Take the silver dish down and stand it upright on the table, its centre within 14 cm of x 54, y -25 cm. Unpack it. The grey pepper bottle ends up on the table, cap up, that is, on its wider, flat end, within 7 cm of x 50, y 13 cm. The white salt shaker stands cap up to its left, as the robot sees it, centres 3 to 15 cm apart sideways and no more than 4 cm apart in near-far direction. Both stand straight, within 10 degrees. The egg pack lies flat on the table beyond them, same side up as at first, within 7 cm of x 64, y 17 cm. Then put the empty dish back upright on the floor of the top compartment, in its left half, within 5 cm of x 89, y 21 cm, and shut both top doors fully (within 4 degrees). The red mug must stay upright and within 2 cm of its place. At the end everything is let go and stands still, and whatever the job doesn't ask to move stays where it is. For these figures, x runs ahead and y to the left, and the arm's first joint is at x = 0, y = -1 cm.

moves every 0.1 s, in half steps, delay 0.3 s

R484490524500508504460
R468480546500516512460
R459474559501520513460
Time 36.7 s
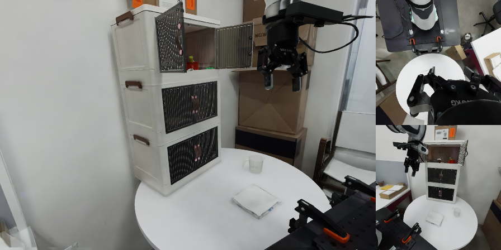C517 R560521373497596471406488470086e617418293

R451468576501524516460
R446466583501528516465
R441464591499530517475
R452470577500526514485
R453470579500526514494
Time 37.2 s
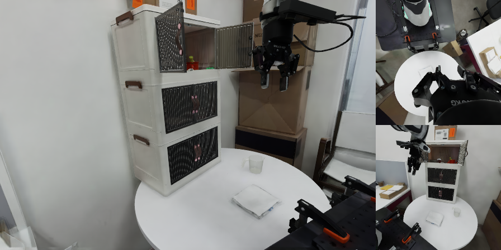C517 R553517382486595473404480480041e615418297

R449470581500526514500
R444464587499528517500
R452470575500524514500
R453470579500526514500
R450468583501526516500
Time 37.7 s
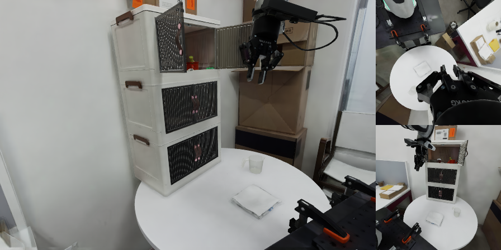C517 R544511394473593477405471493030e612417305

R445464589499530517500
R455470575500524514500
R454470578500524514500
R452468582501526516500
R445464589499530517500
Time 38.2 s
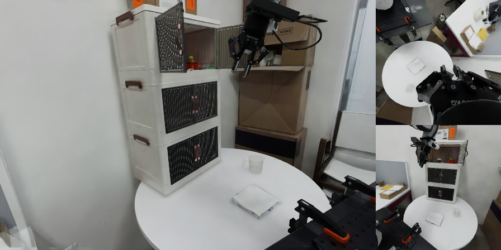C517 R537506405462591481407462505030e609417311

R455468575500524514500
R454468578500524514500
R452468582500526514500
R446464591499530517500
R453470576500524514500
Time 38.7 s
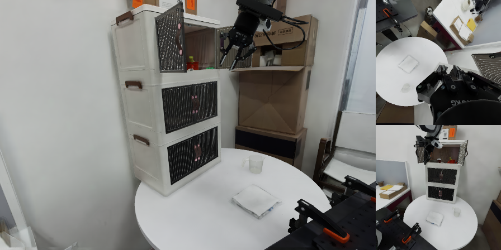C517 R528501418451586488413453518030e605417317

R452468577500524514500
R448466582501526516500
R442462588500528519500
R450468574500524514500
R445470574500524514500
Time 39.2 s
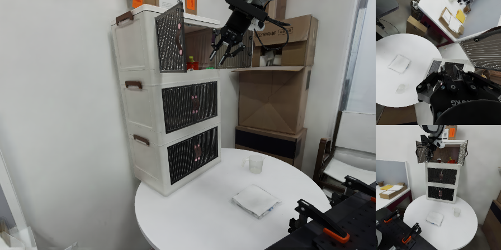C517 R521495431442581497422445530030e602418323

R441468579501526516500
R434462586500528519500
R444468573500522514500
R447470571500522514500
R452472566500520514500
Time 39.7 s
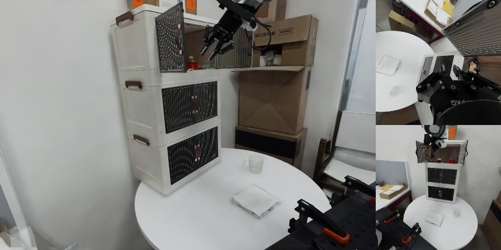C517 R513490443435575506432438540030e599420329

R454472562500520514500
R460476556500518512500
R463478549499516510500
R470482538500512507500
R474484533500512507500
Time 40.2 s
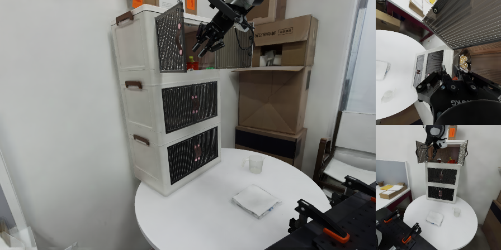C517 R507487451431571513441434546030e596421333

R476484529500510507500
R476486529500510507500
R476486529500510507500
R476486529500510507500
R478486528499510506500
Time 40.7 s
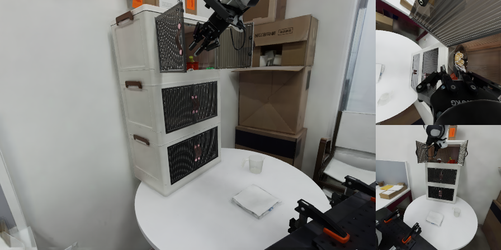C517 R504485456429569516445432549030e594422336

R481488522499508506500
R483490518500506504500
R486492516500504504500
R487492513
R489492512
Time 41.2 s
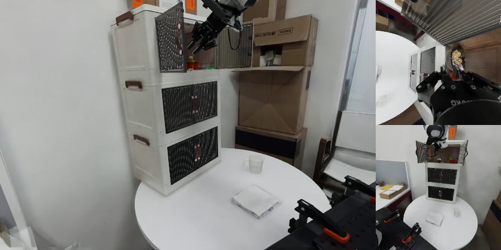C517 R502484458429568518447431550030e593423337

R489492512
R490494511
R493496507
R495498503
hold
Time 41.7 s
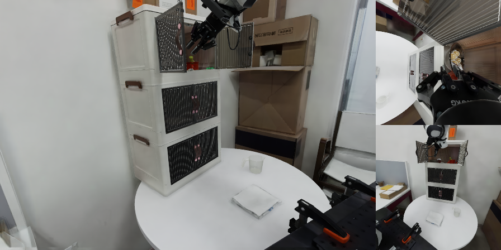C517 R501483459428567519449430550030e593423338

hold
hold
hold
R475512506
R447522514
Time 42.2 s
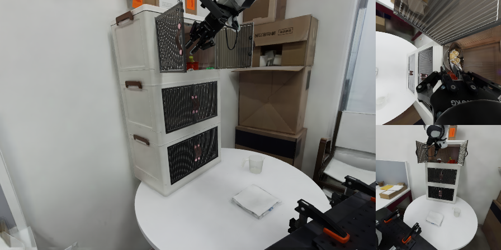C517 R500483460428566519450430551030e591424339

R440526517
R427534522
R423538527
R430534527
R437532528
R443532526
R449534525
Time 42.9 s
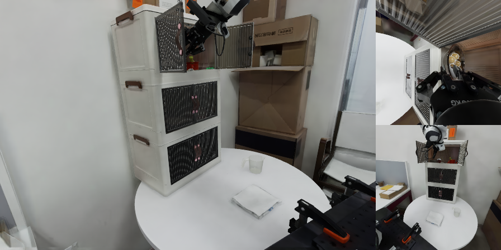C517 R488489462428566519450430551030e586428344

R453536523
R461534520
R467528518
R478518514
R488506510
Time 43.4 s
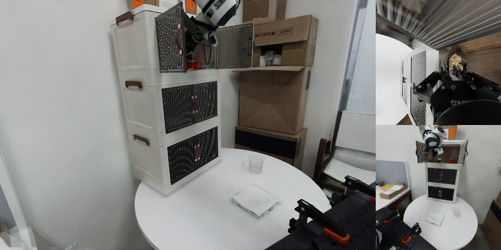C517 R478495465427566519450430551030e581433350

R495500508502500499470
R500498504502500499470
R502498503501500497472
R501500502499500498482
R501500502501500497491
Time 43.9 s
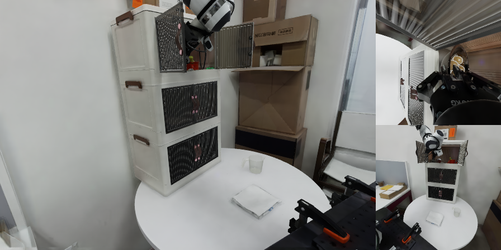C517 R475497466427566519450430551013e578436352

R501496502502500499491
R501494502502500499491
R501494502
R501494502
R501496502
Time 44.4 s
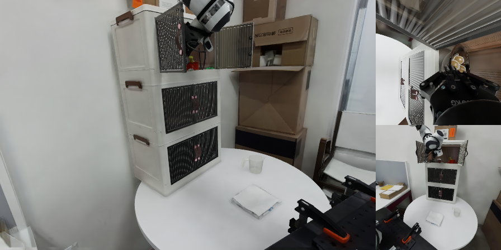C517 R475498466428566519450431552009e578436352

hold
R506478499
R511460498
R521446496
R532436491
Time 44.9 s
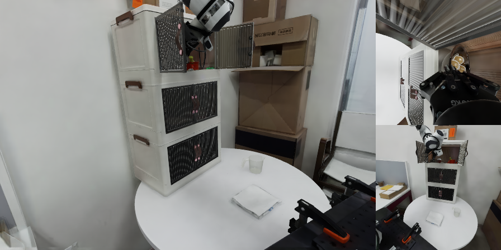C517 R475497467428567519450431551009e579435352

R551440487
R567444482494496499491
R582452480494496499491
R591460476494496499491
R598468465494496499491
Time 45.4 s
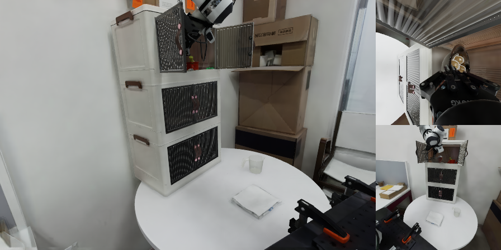C517 R479487469428566522451429551009e581433350

R601474453494494499491
R603480438496492498491
R603486426497492499491
R586492427497492499491
R585494421497492499491
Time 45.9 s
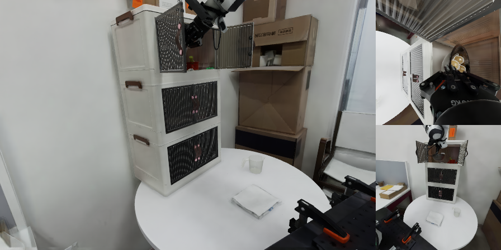C517 R493480469429566523452430552009e587428345

R587496417497492502491
R575498424497492502491
R582496420498492504491
R586494418498492504491
R581494419498492504491
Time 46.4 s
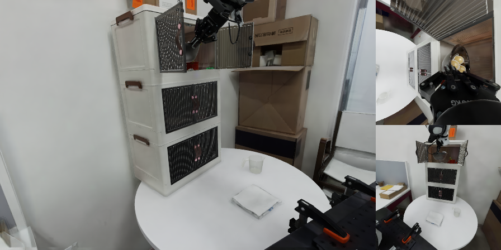C517 R508478462430568522450431553009e595423336

R586494415499492506491
R587494413499492506491
R592494409499492506491
R572496422499492506491
R572496419499492506491
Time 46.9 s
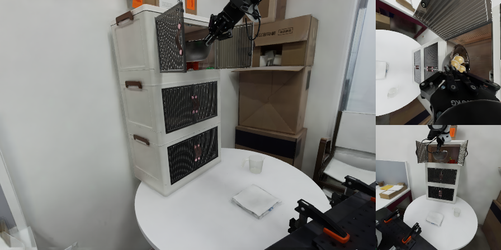C517 R522477455430568522450432553009e601419327

R574496418499492506491
R582498416500492504491
R568498424500492504491
R570498423500492504491
R564498425499492503491
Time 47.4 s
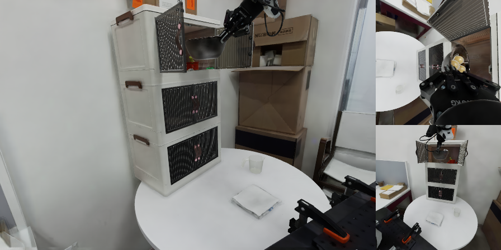C517 R536476446430568522450431553009e608417316

R563500427499492503491
R556500432501492502491
R548500437501492502491
R533500447501492502491
R526502451499492503491
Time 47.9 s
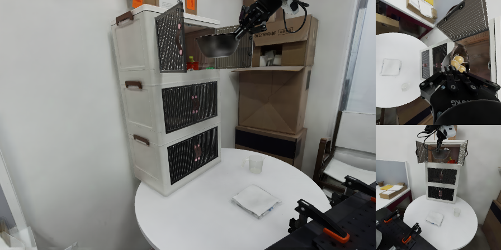C517 R546476439429567522451431553009e612417308

R523502455499492503491
R523502457499492503491
R524502459501492502491
R523500457501492502491
R523500457501492502491
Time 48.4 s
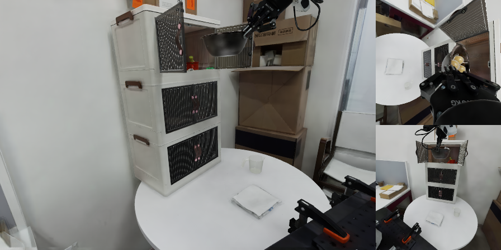C517 R551475436429567522451431553009e615417304

R521500458501492502491
R516502462499492503491
R511502465500492504491
R506502468500492504491
R504502469501492502491
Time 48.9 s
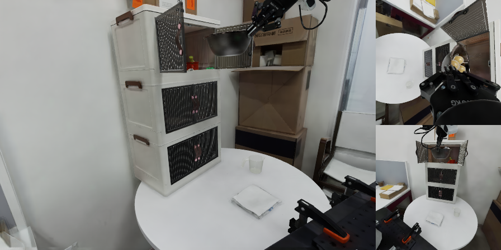C517 R554475434430568522450431553009e616417301

R503502470501492502491
R503500470501492502491
R503500475499494503491
R503498482
R501498490
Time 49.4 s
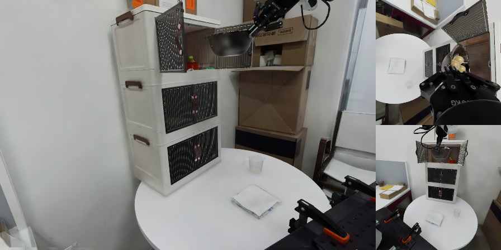C517 R555476432429568521450431552009e616417300

hold
hold
R496500505
R496500505
R496500505
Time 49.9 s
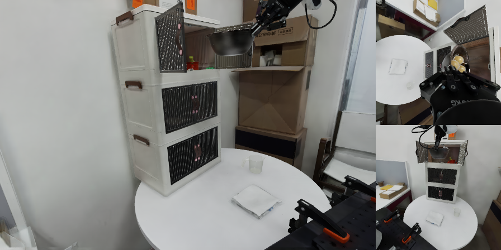C517 R556475429428567519449431552009e617418298

R496500505
R496500505
R498502504
R499502506
R500502504
R500502504
R500500504
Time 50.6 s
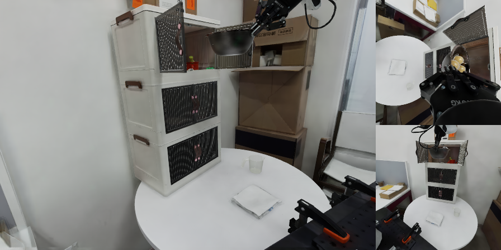C517 R555475429428567519450431552009e617418298

R500498504
R500498504
R500496504
R518520505503498501491
R534546509503496501491
R541558510
R552574508498494501491
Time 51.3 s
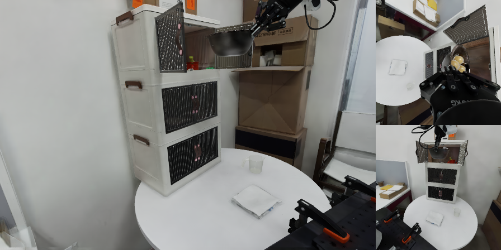C517 R555476430428567519449431552009e616417299

R554578504498492501491
R556582503498492501491
R544564498498492501491
R543564497498492501491
R542566495498492501491
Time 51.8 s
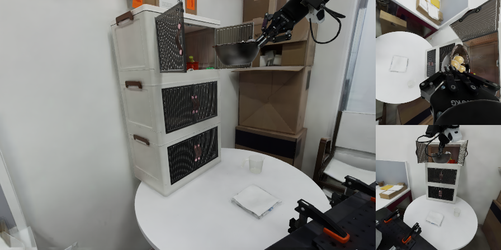C517 R565489433428567518447431549009e616417305

R547574496498490504491
R539562494498492504491
R542566495497490502491
R540570496497490502491
R544574498497488502491
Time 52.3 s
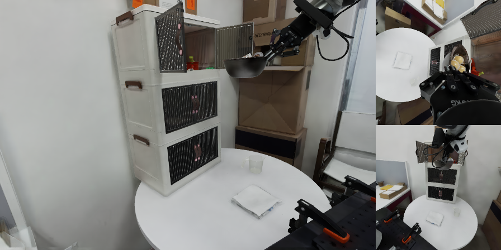C517 R573500435427567515446430547009e615417311

R537560498498490504491
R539562502498490501491
R541564505498488501491
R544572506498486501491
R534558505497488502491
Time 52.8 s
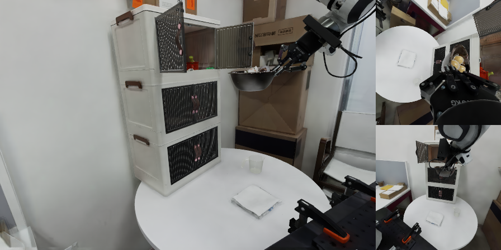C517 R581513435427567512444431545009e614418320

R536564505497488502491
R538568507497486502491
R545574507497484502491
R536560505497488502491
R539566506497488502491
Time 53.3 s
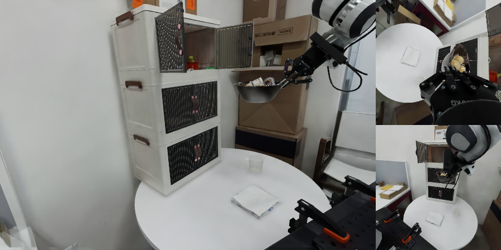C517 R588525436426567507441431541009e612420331

R539568506498486501491
R544574506498484501491
R535560504497488502491
R538564504497488502491
R539566506497486502491
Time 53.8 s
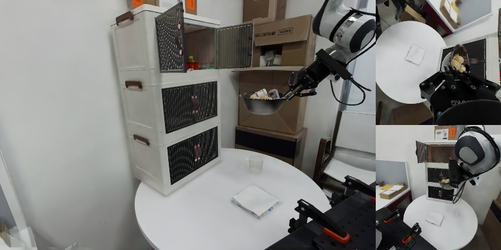C517 R597540438426567502437431536009e611426346

R544572506497484502491
R535558504497486502491
R538564504497486502491
R538566504497486502491
R542574507497484502491
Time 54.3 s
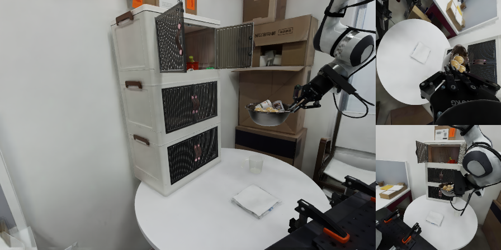C517 R604552439426567497435431532009e611433357

R534558505497488502491
R535562504497486502491
R538566504497486502491
R541572505497484502491
R534558502495486503491
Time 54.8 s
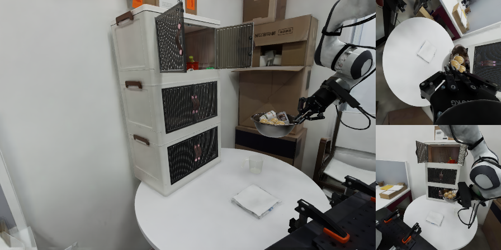C517 R611565440427568492433431528009e613443367

R536562501494486501491
R540566501494484501491
R546572502496482500491
R539558499496484500491
R543562497494482499491
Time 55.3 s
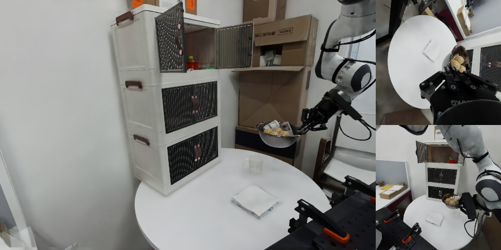C517 R618579443427567488432430523009e618455376

R545564496493482500491
R548572498493480500491
R540558496493482500491
R540566496493482500491
R539570494494482499491
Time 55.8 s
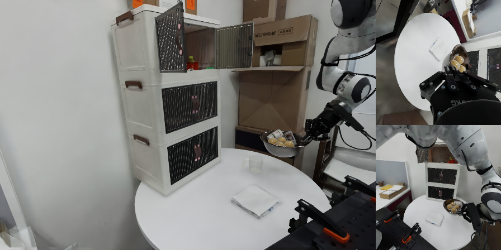C517 R625590444427567484431430519009e622466382

R543578497493482497491
R533558493493484497491
R531562493493486500491
R529566494493486500491
R525578494493486500491
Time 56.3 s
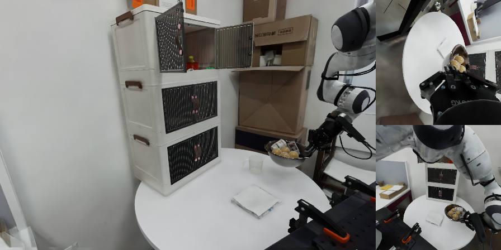C517 R631604445428567480430430514009e628481385

R522588493493488497491
R515594490493490497491
R511596491493490497491
R509582492493492497491
R508566495493492497491
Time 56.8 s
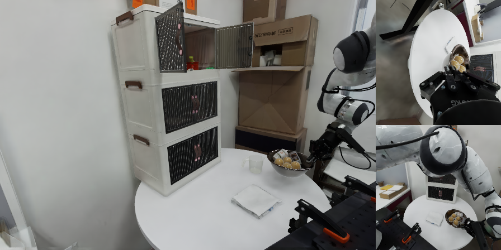C517 R634619446428566478431429512009e632496386

R511548495494494494491
R511532498494494494491
R510516496491494494491
R508506495491496494491
R507500493490496495521
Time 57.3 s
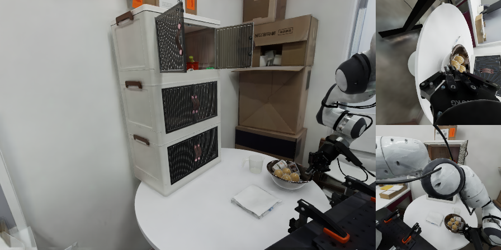C517 R634631445428566477431428511009e635509384

R506496491490496495521
R505496490490496495521
R508500486490496495512
R506502487492496495500
R503504489495498496500
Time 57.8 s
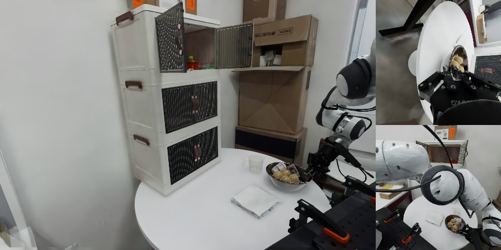C517 R635632446429566476431429511028e635512384

R500504493
R500504496
hold
hold
hold
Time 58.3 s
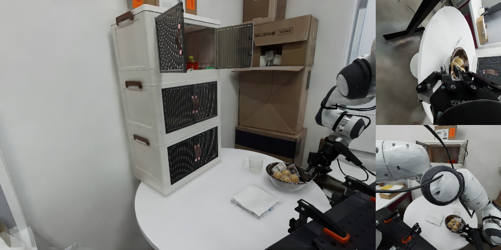C517 R636632445430566473429430512030e636512383

hold
R517482508
R536464515
R556440522
R570420525
R566410522
R554408518e531474490
R531434509
R512458504
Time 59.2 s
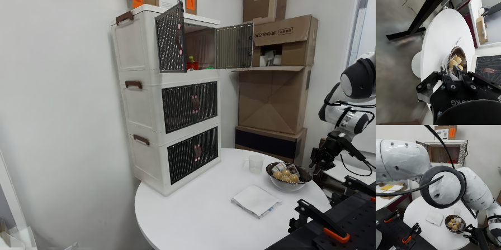C517 R643624448431567474429431512030e638511383

R498478501
R492488498
R493490497
R496490498
R498490497
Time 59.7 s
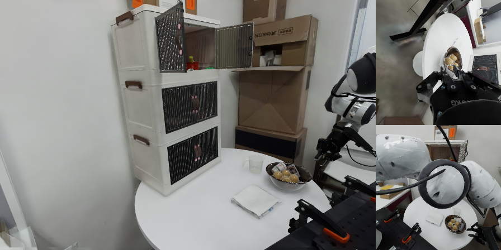C517 R648617449431568474428431511030e641508382

R499492498
R500492500
R500494500
R500496500
hold
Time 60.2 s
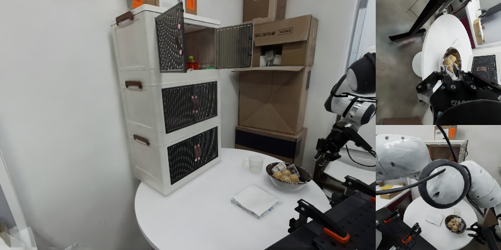C517 R647617449431567473429431511030e641508382

hold
hold
hold
hold
hold
hold
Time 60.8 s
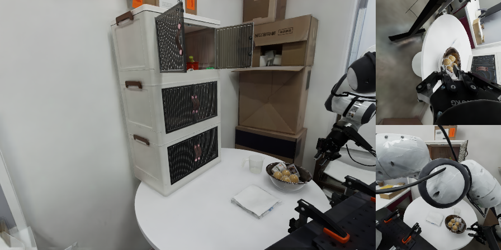C517 R647616449430567474429430512030e641508382

hold
R492496503503488493517
R482492502507478489517
R470486505512466481515
R462484507516456476506
R461484506518452472500
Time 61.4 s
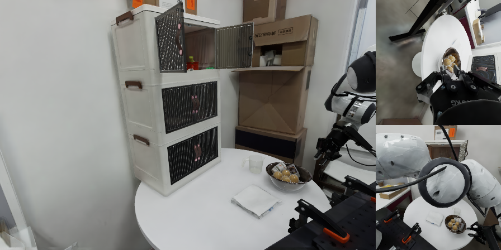C517 R647615449432567472428431510041e639505383

R463484502519450469500
R468484499520450471500
R473484495520450471500
R478484495520450471500
R479482497520452471500
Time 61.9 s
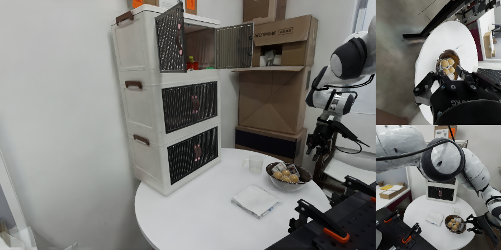C517 R637612451451578462420442484047e627495387

R478482499521452473500
R478482499521452473500
R479484501521450473500
R479484501521450473500
R479486504521450473500
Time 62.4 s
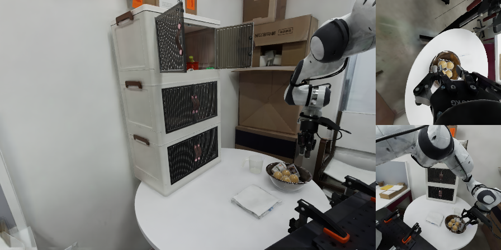C517 R630609451476588459422457455047e611482388

R480486506521450473500
R479488508519450474500
R480490510519450474500
R481492514521450473500
R482494516521450473500e430470471
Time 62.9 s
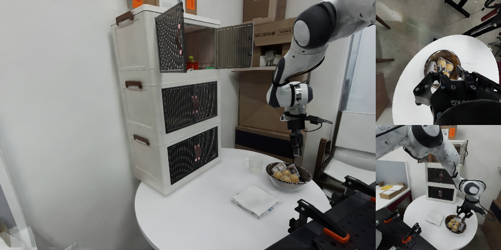C517 R623608451502593464434474430047e596473385

R480494517521450473500e430476471
R478494518519450474500
R478496521519452474500
R478498521521452473500
R477500524521452473500
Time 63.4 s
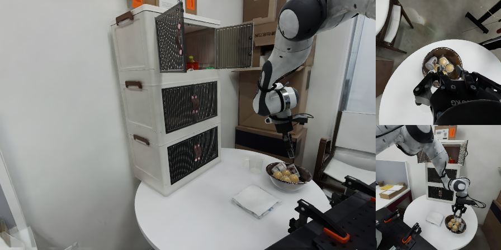C517 R616609452525594477456490411047e582469380

R476504527520454471500
R476508529521454470500
R476512534521454470500
R477514538523452469500
R476516541523452469500
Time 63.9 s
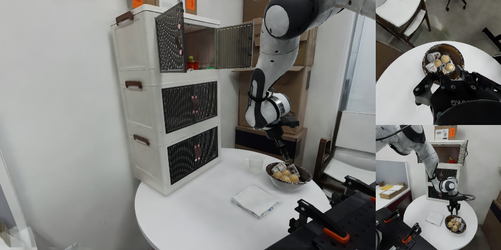C517 R608610451543590494484501401047e569469374

R477514543524452471500
R478510544522456475500
R483504544519464478500
R485500545519470481500
R486496546518472484500
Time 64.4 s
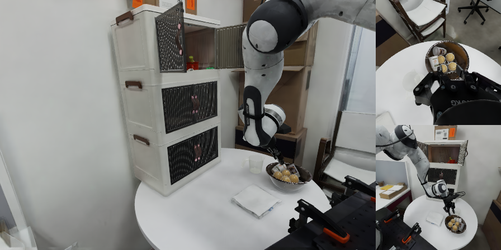C517 R602615451555582515514509401047e555476367

R486496546517474485500
R485494545518476487500
R485494545516476488500
R483494544516478488500
R486492542514482492500
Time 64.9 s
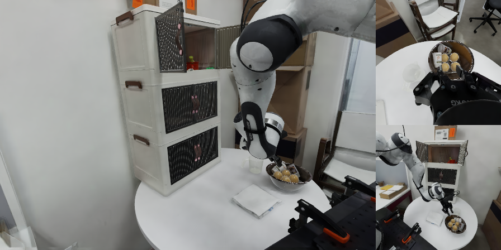C517 R599617452559576527529512405047e546483361

R489490542513486494500
R490486541512490497500
R493484542511492498500
R492484540512494500500
R491486539512494500500
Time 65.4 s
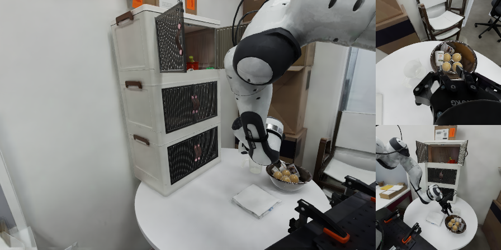C517 R598618453560573533537512408047e543488357

R492490533509494499500
R493496523506496499500
R495500515
R496502509
R499502506
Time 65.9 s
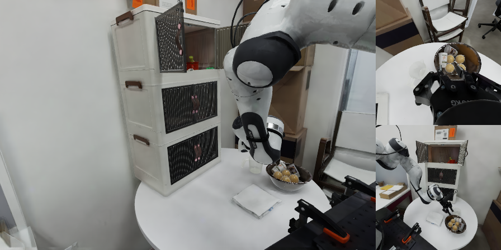C517 R598616457559571538539516409047e542489357

hold
hold
hold
hold
hold
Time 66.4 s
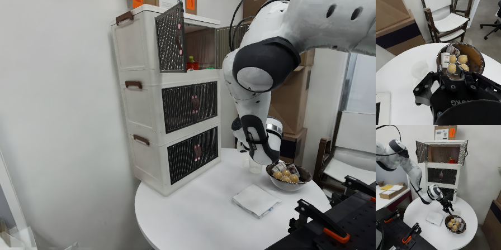C517 R597616458559570539540517410047e542491357

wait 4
R516518507498504501500
R532534518498506501500
R548552527498510501500
R555568534498510501500
R546566532498508501500
R536560527498506501500
R523550521
R512542516
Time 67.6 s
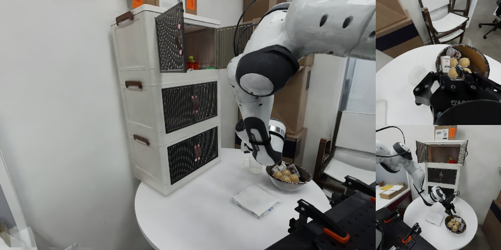C517 R605622462560571537536517408047e546495362

R510540512
R512538511
R514538510
R514536510
R509530506
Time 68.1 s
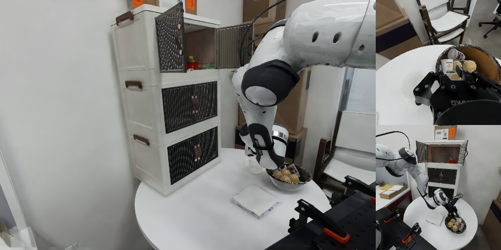C517 R610627465561571536535517408047e550501367

R502524503
R498518501
R494516499
R494514499498502501460
R496512498498502501460
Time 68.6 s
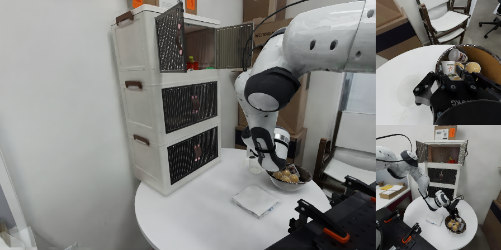C517 R612630467561571536535517408047e552504368

R499510498499502498460
R501506497499500498462
R501506497499500498462e506498506
R502506496497500499462e506496506
R502504496
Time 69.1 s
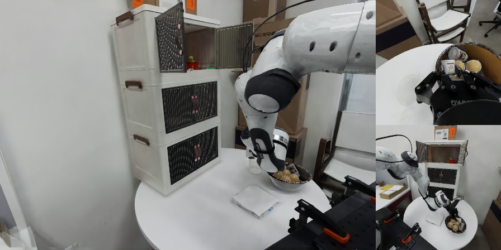C517 R611631467561571535534517408038e552505368

R502504496
hold
hold
R493474497
R488450496
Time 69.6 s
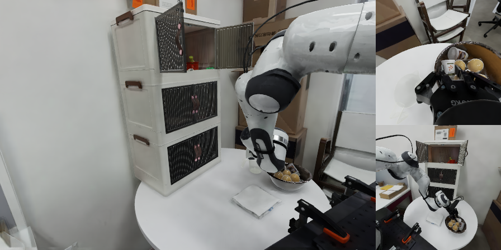C517 R612633466561571535534516407038e553505369

R484426493
R483402487
R485368483
R489342479
R493346474
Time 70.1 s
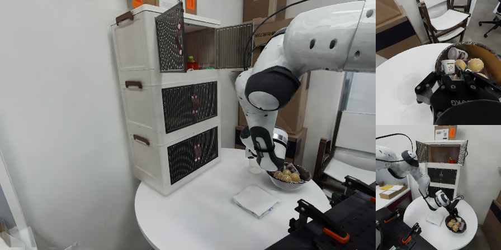C517 R610629468560572535534517408038e553501368

R496362467
R499404465
R502440466
R504464469
R503474475
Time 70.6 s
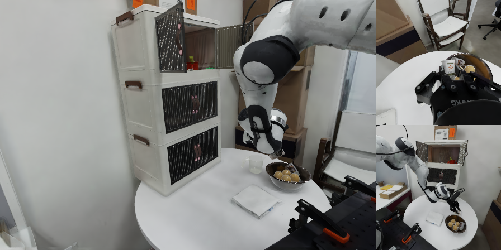C517 R608608469561571536534518408038e550487365

R502476480
R499476484
R498480489
R500488496
R502496499
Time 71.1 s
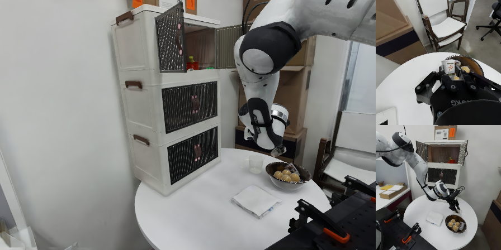C517 R609605466561571535534516407038e550482364

hold
R502504503
R500504504
R499504506
R499504506
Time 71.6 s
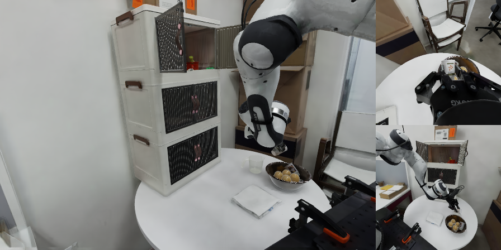C517 R609603464561571534534515407038e549480362

R499504506
R499504506
R499504506
R499504506
R474504488494494509490
R447502472485490517490
R449502471485492517490
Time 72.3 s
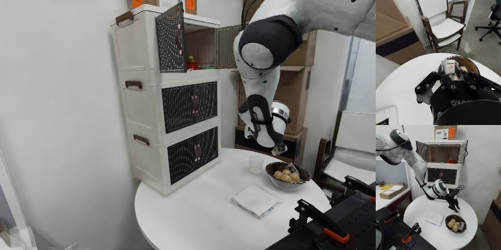C517 R609603464561571534534515407038e549479362

R436496458480490524490
R431492446476490527490
R432492441475490528490
R424488435473488529490
R420486429471488530490
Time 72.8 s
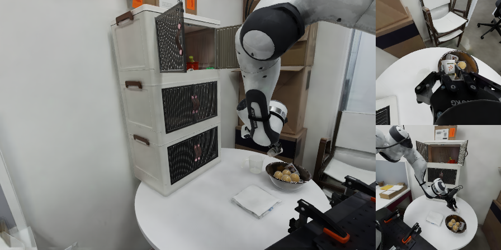C517 R599604460552579531539510408038e553472363

R426486431472488527490
R426484426469488526490
R424484425468488527490
R431486428470490524490
R428486427471488525490
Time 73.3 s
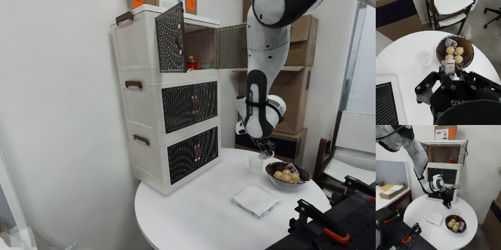C517 R586604453538590523545505411038e561461364

R427490425468488525490
R433494426470488524490
R432498425470488524490
R430500426470488524490
R435502427472488522490
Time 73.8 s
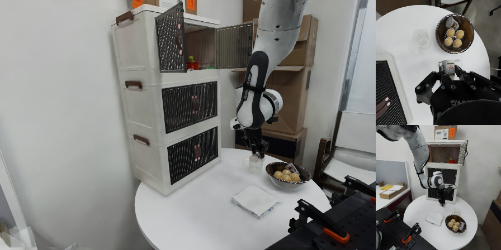C517 R571603444521597510552498414037e572453366

R433506426472488522490e550490516
R431508428470486524490
R437510433471488521490
R435514434471486521490
R429518436469486522490
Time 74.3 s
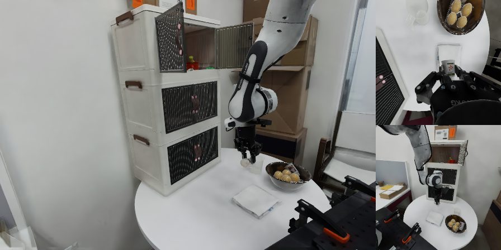C517 R557604433506600496559493420037e580450368

R431522439471486521490
R427532440471486521490
R425540441470486524490
R429544443471488521490
R426548442469488522490
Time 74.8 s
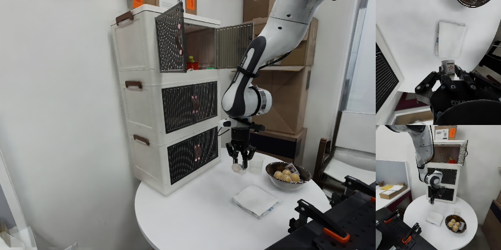C517 R543605422491597479568490427037e586453373

R424550443469488522490
R424550443470488524490
R423552442470486524490
R422554440468486525490
R424552443470486524490
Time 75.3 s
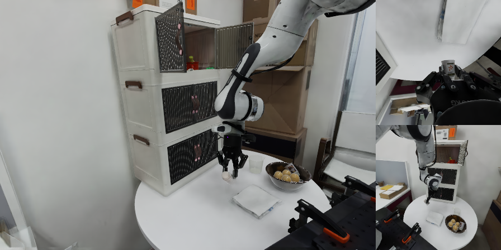C517 R532610414481592465574490434037e588460378

R422554443468486525490
R421554441468486525490
R423554442468488525490
R421556441468488525490
R421558441468488525490
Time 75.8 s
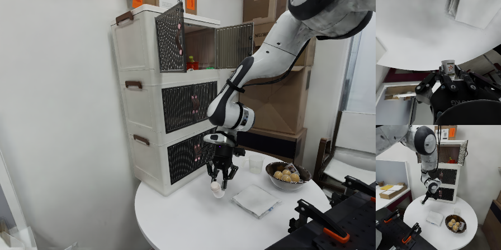C517 R517617404471580447582492443037e588474384

R423556442469488522490
R430566445471488521490
R434576447472488520490
R453590459478490514490
R466600469485494507490
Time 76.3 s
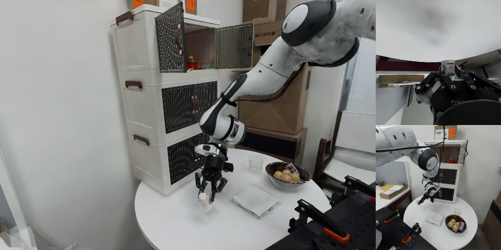C517 R505623396465567435586496450037e587490386

R481592477489496502490
R490576480492496498490
R497560483493494497490
R501548483495494496490
R503538482497492495490
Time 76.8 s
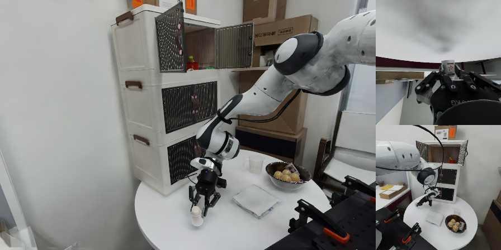C517 R499635393461559430587499451037e584506386

R505530478497492495490e473522486
R507524477496492493523
R507522474497492492523
R507520474497492492523
R509520473496492493517
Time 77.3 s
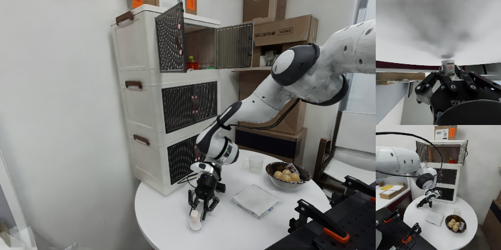C517 R498639394460558429587500451037e582512385

R508518479497494495507
R506514487
R503508493
hold
hold
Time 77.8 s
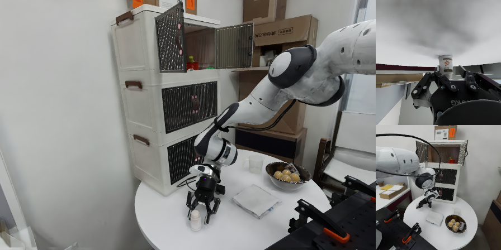C517 R498641391464559427589497454060e580513384

hold
hold
hold
R508478516
R516460533
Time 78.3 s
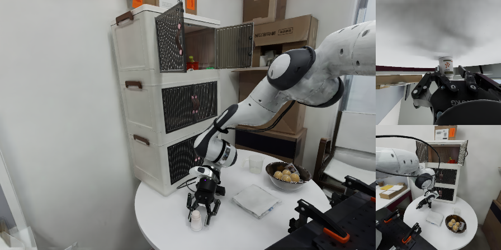C517 R499642391464559427589497454060e580513384

R525436548
R532418558
R532408551
R527408540
R520432516
R514456496
R509476485
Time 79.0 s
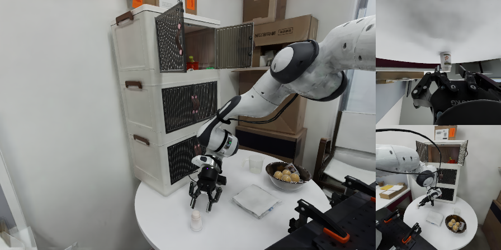C517 R502629402463558428589499454060e582508385

R508488483
R508490486
R507490489
R507490493
R505490497
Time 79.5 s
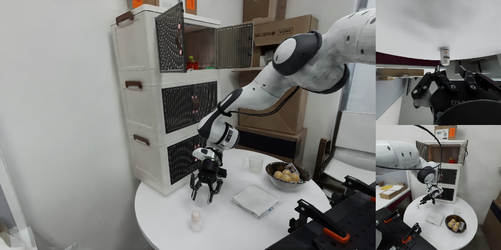C517 R503626402464558427589498455060e584504386

R502494499
hold
R496504500
R494506501
R494506501
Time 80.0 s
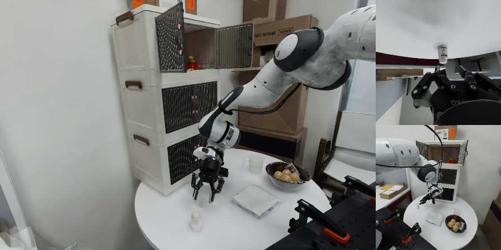C517 R505624401465558427589497454060e585502387

R497504502
R497504502
R498504501
R498504501
R498504501
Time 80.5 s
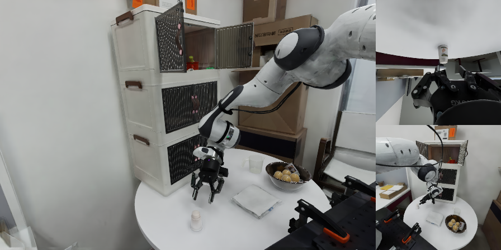C517 R504625401464559427589497454060e585500387

R525492513505506497527
R549482526511510491527
R558476525511510491526
R576460528513512487516
R588454527515512486507
R597450527517512482500
R577458513512508485500
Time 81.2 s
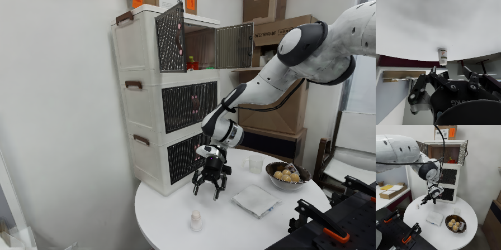C517 R510623406461564434585498447087e589494388

R578458512514510484500
R581458516514512484500
R589456522517514482500
R572462514513510487500
R576458516513512487500
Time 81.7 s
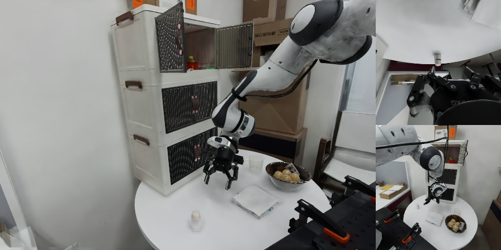C517 R521618412461571442581497441087e596483387

R578458519513514487500
R587456526517516485500
R569462516511512488500
R573462518513512487500
R578464522512514485500
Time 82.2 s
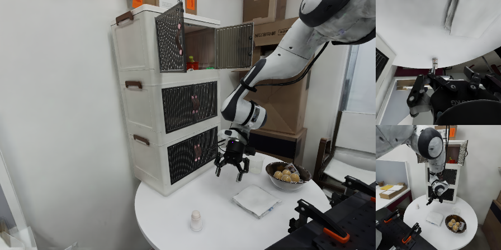C517 R534613417462579452575497434087e600471385

R586464529515516483500
R567468520511512488500
R570470522511514488500
R574472524512516485500
R586474531515518483500
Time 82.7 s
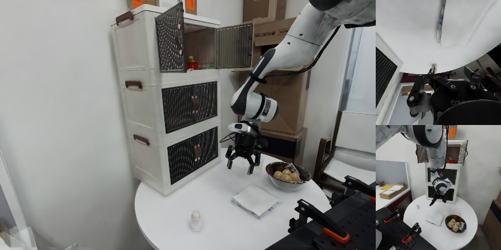C517 R548609423465586462569497428087e604462381

R566476522510512486500
R570476525510514486500
R575480529512514485500
R588484535513516483500
R569486523510512486500
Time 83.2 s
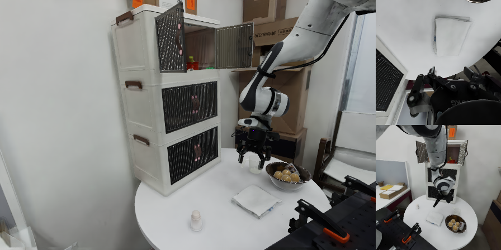C517 R559607428468590471563497422087e606456378

R570488525509512485500
R575490529511514484500
R586494536512516481500
R568492526508510483500
R569496528508510483500
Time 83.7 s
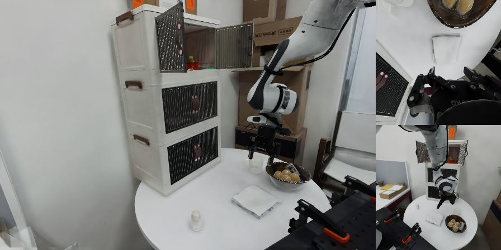C517 R574606434473594481554498416087e607454377

R571500531509512480500
R582504536511514476500
R562502527508510483500
R563504529508510483500e494502501
R569508535509512480500
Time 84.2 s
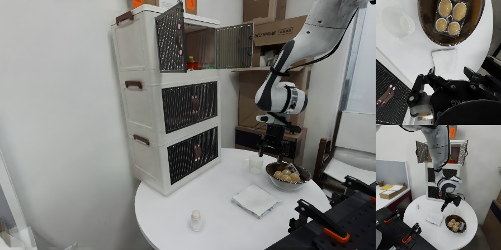C517 R586608439480597487546498411087e608453377

R581512539511514479500
R563512533508510483500
R555514532507510484500
R549514533505508485500
R546514535508508486500
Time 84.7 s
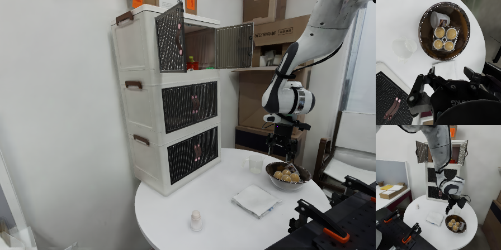C517 R600609444489599494538499407087e608454377

R541514536506506487500
R537512533504506488500
R528510530504504491500
R522508528504502491500
R521508527504502491500
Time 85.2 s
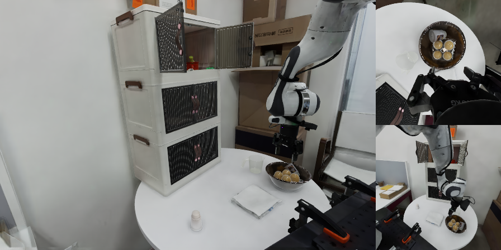C517 R607610447494600497533499405087e607455378

R521508527504502491500
R521508527504502491500
R523508526504502491500
R519508523503500493500
R514506522503500493500
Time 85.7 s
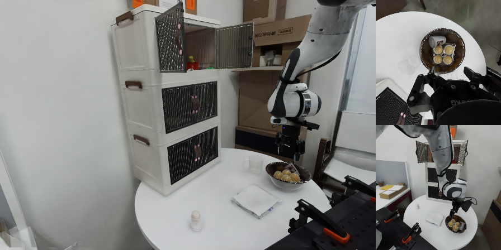C517 R610611449497600498530500405087e607456378

R510506520501498494500
R507504519
R507504519
R506504517
R505504516
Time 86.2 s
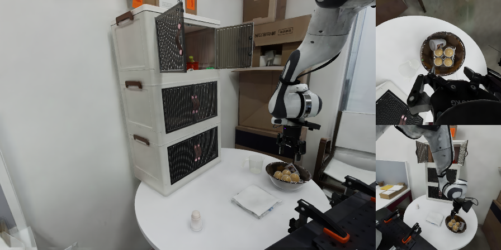C517 R612611449498600499529500404087e606457379

R502504511
R500502504
hold
R501498497
R501496494
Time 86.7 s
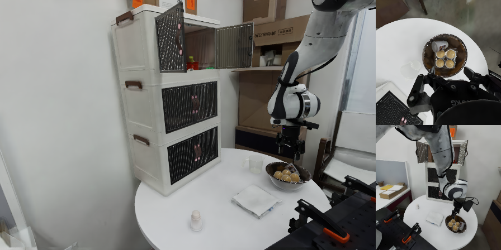C517 R612612452500600500530500405087e605459380

R501496494
R500496496
R500496496
R498496497
R499496498
R499496498
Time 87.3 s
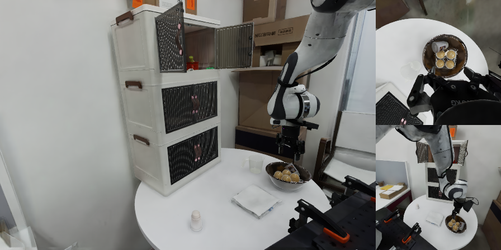C517 R613612452500600500530500405087e605459380

R501524497500502500500
R501554497501504502500
R502582496501506502500
R503606501503508501500
R502590511506506501500
R501582516506506501500
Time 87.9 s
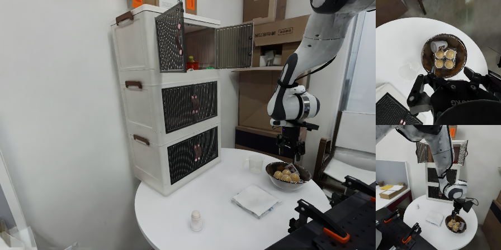C517 R613615450500600498529498404087e605461381

R497570518507506503500
R498562520507504503500
R497560518509504504500
R496558517509504504500
R495558515508504505500
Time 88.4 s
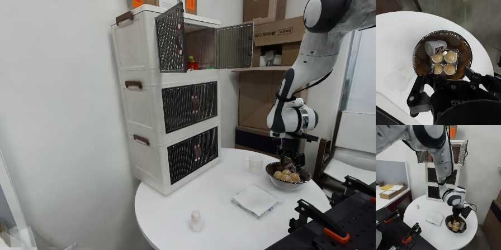C517 R614629449502600496527496404087e605472385

R495554515508504505500
R493550516508504505500
R493540516508504505500
R493530516508504505500
R493520516508504505460
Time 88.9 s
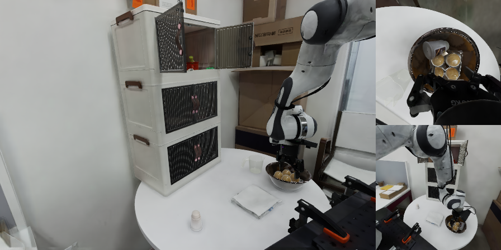C517 R614636449502600496527496404087e605477387

R494516513508504505460
R493514511508504505460
R495514508508504505460
R496514505507502503460
R497514502504500502460
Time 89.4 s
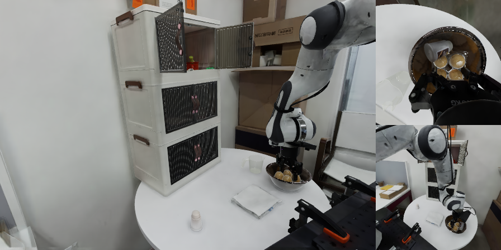C517 R614637451501600498526497404074e605480388

R497514499504500502460
R498514497
R498514497
R499512494
R499512494
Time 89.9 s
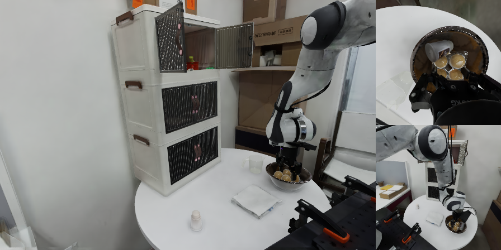C517 R613638452500600500525500403074e606480388

R495508492497496511490
R489502490494496520490
R484496489491496531490
R480490487487496536490
R477484486487496539490
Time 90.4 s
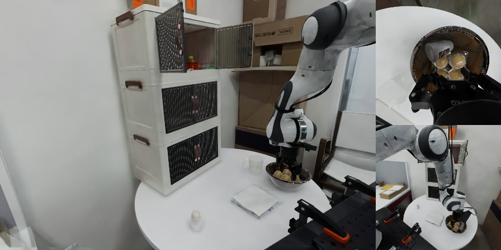C517 R613638452498600500525501403074e609480388

R475478487485496540490
R475474490485496540490
R477470493487494539490
R478470495488494538490
R480468494488494538490
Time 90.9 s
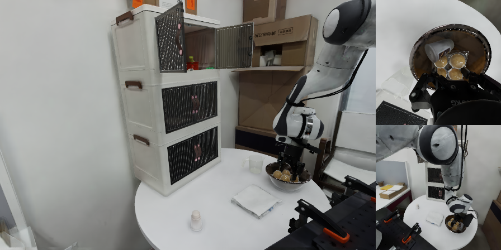C517 R610636450473596494523501403073e625481386

R477462493490494530490
R477454493492494521490
R471444492494494513490
R466434488494492506490
R468418482496492498490
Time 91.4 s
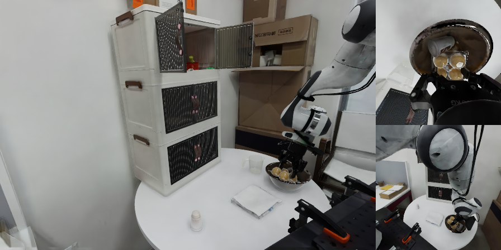C517 R609632450457590491523501403073e634481384

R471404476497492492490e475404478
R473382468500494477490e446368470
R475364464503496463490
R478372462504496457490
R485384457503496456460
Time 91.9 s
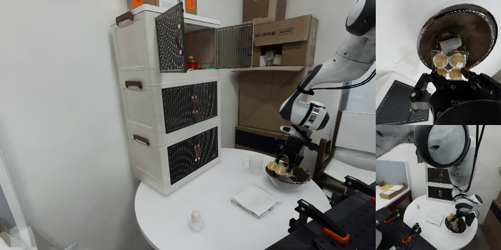C517 R603623453456589492524503403073e632474382

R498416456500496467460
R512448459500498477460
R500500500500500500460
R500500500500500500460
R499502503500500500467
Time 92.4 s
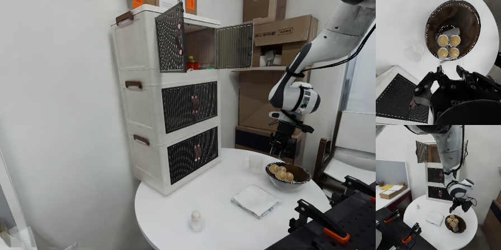C517 R597606451472596495525502403038e622459378

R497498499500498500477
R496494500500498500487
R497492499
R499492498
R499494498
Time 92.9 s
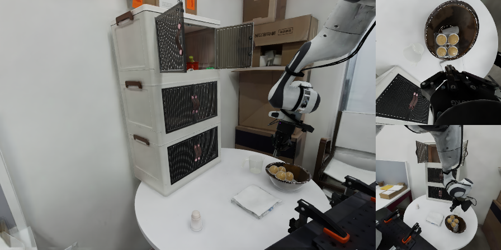C517 R597607452471596495524503403000e621458378

R499494498
R516498499500498500540
R536504501503496501540
R553510502504496502540
R560516502505496504540
R549516503504498502540
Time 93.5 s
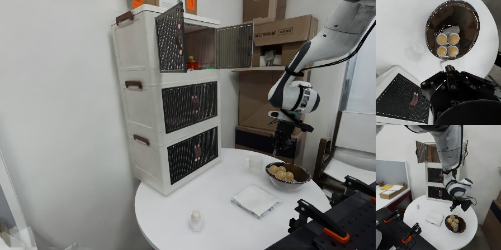C517 R598607452471596496525503403012e622458378

R538516504502498503540
R528516506502496503540
R521514508504496502539
R518512505502496503529
R514510503502498503520
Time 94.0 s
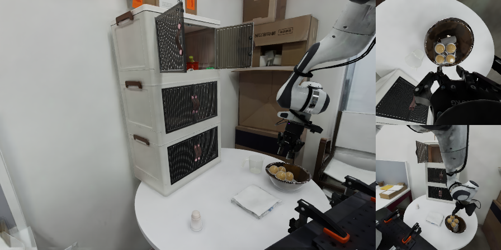C517 R607608452470595497525505403058e627459377

R512510504502498503511
R514510503
R515510505
R517510504502496503500
R511510503
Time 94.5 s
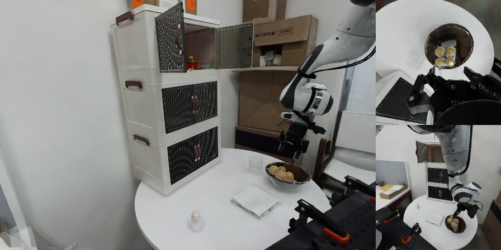C517 R611610453469595498526506404087e629461377

R506508501
R503506501
R498504501
R498504501
hold
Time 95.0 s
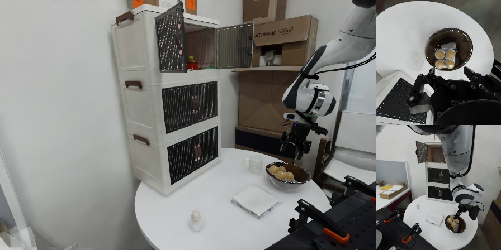C517 R613610453469595499527508404087e631462378

hold
hold
hold
hold
hold
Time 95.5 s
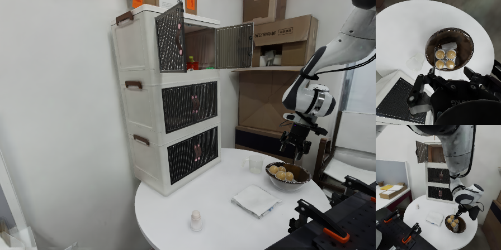C517 R613611453468595499527508404087e631463378

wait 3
R491524496
R482550495499500498500
R473576495
R472588501
R479574508
R486560511503500493500
R492548514503500493500
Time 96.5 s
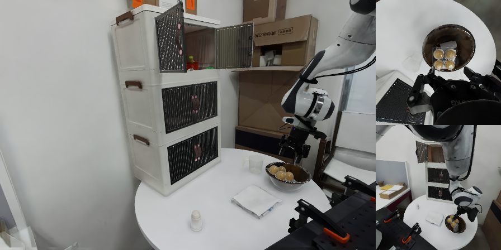C517 R610618451467594497528506404087e631467380

R497542514505500492500
R499542513504500491500
R502534511504500491500
R504532510504500491500
R504530510504500491500
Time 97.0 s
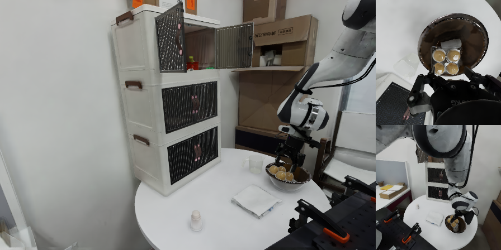C517 R606626451466594496528506404087e631474383

R505528508504500491500
R505526508504500491500
R505526508504500491500
R505526508504500491500
R504528507504500491500
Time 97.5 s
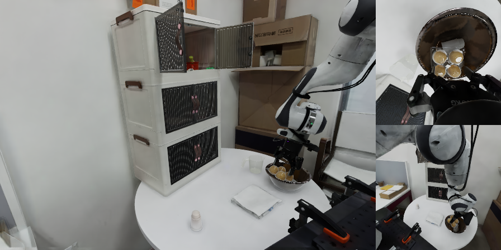C517 R605630451466594496528506404087e630478384

R507524507504500491500
R509520506504500491500
R510514508504500491460
R510510508504500491460
R510508508504500491460
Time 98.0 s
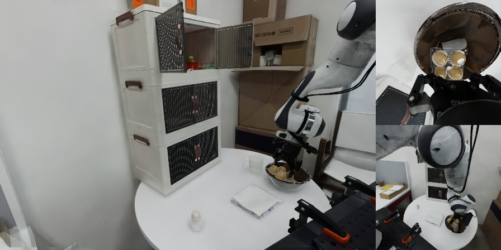C517 R604633452465594496527506404086e629480385

R508508505504500491460
R507508500503500493460
R505506497500502496460
R506506494
R507504493
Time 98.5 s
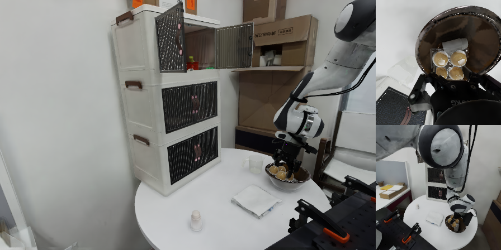C517 R605634453468595498528508404080e628480385

R507504493
R507504493
R507504493
R507504493
R507504493
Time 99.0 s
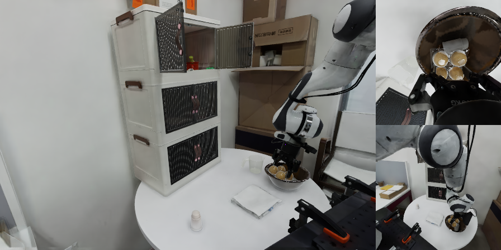C517 R604634453469595498528507404080e627480385

R507504493
R507504493
R507504493
R507504493
R507504493
R507504493
R506504491
R506504491
R505504492
R505504492
R507492493
R509480492
R512470493
R509458492
R503458493
R495458492
R494464490
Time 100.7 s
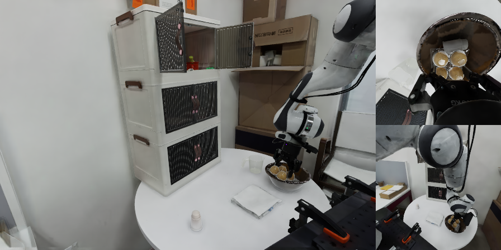C517 R607634453470595498527507404080e628480385

R492468486
R492470486
R493472488
R492472491
R493478493
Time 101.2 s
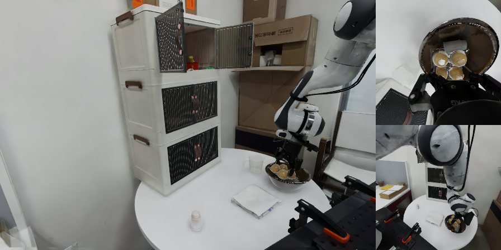C517 R607631454471596499527507404080e628478385

R493486493
R494494494
R496500498
R498504501
R499504503
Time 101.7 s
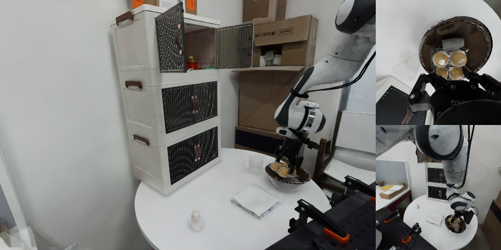C517 R607628452470595498528506404080e628475384

R498504504
R498504504
R499506506
R500506504
R500506504
R500506504
R500506504
R500476504
R500446504
R500414504
R499388498
R483378487499506498490
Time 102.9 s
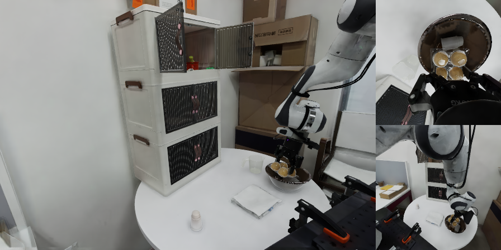C517 R606626453469595498527507404080e628472383

R468380475498512497490
R440408464495522496490
R420438456494528494490
R407460457493534493490
R429476466497528492490
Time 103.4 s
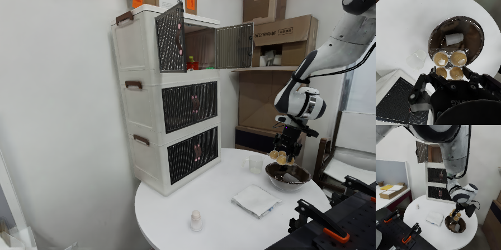C517 R601609454469595499523507403080e625463380

R434486473499530491490
R437490475500532488490
R433492476500536488490
R447490479500530488490
R441490481501530487490
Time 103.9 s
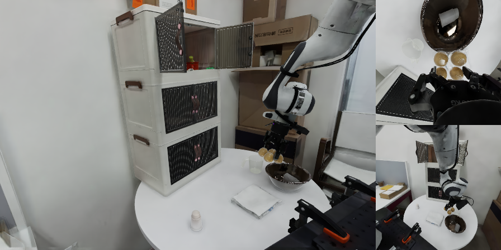C517 R586607450470595499509502400080e617457378

R439488482501534487490
R431488480501536487490
R446488485503530489490
R443488484503530489490
R441488485503534489490
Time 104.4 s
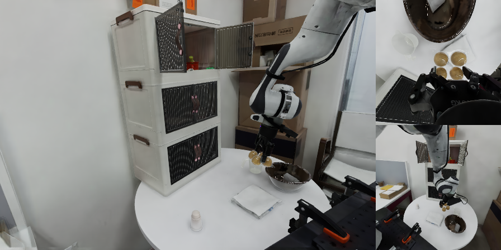C517 R571608446474597501492499400080e606456378

R433488483503538489490
R447488486504530491490
R442488487504530491490
R440488488504534491490
R432490489504538491490
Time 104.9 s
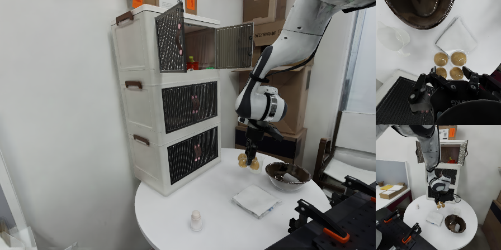C517 R555609442479598502474497403080e591456376

R445488495505530492490
R437490497505530492490
R433492499505534492490
R425494500504538491490
R437496502503530493490
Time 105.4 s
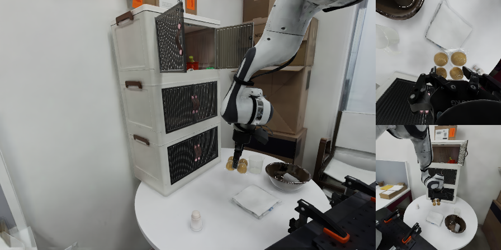C517 R543609438483599503460496408080e580456373

R431500499502530492490e434514470
R428504498500532493490
R423506498499536491490
R440504502500528493490
R434506501499528491490
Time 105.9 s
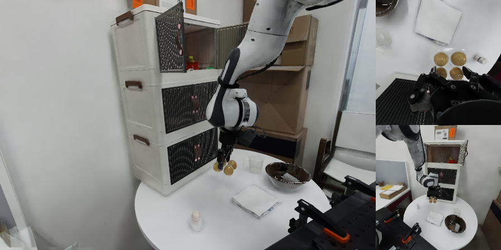C517 R529609435487599506444498417080e568457367

R429510500499530491490
R420510500499534491490
R434510504500526493490
R431520503500526493490
R431530503500528493490
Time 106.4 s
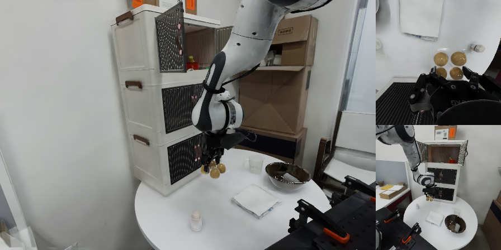C517 R516610432492600505430498428080e559461362

R439530505501526494490
R440544507501522494490
R445554506502520496490
R456566509502516496490
R462576512503512498490
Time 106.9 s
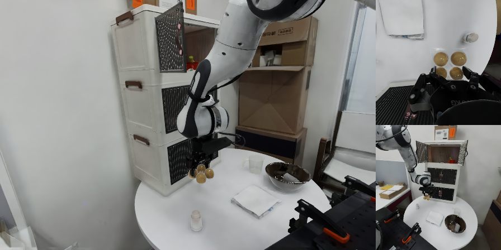C517 R503614429496600504421499439080e550469359

R471582514503508498490
R475584516503506498490
R476578515504504500490
R475574513
R477554512504504502490
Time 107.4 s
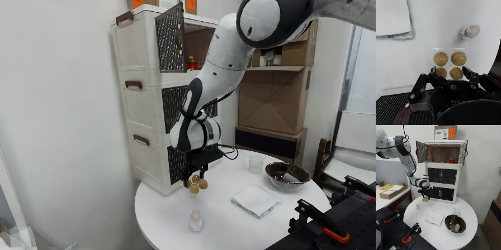C517 R498628428498600503418500443080e546481359

R478538514504504502490
R480526513504504502490
R482518513504506502490
R486510511504506502490
R488506510502504503490
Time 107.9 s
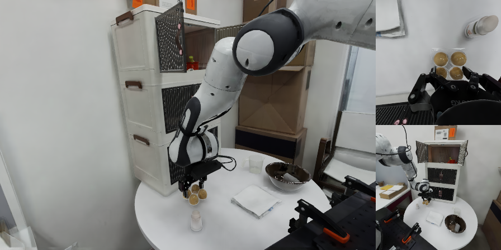C517 R497639429499600504418501442080e544491359

R489502509502504503514
R491502508502504503508
R493502507502504503508
R493502507
R495502508
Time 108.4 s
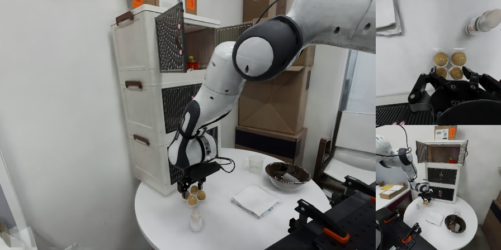C517 R496639429499600504418501443084e544493360

R497500507
R499500506
R499500506
R500500504
R502500503
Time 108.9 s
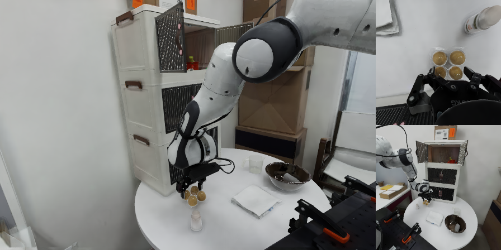C517 R495640430498600504417500444087e544494360

hold
R503476501
R502452499
R501426497
R502402492
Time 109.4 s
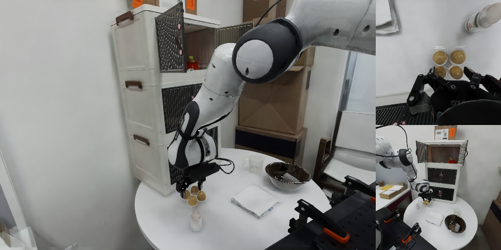C517 R495639431497600505417500444087e544492359

R508396483
R513400475495498496500
R519426469494498494500
R522452467493498493500
R524472466493498493500
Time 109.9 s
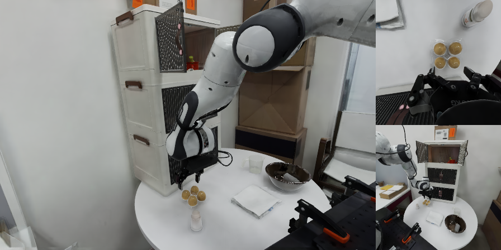C517 R492628434495600508417500445087e544487359

R523484469493498493500
R521486470491498494500
R519484474492498495500
R513482480495498496500
R508484486
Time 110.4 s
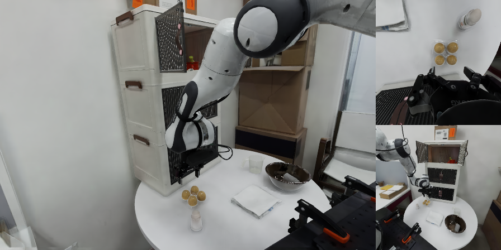C517 R493624433496600508417501445087e544481357

R506490491
R502496496
hold
R500506504
R499506506
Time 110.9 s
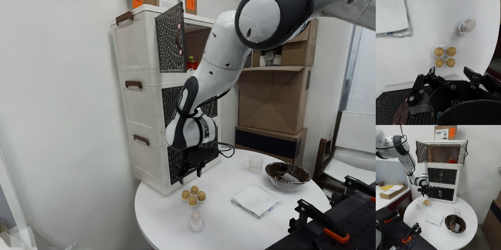C517 R495621430498600505417501444087e544478356

R499506506
R498506504
R498506504
R498504504
R498506504
R498504504
R526496507500502500465
R554486511501502497465
R567480512501502497467
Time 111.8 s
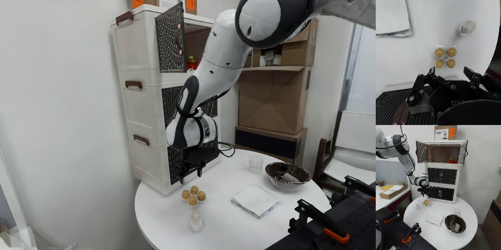C517 R495621430498600505417501444086e545477356

R580470511501502497477
R584458506500502500487
R592450504
R572454498501502502500
R575454495
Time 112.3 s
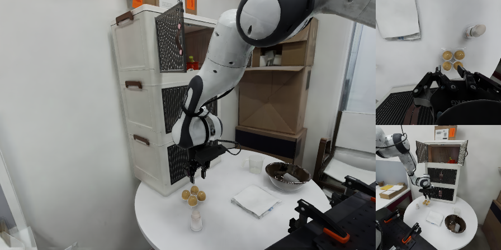C517 R506621433502600505417504445052e547475357

R577454494503500501500
R585454496504500500500
R571460496
R574458498503502501500
R579458498
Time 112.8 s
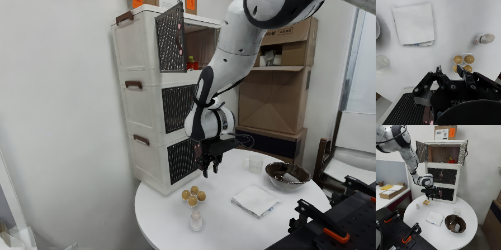C517 R521616435503600505417506445052e551467359

R588458501503502501500
R573462499
R575464500506500501500
R578466501506500501500
R588468501507500500500
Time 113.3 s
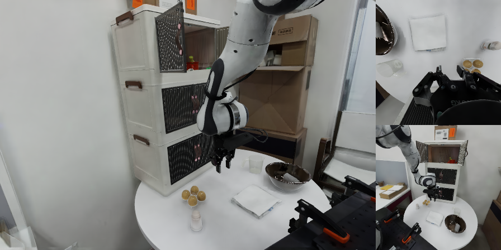C517 R536611436505600505416507446052e556461360

R571472500
R574474501506500501500
R577476502508500502500
R588478504508500502500
R572480502508500502500
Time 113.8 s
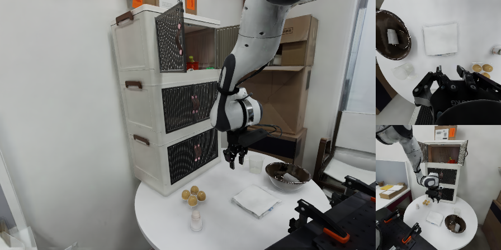C517 R551609438507599507416510447052e562457362

R575484503509502504500
R573486504510502505500
R580490504512502504500
R562490501510502505500
R565494502510502505500e563482525
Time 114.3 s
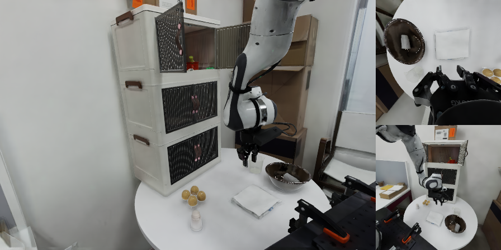C517 R566609440508599511416513448052e567455365

R566496504511502507500e572486528
R577500506513500506500
R564498505511500507500
R566502508513500506500
R566506508515500505500
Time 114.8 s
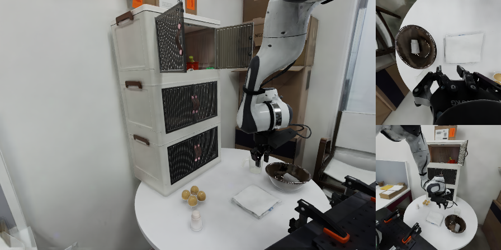C517 R580611441508598516415515450052e576455370

R575512510515500505500
R561512507514500503500
R566518511514500503500
R570520513517500504500
R577524513517500504500
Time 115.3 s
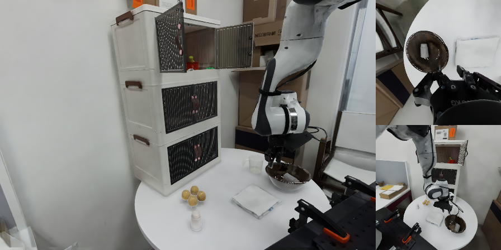C517 R596614442506597522414516451052e591457377

R564520512514500503500
R561518511514500503500
R549514514514500503500
R541512517514500503500
R538512516511500503500
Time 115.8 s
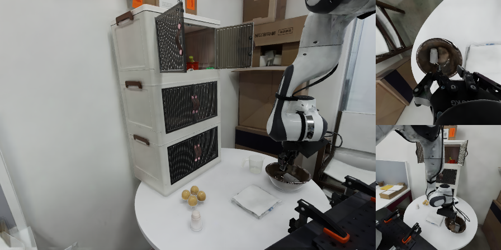C517 R609618443505596527414518452052e603461381

R532510518511500503500
R522506519510500501500
R517504520510500501500
R514504519510500501500
R513504518508500502500
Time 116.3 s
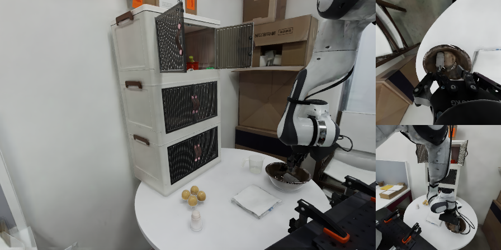C517 R617620443505595531414519453052e612464382

R515504517508502502500
R518504517508502502500
R516502518510500501500
R511500517508500502500
R505500516508500502500
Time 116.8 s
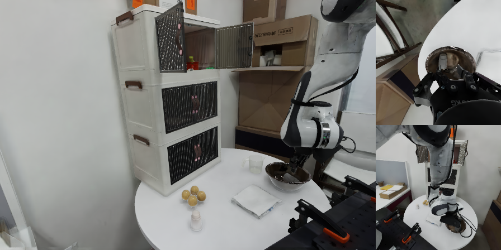C517 R620621444505595532413520454052e616466383

R502498515508500502500
R500496514507500500500
R500496514507500500500
R499496513507500500500
R499498510
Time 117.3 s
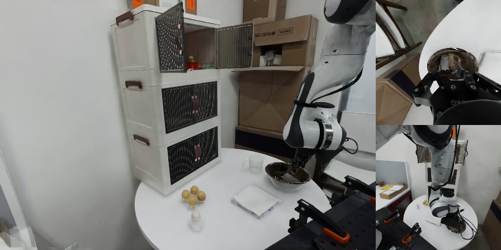C517 R621622444504594533413520454052e618467383

R501500506
R502502503
hold
hold
hold
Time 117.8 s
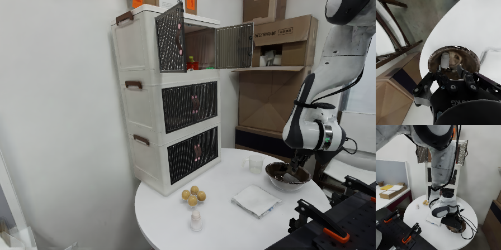C517 R621622446504593536413521455052e619468383

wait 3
R500524507
R501548516
R502574525
R500590531501500497500
R500586531
R502576529
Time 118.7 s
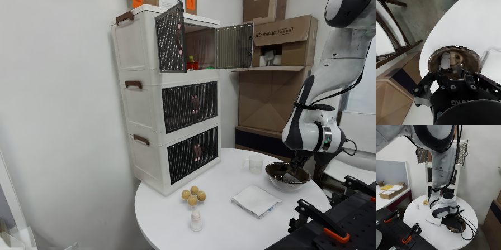C517 R621625447504593536413521455052e619472384

R503560527
R504548526
R506540525
R507536522
R507534519
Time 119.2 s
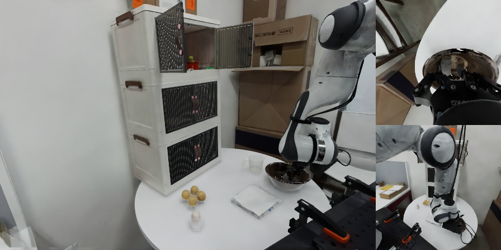C517 R621638451503593536413521455052e619484388

R506534517
R505526511
R503518508
R503510505498498497460
R502506503498498497460
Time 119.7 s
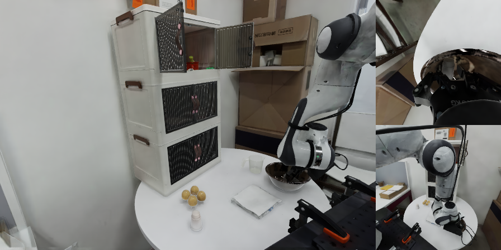C517 R621643454504593537413521456052e619490389

R504504502498498497460
R503504501497498495460
R502504499498498497465
R501504497496500498465
R500504496497502499465
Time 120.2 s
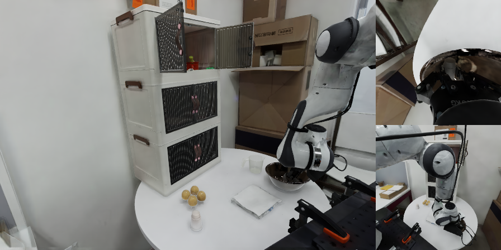C517 R622644455505592538414523455035e618492389

R500504496
R500504496
R500504496
R500504496
R499480491
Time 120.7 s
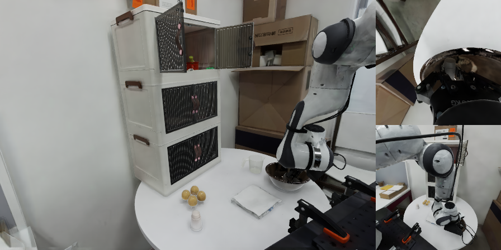C517 R622644455506592538414524455035e617492389

R500458488
R498432485
R497408483
R496370482
R496342479
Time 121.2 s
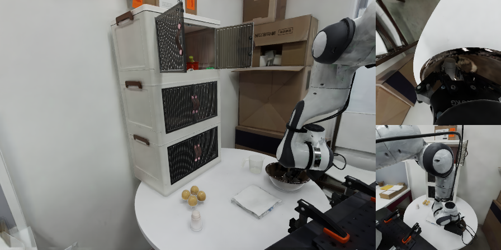C517 R622643455506593537414523455035e616488389

R495342477
R496354472
R497394469
R496432467
R498460471
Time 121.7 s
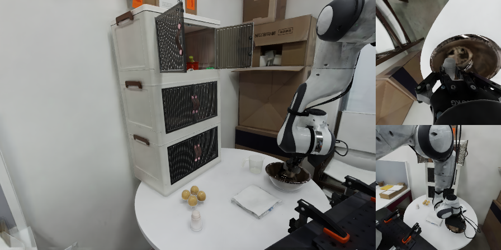C517 R622622456505592538414523455035e616473385

R498476475
R498480482
R499478487
R499478491
R500480496
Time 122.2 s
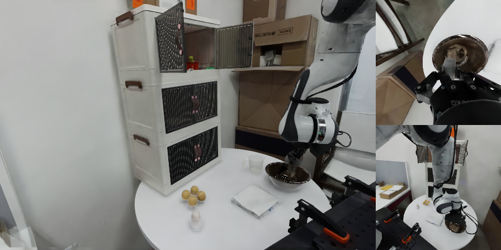C517 R621618453505593536413522455035e615465382

R499486498
R500494500
hold
R501504502
R500504504
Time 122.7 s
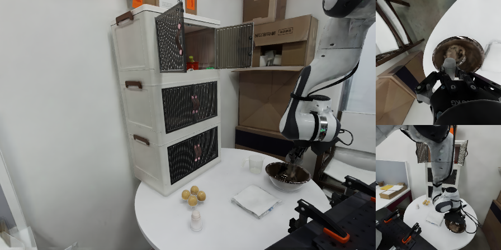C517 R621614452505593536413522455035e615463382

R500504504
R500504504
R500506504
R499506503
R499506503
R499506503
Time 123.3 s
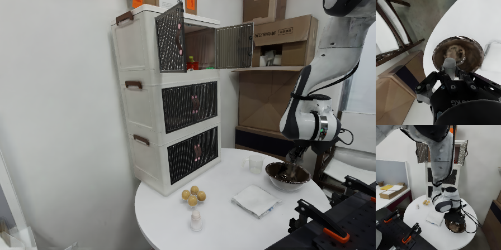C517 R621614452506593537414523455035e615463381

R499506503
R499504503
R500502504
R500500504
R499500506
R500500504
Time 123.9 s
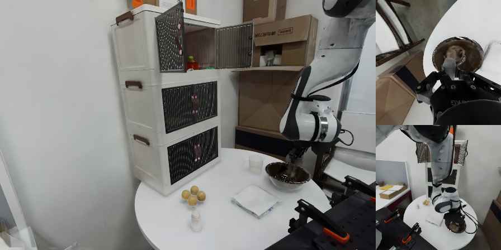C517 R621615452506593537414523455035e615463382

hold
hold
hold
hold
R477494486488506503490
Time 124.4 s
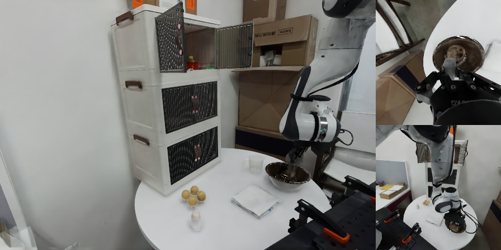C517 R621615452506593537414523455035e613463382

R454488475479514504490
R429480462468522506490
R413466455462526507490
R425460460469524507490
R429456457467526507490
R435458449465528508490
R454466453468526506490
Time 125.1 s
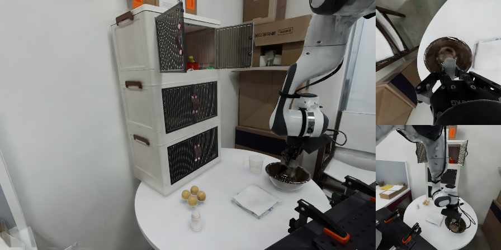C517 R610615448506597522409514460035e602460380

R446464451467528507490
R439464448464530506490
R450468454468526506490
R441468454467528504490
R435470449463530504490
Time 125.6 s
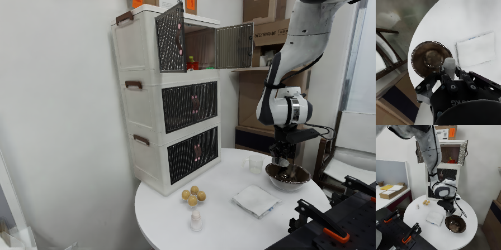C517 R597611441503600503404504471035e590454375

R447472453467526504490
R441474454465528505490
R438476449463530504490
R449478456469526503490
R442484456467528504490
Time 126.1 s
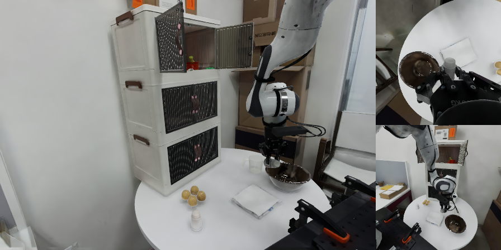C517 R585608434498599484401496484035e585453372

R433492453463530504490
R443496458466526502490
R438504458466526502490
R433510457463528502490
R442510461466526502490
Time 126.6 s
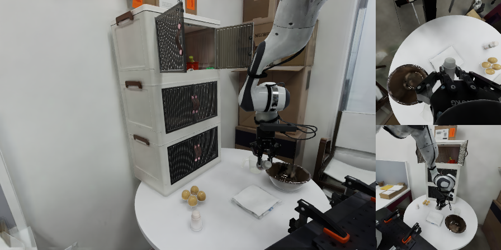C517 R572606426490594466401490499035e583454372

R438514461464528503490
R435516460462530503490
R444512464464526503490
R440518464464526503490
R436520462463528504490
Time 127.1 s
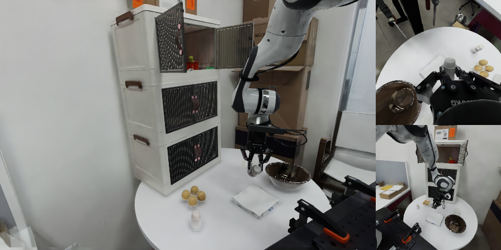C517 R559608419482586452402487515035e581460375

R443518465464528503490
R440524464463528504490
R437526464461528506490
R441524466463526504490
R438526465463526504490
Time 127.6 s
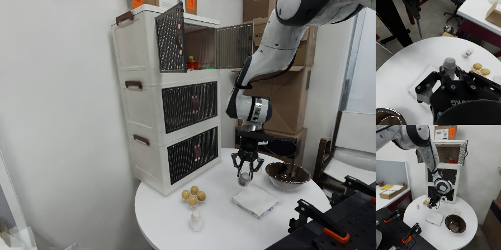C517 R547613412471575441405487530035e580468379

R434528466460528504490
R438524468462526503490
R437526467462526503490
R434528466460526504490
R440522469463524504490
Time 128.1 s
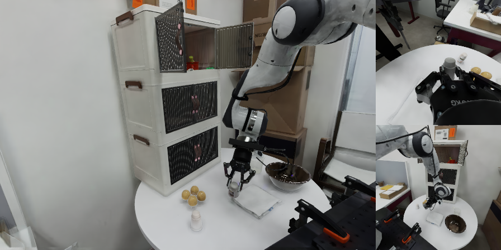C517 R534619405458562433412490546035e580480383

R443532472464522503490
R446542475464522503490
R464556485471518502490
R479566492477512500490
R493556500483508499490
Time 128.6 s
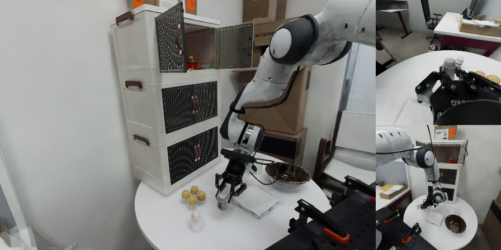C517 R521628398446547430419495559035e581494385

R498542504486504500490
R500524507487504499490
R501514506489502497490
R503502505489502497490
R505498504489502497490
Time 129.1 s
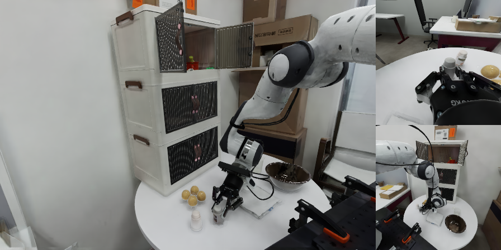C517 R519639397444544430421497562035e581506385

R506498501491502496525
R507498500491502496525
R509498499491502496525
R508496497491502496519
R508494497492500495509
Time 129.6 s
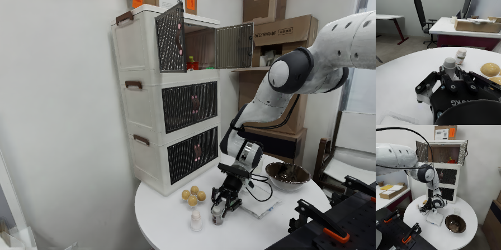C517 R518639398443543430421497562041e582509385

R506492499493500497500
R505492497
R503494498
R502498496
hold
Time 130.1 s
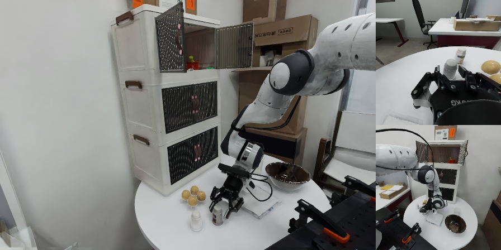C517 R519639398443541429422501563060e582511385

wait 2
R514484515
R526470531
R539450547
R549432559
R546424554
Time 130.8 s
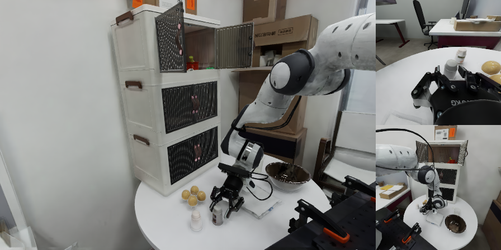C517 R519638399443541428422501563060e584510386

R538420542
R524442523
R514464503
R508482490
R508492486
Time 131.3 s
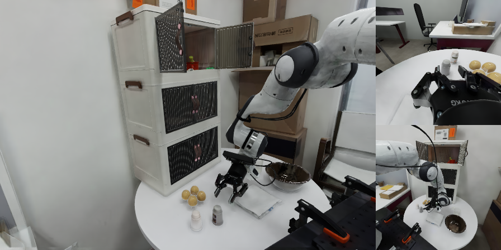C517 R526627409442540429423500563060e587505387

R508494486
R507492489
R506492491
R505494497
R502496499
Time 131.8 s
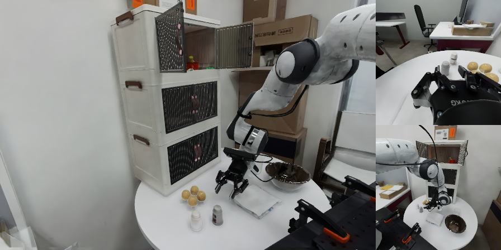C517 R526626408442540429422501563060e588503387

hold
R498504501
R497508502
R498508504
R496508505
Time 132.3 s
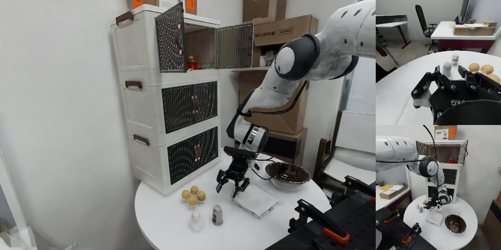C517 R527624407444541428421502562060e587500387

R496506505
R496504505
R497504502
R497504502
R498504501
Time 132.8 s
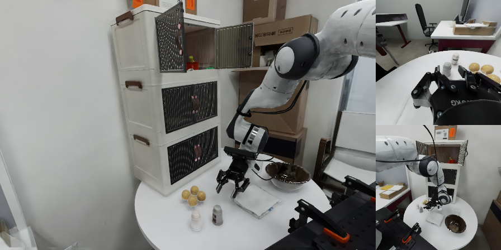C517 R527625408444541428422501562060e587500387

R498504501
R525492506507502500470
R552480512514506500470
R564470512517508501472
R578450512518510503482
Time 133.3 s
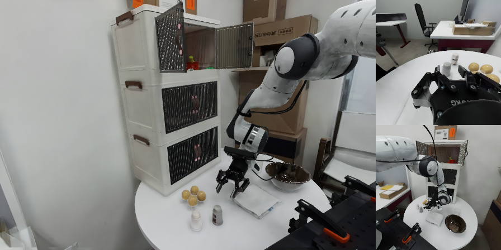C517 R527625408443542429422501563058e588499387

R586438512520510502492
R591432509522512501500
R572440502517510501500
R570440499517510501500
R573442499520510502500
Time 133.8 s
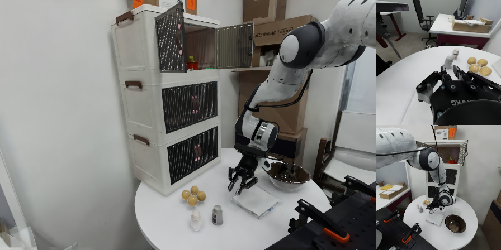C517 R541623413440550438425492566029e592489388

R581442501522510501500
R566446499517508501500
R569446501518508503500
R573448504520510502500
R581450506523510502500
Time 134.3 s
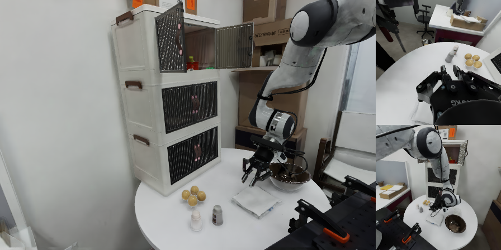C517 R555616415437557448429484569029e598476386

R566454504518508503500
R569456504518510503500
R573462507521510503500
R582464510524510501500
R567468505520508502500
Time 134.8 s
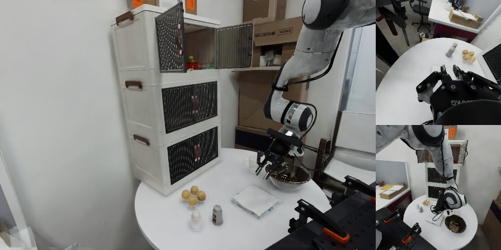C517 R569611417434563459433475570029e604467383

R569470509520510502500
R573476511523510502500
R581480513525510503500
R566482508521508503500
R570486510521508503500
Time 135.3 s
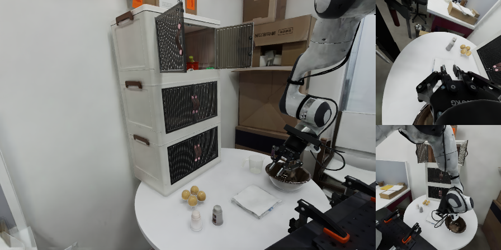C517 R583608420432567472437466570029e611461381

R572492514523510502500
R582496517524510501500
R565494514520508502500
R568500514521508503500
R569506516523508502500
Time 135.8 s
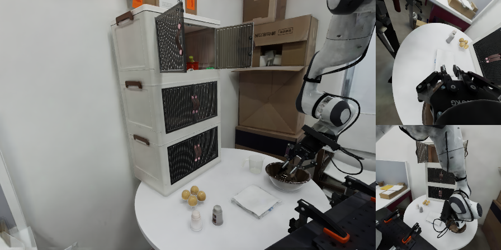C517 R599609423430570486442456568029e618459379

R578514519524510501500
R563514515520508502500
R566522515521508503500
R569526520521508503500
R581532527524508501500
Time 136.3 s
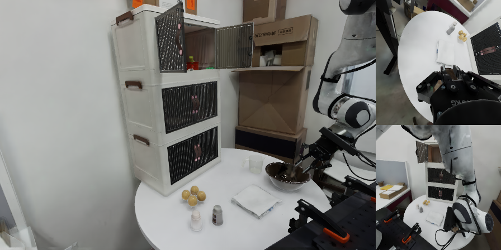C517 R613610425430571499446447565029e626460378

R566528527520506502500
R565528528520506502500
R556526529518506503500
R551524529517506504500
R545522526515504505500
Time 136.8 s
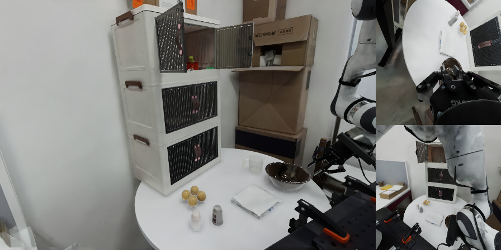C517 R626615426430571512449440561029e634464377

R536518524515504505500
R524510523510502505500
R517506523510502505500
R511504521509500506500
R509502522509500506500
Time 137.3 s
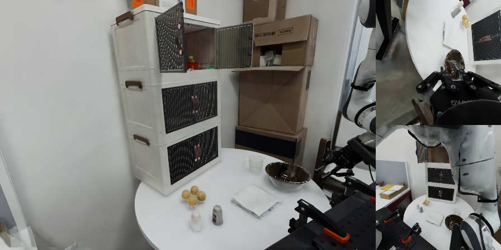C517 R635619428432570520450436558029e639468377

R511504521510500508500
R513504520510502508500
R512502519510502508500
R506500517508502509500
R499496517508500509500
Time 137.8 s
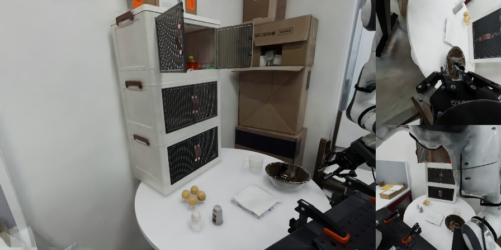C517 R639620429432570522450435557029e641470377

R495494518505500508500
R493494519505498508500
R492494517505498508500
R492494517505498508500
R494496513504500507500
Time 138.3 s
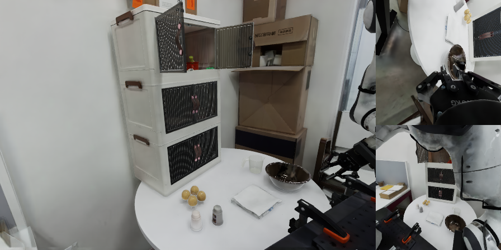C517 R640621429433570524451434556029e642471377

R497498507
hold
hold
hold
hold
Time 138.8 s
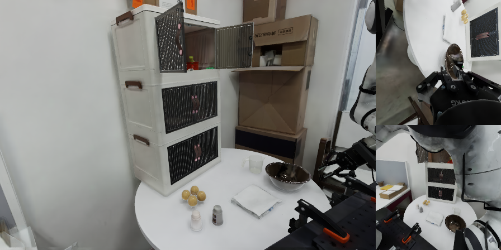C517 R639620431430567526453431555029e643472377

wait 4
R480518506
R462538514
R451550519
R452558521
R457562522
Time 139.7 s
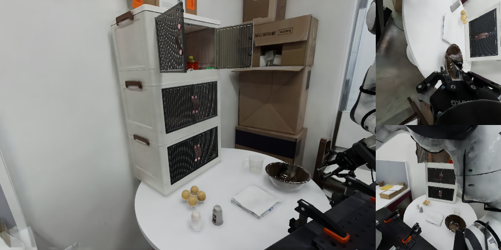C517 R637620432429566525454430554029e644473377

R463560523499502494500
R472552522499504494500
R478546521500504493500
R490534518500504493500
R500524514500504493500
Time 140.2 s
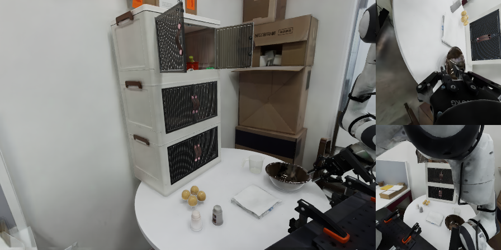C517 R628628434428565523454429554029e642478380

R506516510500504493470
R508514509500506493470
R507514507500506493473
R506514506500506496483
R503510505500504496492
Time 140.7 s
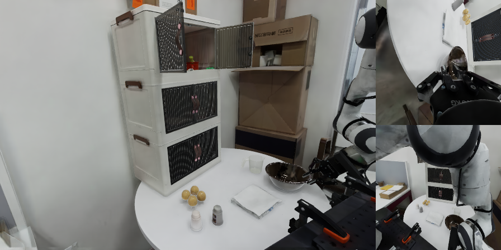C517 R626631435428565523454430554017e641481381

R501510502500502496492
R501508502500500496492
R502506499
R501506497
R502506496
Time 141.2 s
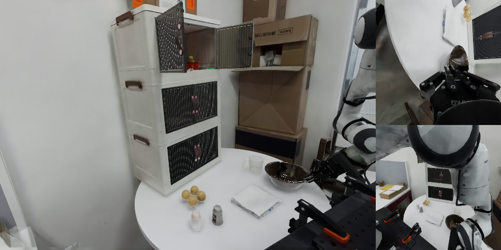C517 R626632437429566525454430555009e641481381

R502506496
R502468496
R503430493
R500382493
R495336489
R493350485
R476338477496500505492
R458334467494498506492
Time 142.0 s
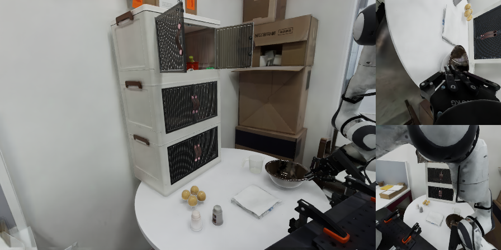C517 R627626438432568526452431554009e639475380

R459368464495498508492
R454380465495496508492
R457392465494496506492
R465418467494498506492
R478436472494498506492
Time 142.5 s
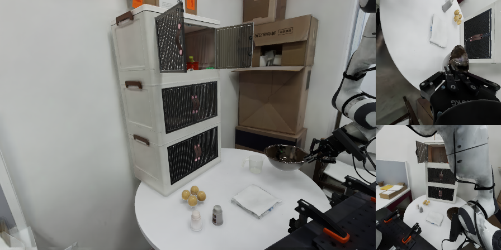C517 R624605439432568527451431553009e634459374

R486452474496498505492
R492462476496498505492
R496466479496498505492
R496466482496498505492
R496468486497498507492
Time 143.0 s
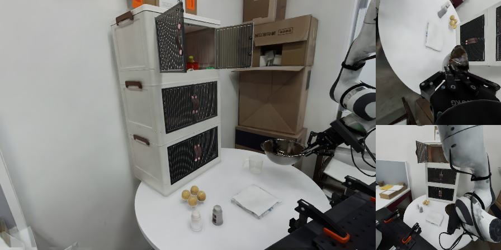C517 R620599437432568526451431554009e631452371

R495472492499500506492
R494480494500500507492
R495490496
hold
hold
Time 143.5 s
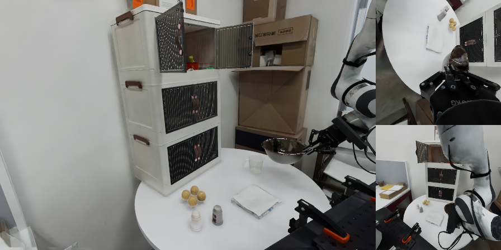C517 R620595435431568524452432555009e631449369

R502506503
R502506503
R502506503
R500506504
R500506504
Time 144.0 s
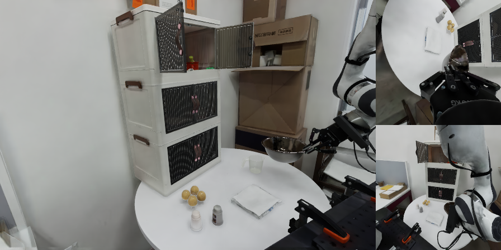C517 R619594434430567524453431555009e631448369

R500506504
R500506504
R500504507
R500504507
R500502504
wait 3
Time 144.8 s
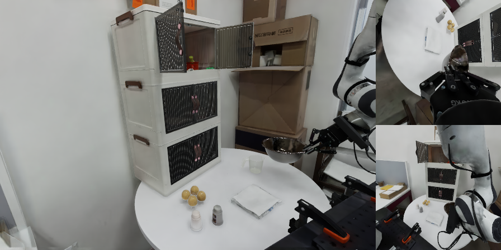C517 R619595435430567524453431555009e631449369

hold
R480466498
R461432494502498499492
R438390492
R423358482
R413338474498498497492
R431372470
R431374465495500496492
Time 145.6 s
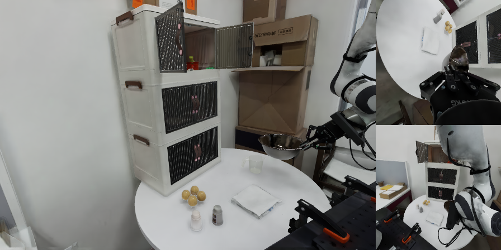C517 R612584437428565524453429552009e628442363

R432374463495502496492
R423364463495502496492
R415352466495502496492
R411344464
R411342464
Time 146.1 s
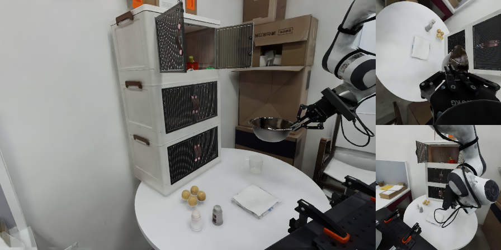C517 R601564436428566522451429551008e620430350

R413342463498502497492
R415344461
R415346461
R414348464497502499492
R412350465
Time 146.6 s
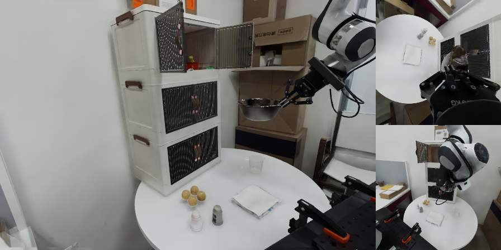C517 R586536434428567520449430551008e612420330

R411352471
R410354476
R406356486
R404356494498502501492
R397362508
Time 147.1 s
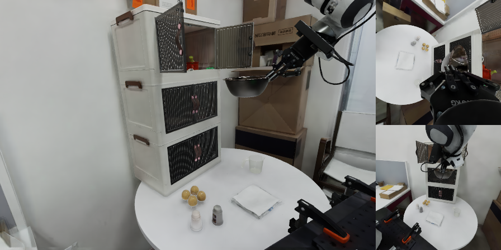C517 R568508431429568519448431550008e607417310

R391370519
R396398530
R400424537498504504492
R407444544498504504492
R430466544498506504492
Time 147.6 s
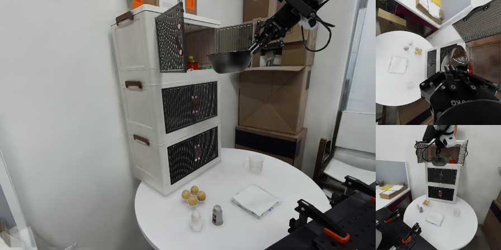C517 R550485432429568519447431549008e605417303

R431478555498506501492
R426486563498506501492
R414486570499506503492
R423488562499506503492
R420490564499506503492
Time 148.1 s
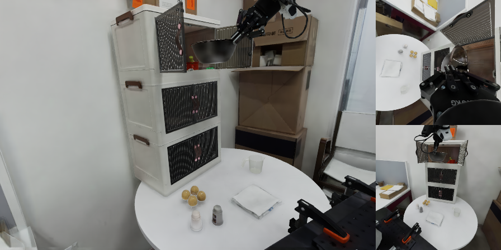C517 R539480436429568518447431550008e604417308

R417492566499508503492
R410490571501508502492
R421490562501508502492
R418492561499506503492
R415494565500506504492
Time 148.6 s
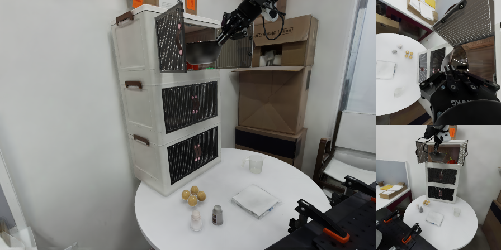C517 R524479445429568518447432550008e602418319

R421494562500506504492
R413496564500508504492
R407498566500508504492
R414496559502508503492
R408500557500506504492
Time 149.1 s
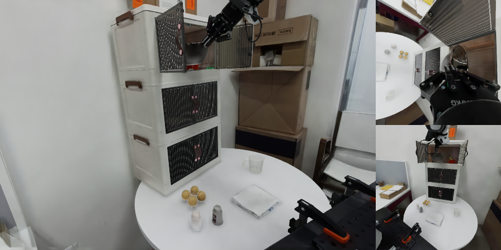C517 R514480452429568517447432550008e600420329

R404504558500506504492
R416502550500506504492
R413508545500508504492
R410514540500508504492
R405520533502508503492
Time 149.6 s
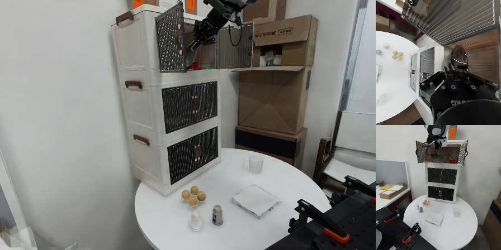C517 R500482459429568517447432550008e596424340

R399524528502506503492
R398528526502506503492
R404528524500506504492
R425520523500508504492
R437520523500508504492
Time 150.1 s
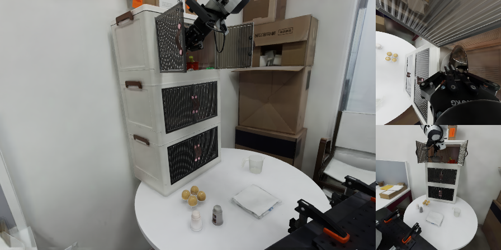C517 R487487463429568517446432550008e591429348

R448520523502508503492
R456514520502506503492
R461514517502506503492
R465514515502506503492
R468514513502508503492
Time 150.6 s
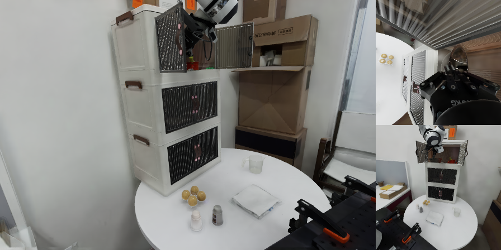C517 R479493465429568517447432550008e587433354

R468514513502506503492
R471508511502506503492
R473508510502506503492
R476512508502506503492
R478518507502506503492
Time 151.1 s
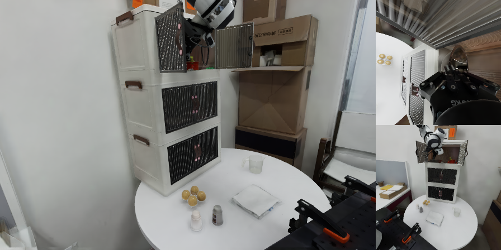C517 R477496466429568517447432551008e586435356

R478516507502506503522
R480516506501506502522
R482514504501504502521
R480510503501504502512
R480506503
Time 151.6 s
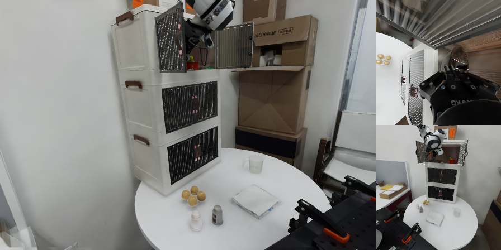C517 R476497467429568517448432551022e585436357

R480504503
R482504502
R487504501
R495502503
hold
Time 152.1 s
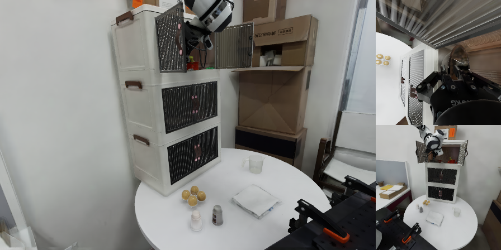C517 R475498467429568518448431551030e585437357

R504498502
hold
hold
hold
R500500496
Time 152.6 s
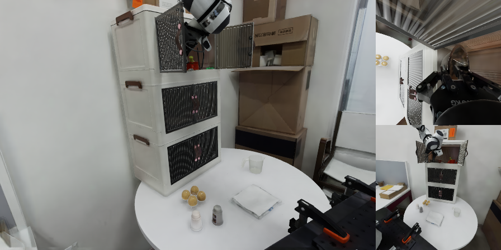C517 R474498468429567519449431551030e584437357

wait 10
R525478491
R547458485
R572438479
R590426470
R610416462
R622410457502498496500
R623428463505498497470
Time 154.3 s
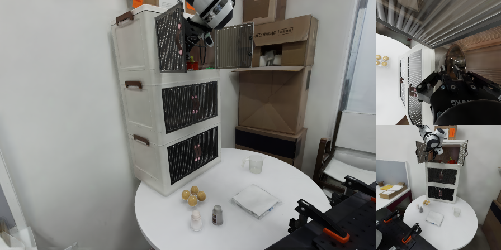C517 R479491468428566520451430553030e587434354

R620448470507498496470
R614468478507498496472
R585488482506498494482
R581494490507498496492
R582496496510498496500
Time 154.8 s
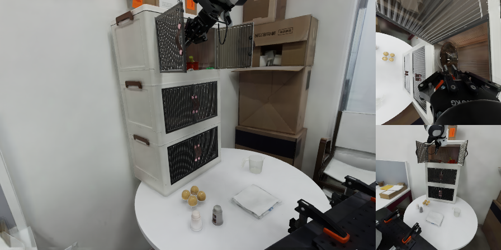C517 R499475465428565523452429552008e594425343

R594494503510498496500
R580496500508498497500
R583494500508498497500
R584492499510498496500
R594492503511498495500
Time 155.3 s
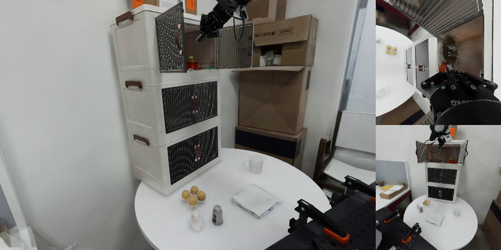C517 R513473468429565528453427550000e598422338

R577494499510498496500
R580492500508498497500
R583492500510498496500
R591490502511498498500
R575494500508498497500
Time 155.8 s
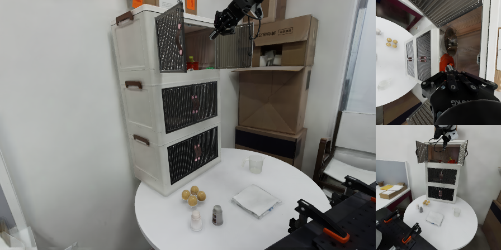C517 R528471471431564533453425548000e601421334

R575494500508498497500
R579492502510498496500
R588490504512498497500
R572494502510498496500
R577494502510498496500
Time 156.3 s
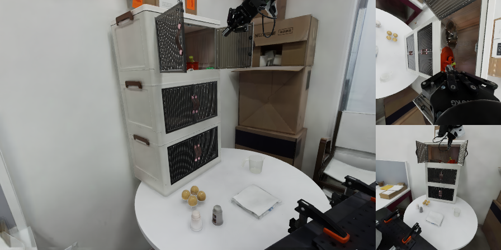C517 R544468474432563538454423545000e604420332

R578492503510498496500
R586490505511498498500
R571494500509498499500
R575492503509498499500
R576492504510498496500
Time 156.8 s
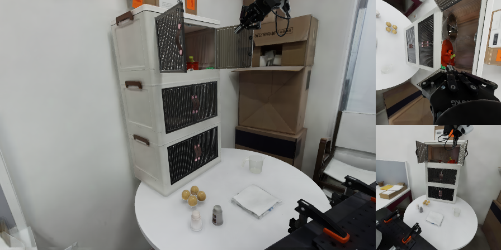C517 R557466477434561543455421542000e606420330

R585490508511498495500
R570492506510496496500
R567490520508496497500
R564488535509496499500
R570488551511496498500
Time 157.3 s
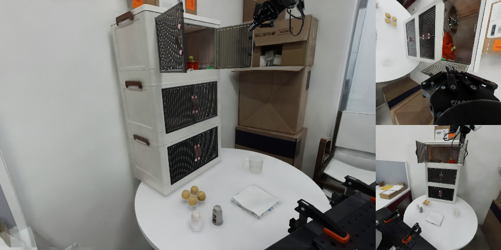C517 R573464480435559548455420539000e608420330

R554494549508496497500
R544500567506496499500
R531502584503494498500
R529502600503494498500
R524504587502494499500
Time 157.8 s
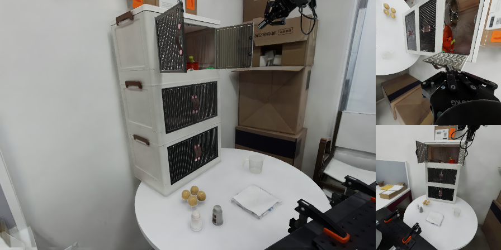C517 R583462485436558551456418537000e610421334

R499508585501494497500
R472508584501494497500
R457504581
R432506564
R417506548
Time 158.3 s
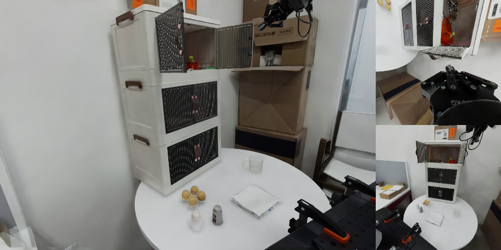C517 R584461499435556551456417535000e610426346

R425506535
R437504502
R451506471
R469508458501504494500
R465508437500504496500
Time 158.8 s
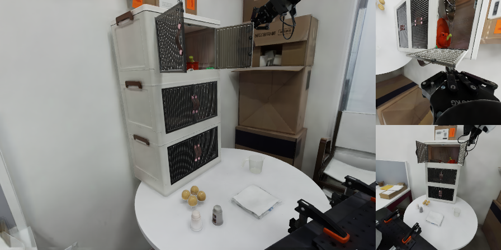C517 R570461503433556549456417534000e608428350

R458508422500504496500
R458508425
R448508424
R439510425
R445510435
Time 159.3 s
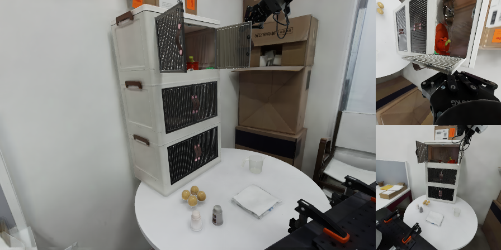C517 R561461495434557549455418535000e606425344

R437512440
R429510447
R435510456
R427510466
R422510473
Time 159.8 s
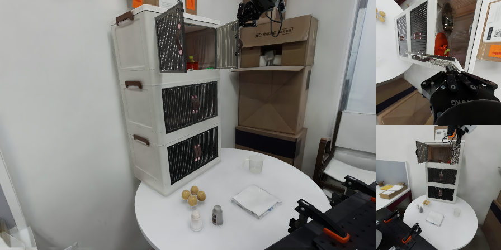C517 R551461486434557549455418535000e604422336

R431510480
R425510490
R422508499501502494500
R430510509503502493500
R428510521503502493500
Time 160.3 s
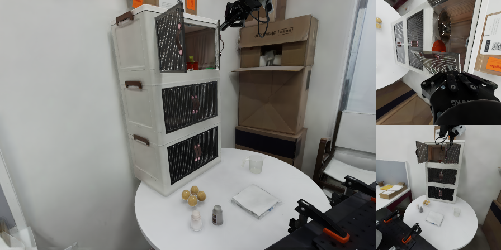C517 R534461480433556549456417535000e601421334

R432508535504502495500
R437506542
R452504540
R459504540
R465502538
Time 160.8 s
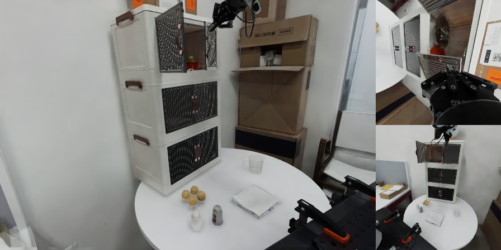C517 R522462480434557549455418536000e598422336

R470500538
R470500535
R475500532
R477502531
R479502530
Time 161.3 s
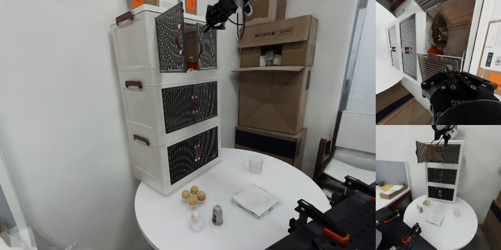C517 R517462483434557549455418536000e596424340

R477502531
R479502530
R481502526
R486502523
R489502521
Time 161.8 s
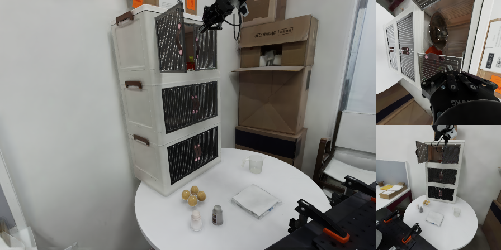C517 R514462485434557549455418536000e595425343

R493502519
R495502518
R493502516
R496502512
R497500507
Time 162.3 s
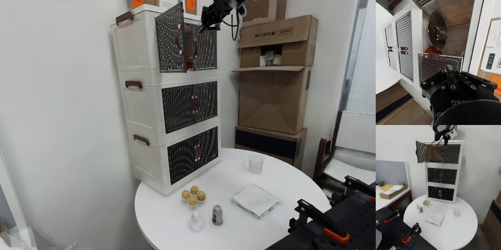C517 R513462486435557549455418535000e595426344

hold
hold
hold
R521494480
R541490456
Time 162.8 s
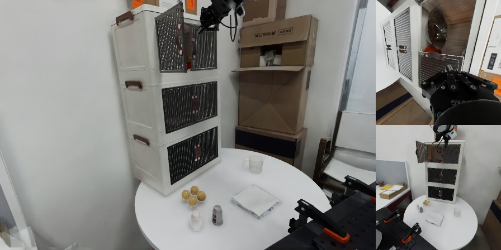C517 R513463488435557550454418535000e594426344

R550488445
R546490415497504499500
R534494389497504499500
R524500369497508499500
R520506386497506499500
R514512383497510499500
R508516381497512499500
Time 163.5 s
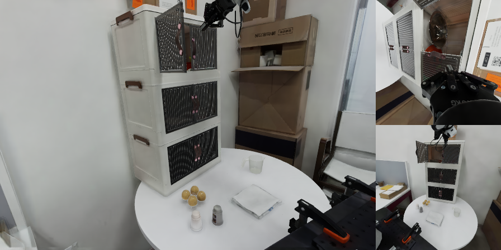C517 R517459480436557552455418535000e597423337

R502518376497514499500
R506518393496510498500
R509516390495512496500
R511516389495514496500
R508518381498514497500
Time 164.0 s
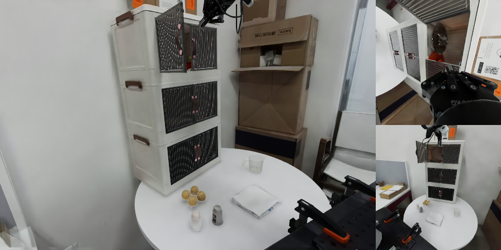C517 R513459463439557556458418538000e599418323

R511518397498512497500
R512520395498512497500
R516520393497514495500
R514522387497516495500
R519522406497514495500
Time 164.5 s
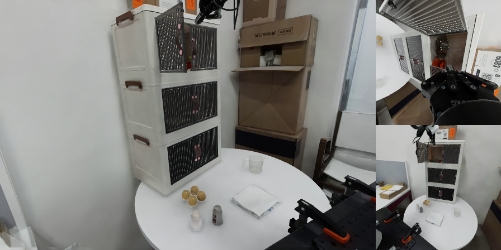C517 R509459450443557559460418541000e601417312

R523522405497514495500
R526522406499516494500
R525524400499518494500
R527524415499516494500
R529524414499516494500
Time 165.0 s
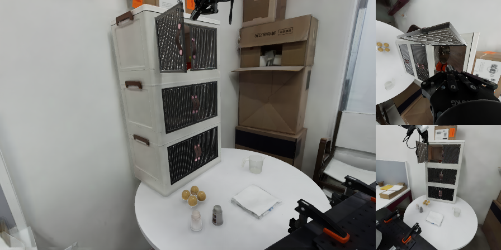C517 R505459434446558561463419545000e601417299

R530524413500518493500
R526524406499520494500
R531526422499518494500
R521526423497518492500
R513528426496518490500
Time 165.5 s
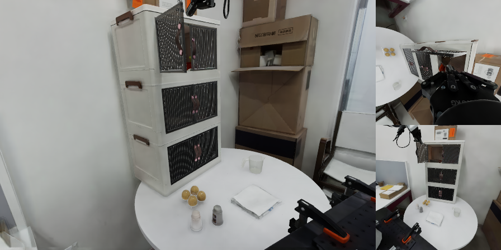C517 R500459417449558564467418547000e600421284

R500528425496518490500
R507528444496516490500
R495526458498514489500
R483524473498512489500
R463524478497510492500
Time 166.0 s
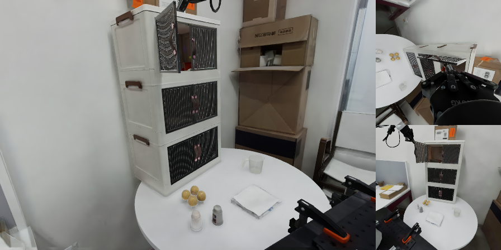C517 R494459404452558566469418549000e597425274

R472518489497510492500
R469516519496510493500
R469514548496508493500
R467514563496508493500
R478516585496506493500
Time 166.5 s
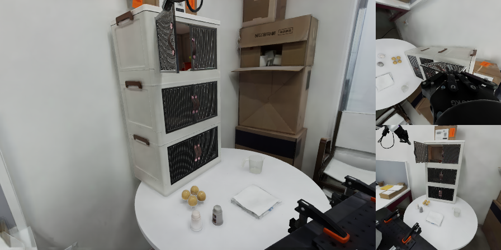C517 R484461398454558568469418549000e590428271

R490516601494502494500
R502514593495502496500
R530514582495498496500
R557514568498492497500
R568516552500492496500
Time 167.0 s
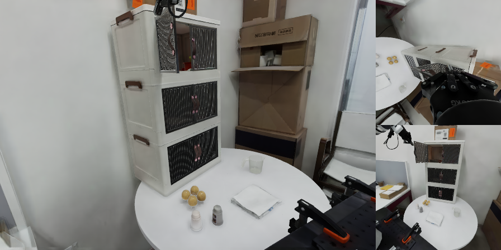C517 R479461411457559569470419550000e584426280

R578518550500488496500
R585526548498486497500
R578528541498486497500
R574532550498484497500
R571532557498484497500
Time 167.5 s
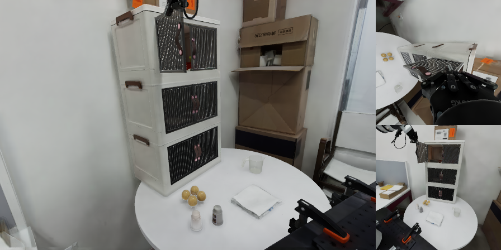C517 R488458423453558567467419548000e588421290

R563530552498484497500
R557528561498484497500
R550524568501482497500
R537518562502482499500
R528516572500482500500
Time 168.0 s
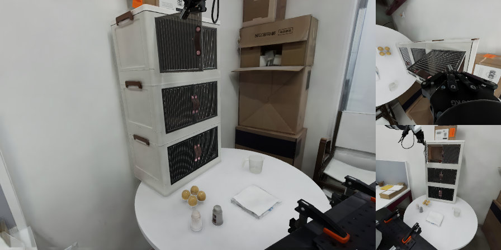C517 R500460434448559563463419546000e596418300

R519514580500480500500
R512512572499482498500
R503512576497480499500
R493512580497478499500
R489510568497478499500
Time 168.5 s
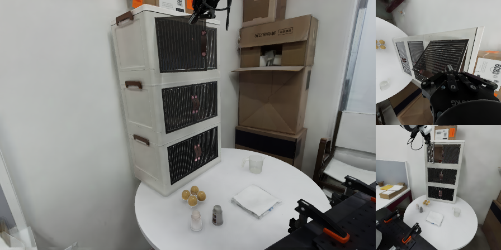C517 R505461447444557560460418541000e598417311

R482508570497480499500
R477508564498480501500
R474506556498482501500
R479506539498484501500
R480506529497488499500
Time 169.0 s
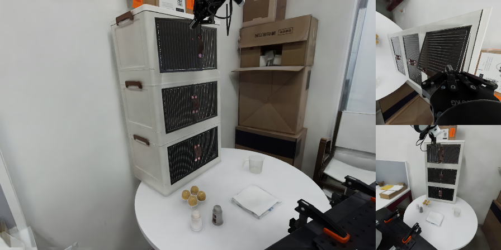C517 R503462462439557555457418537000e597419325

R482506521497488499500
R483504518496490498500
R486506516498490497500
R490508511498492497500
R493510507498492497500
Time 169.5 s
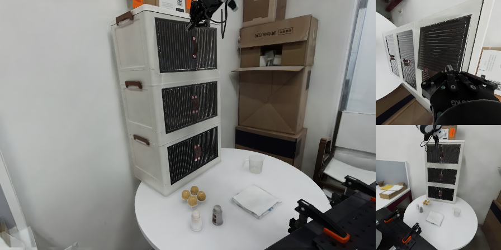C517 R500461470436556553457417536000e595422334

R492510505498492497500
R493508507497492495500
R493508507497494495500
R497508502495494496500
R497510499496496498500
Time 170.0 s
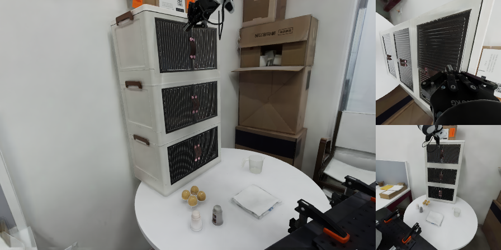C517 R498461472435556552457417535000e594423337

R497510499496496498500
R497510499
R497510499
R497510499
R497510499
R497510499
R497510499
R497510499
R497508499
R497510499
R497510499
R517508478
R536508459
R554500440496496498540
R569494426498496497540
R574490418497496495540
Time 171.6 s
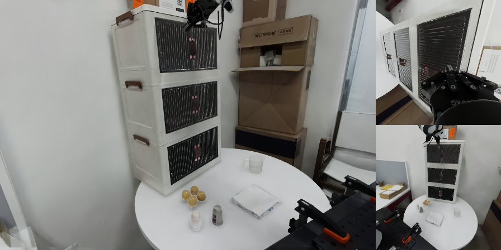C517 R498461473435556552456417535000e595423337

R566494421497494495540
R570484416497494495540
R576476410497494495540
R565484424497496495540
R550494436495496496539
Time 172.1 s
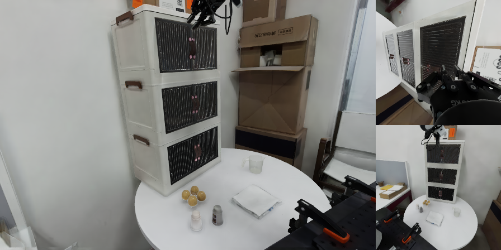C517 R505457466435555552457417534039e597420329

R535510450495496496529
R525520461495496496520
R521522470493496497511
R521518473494496499500
R518510477
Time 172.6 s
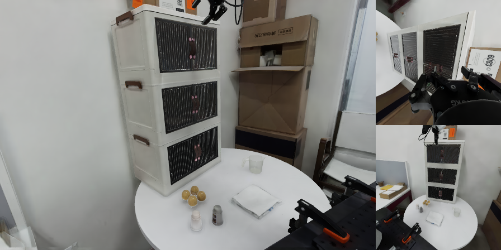C517 R511453460436556552456417534086e599418320

R514504482
R508500486
R502500492
R497500499
R498500504
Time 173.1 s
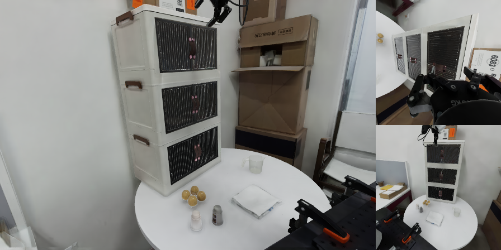C517 R514455457435557550455418535087e600417317

R497500507
R497500507
R497500507
R497500507
R497500507
R497500507
R497500507
R497498507
R496496505
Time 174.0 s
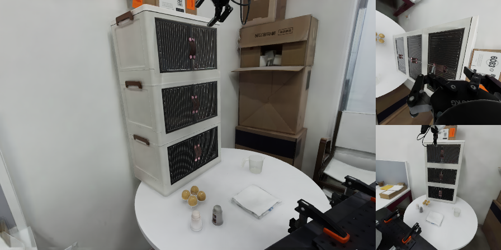C517 R514455456435558550454418535087e600417316

R496494505
R498496504
R497498502
R498500501
hold
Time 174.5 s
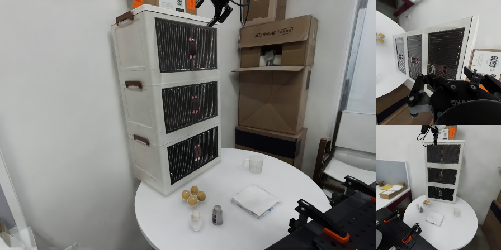C517 R513455457435557550455418535087e600417317

hold
hold
hold
hold
hold
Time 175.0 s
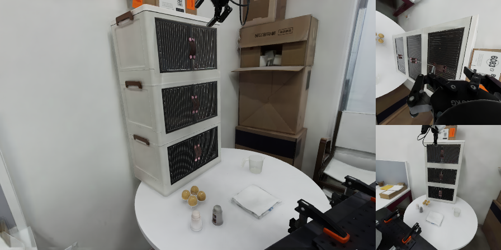C517 R513455457435557550455418535087e600417317

hold
hold
hold
hold
hold
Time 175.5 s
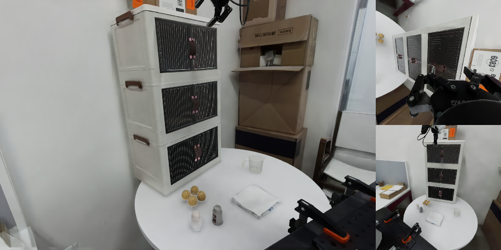C517 R513455457435557550455418535087e600417317

hold
hold
hold
hold
hold
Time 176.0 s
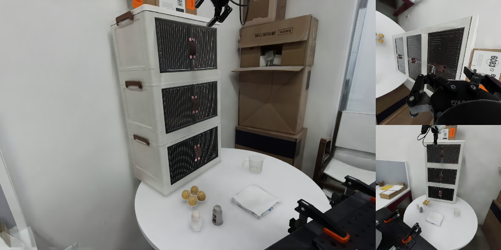C517 R513455457435557550455418535087e600417317

done
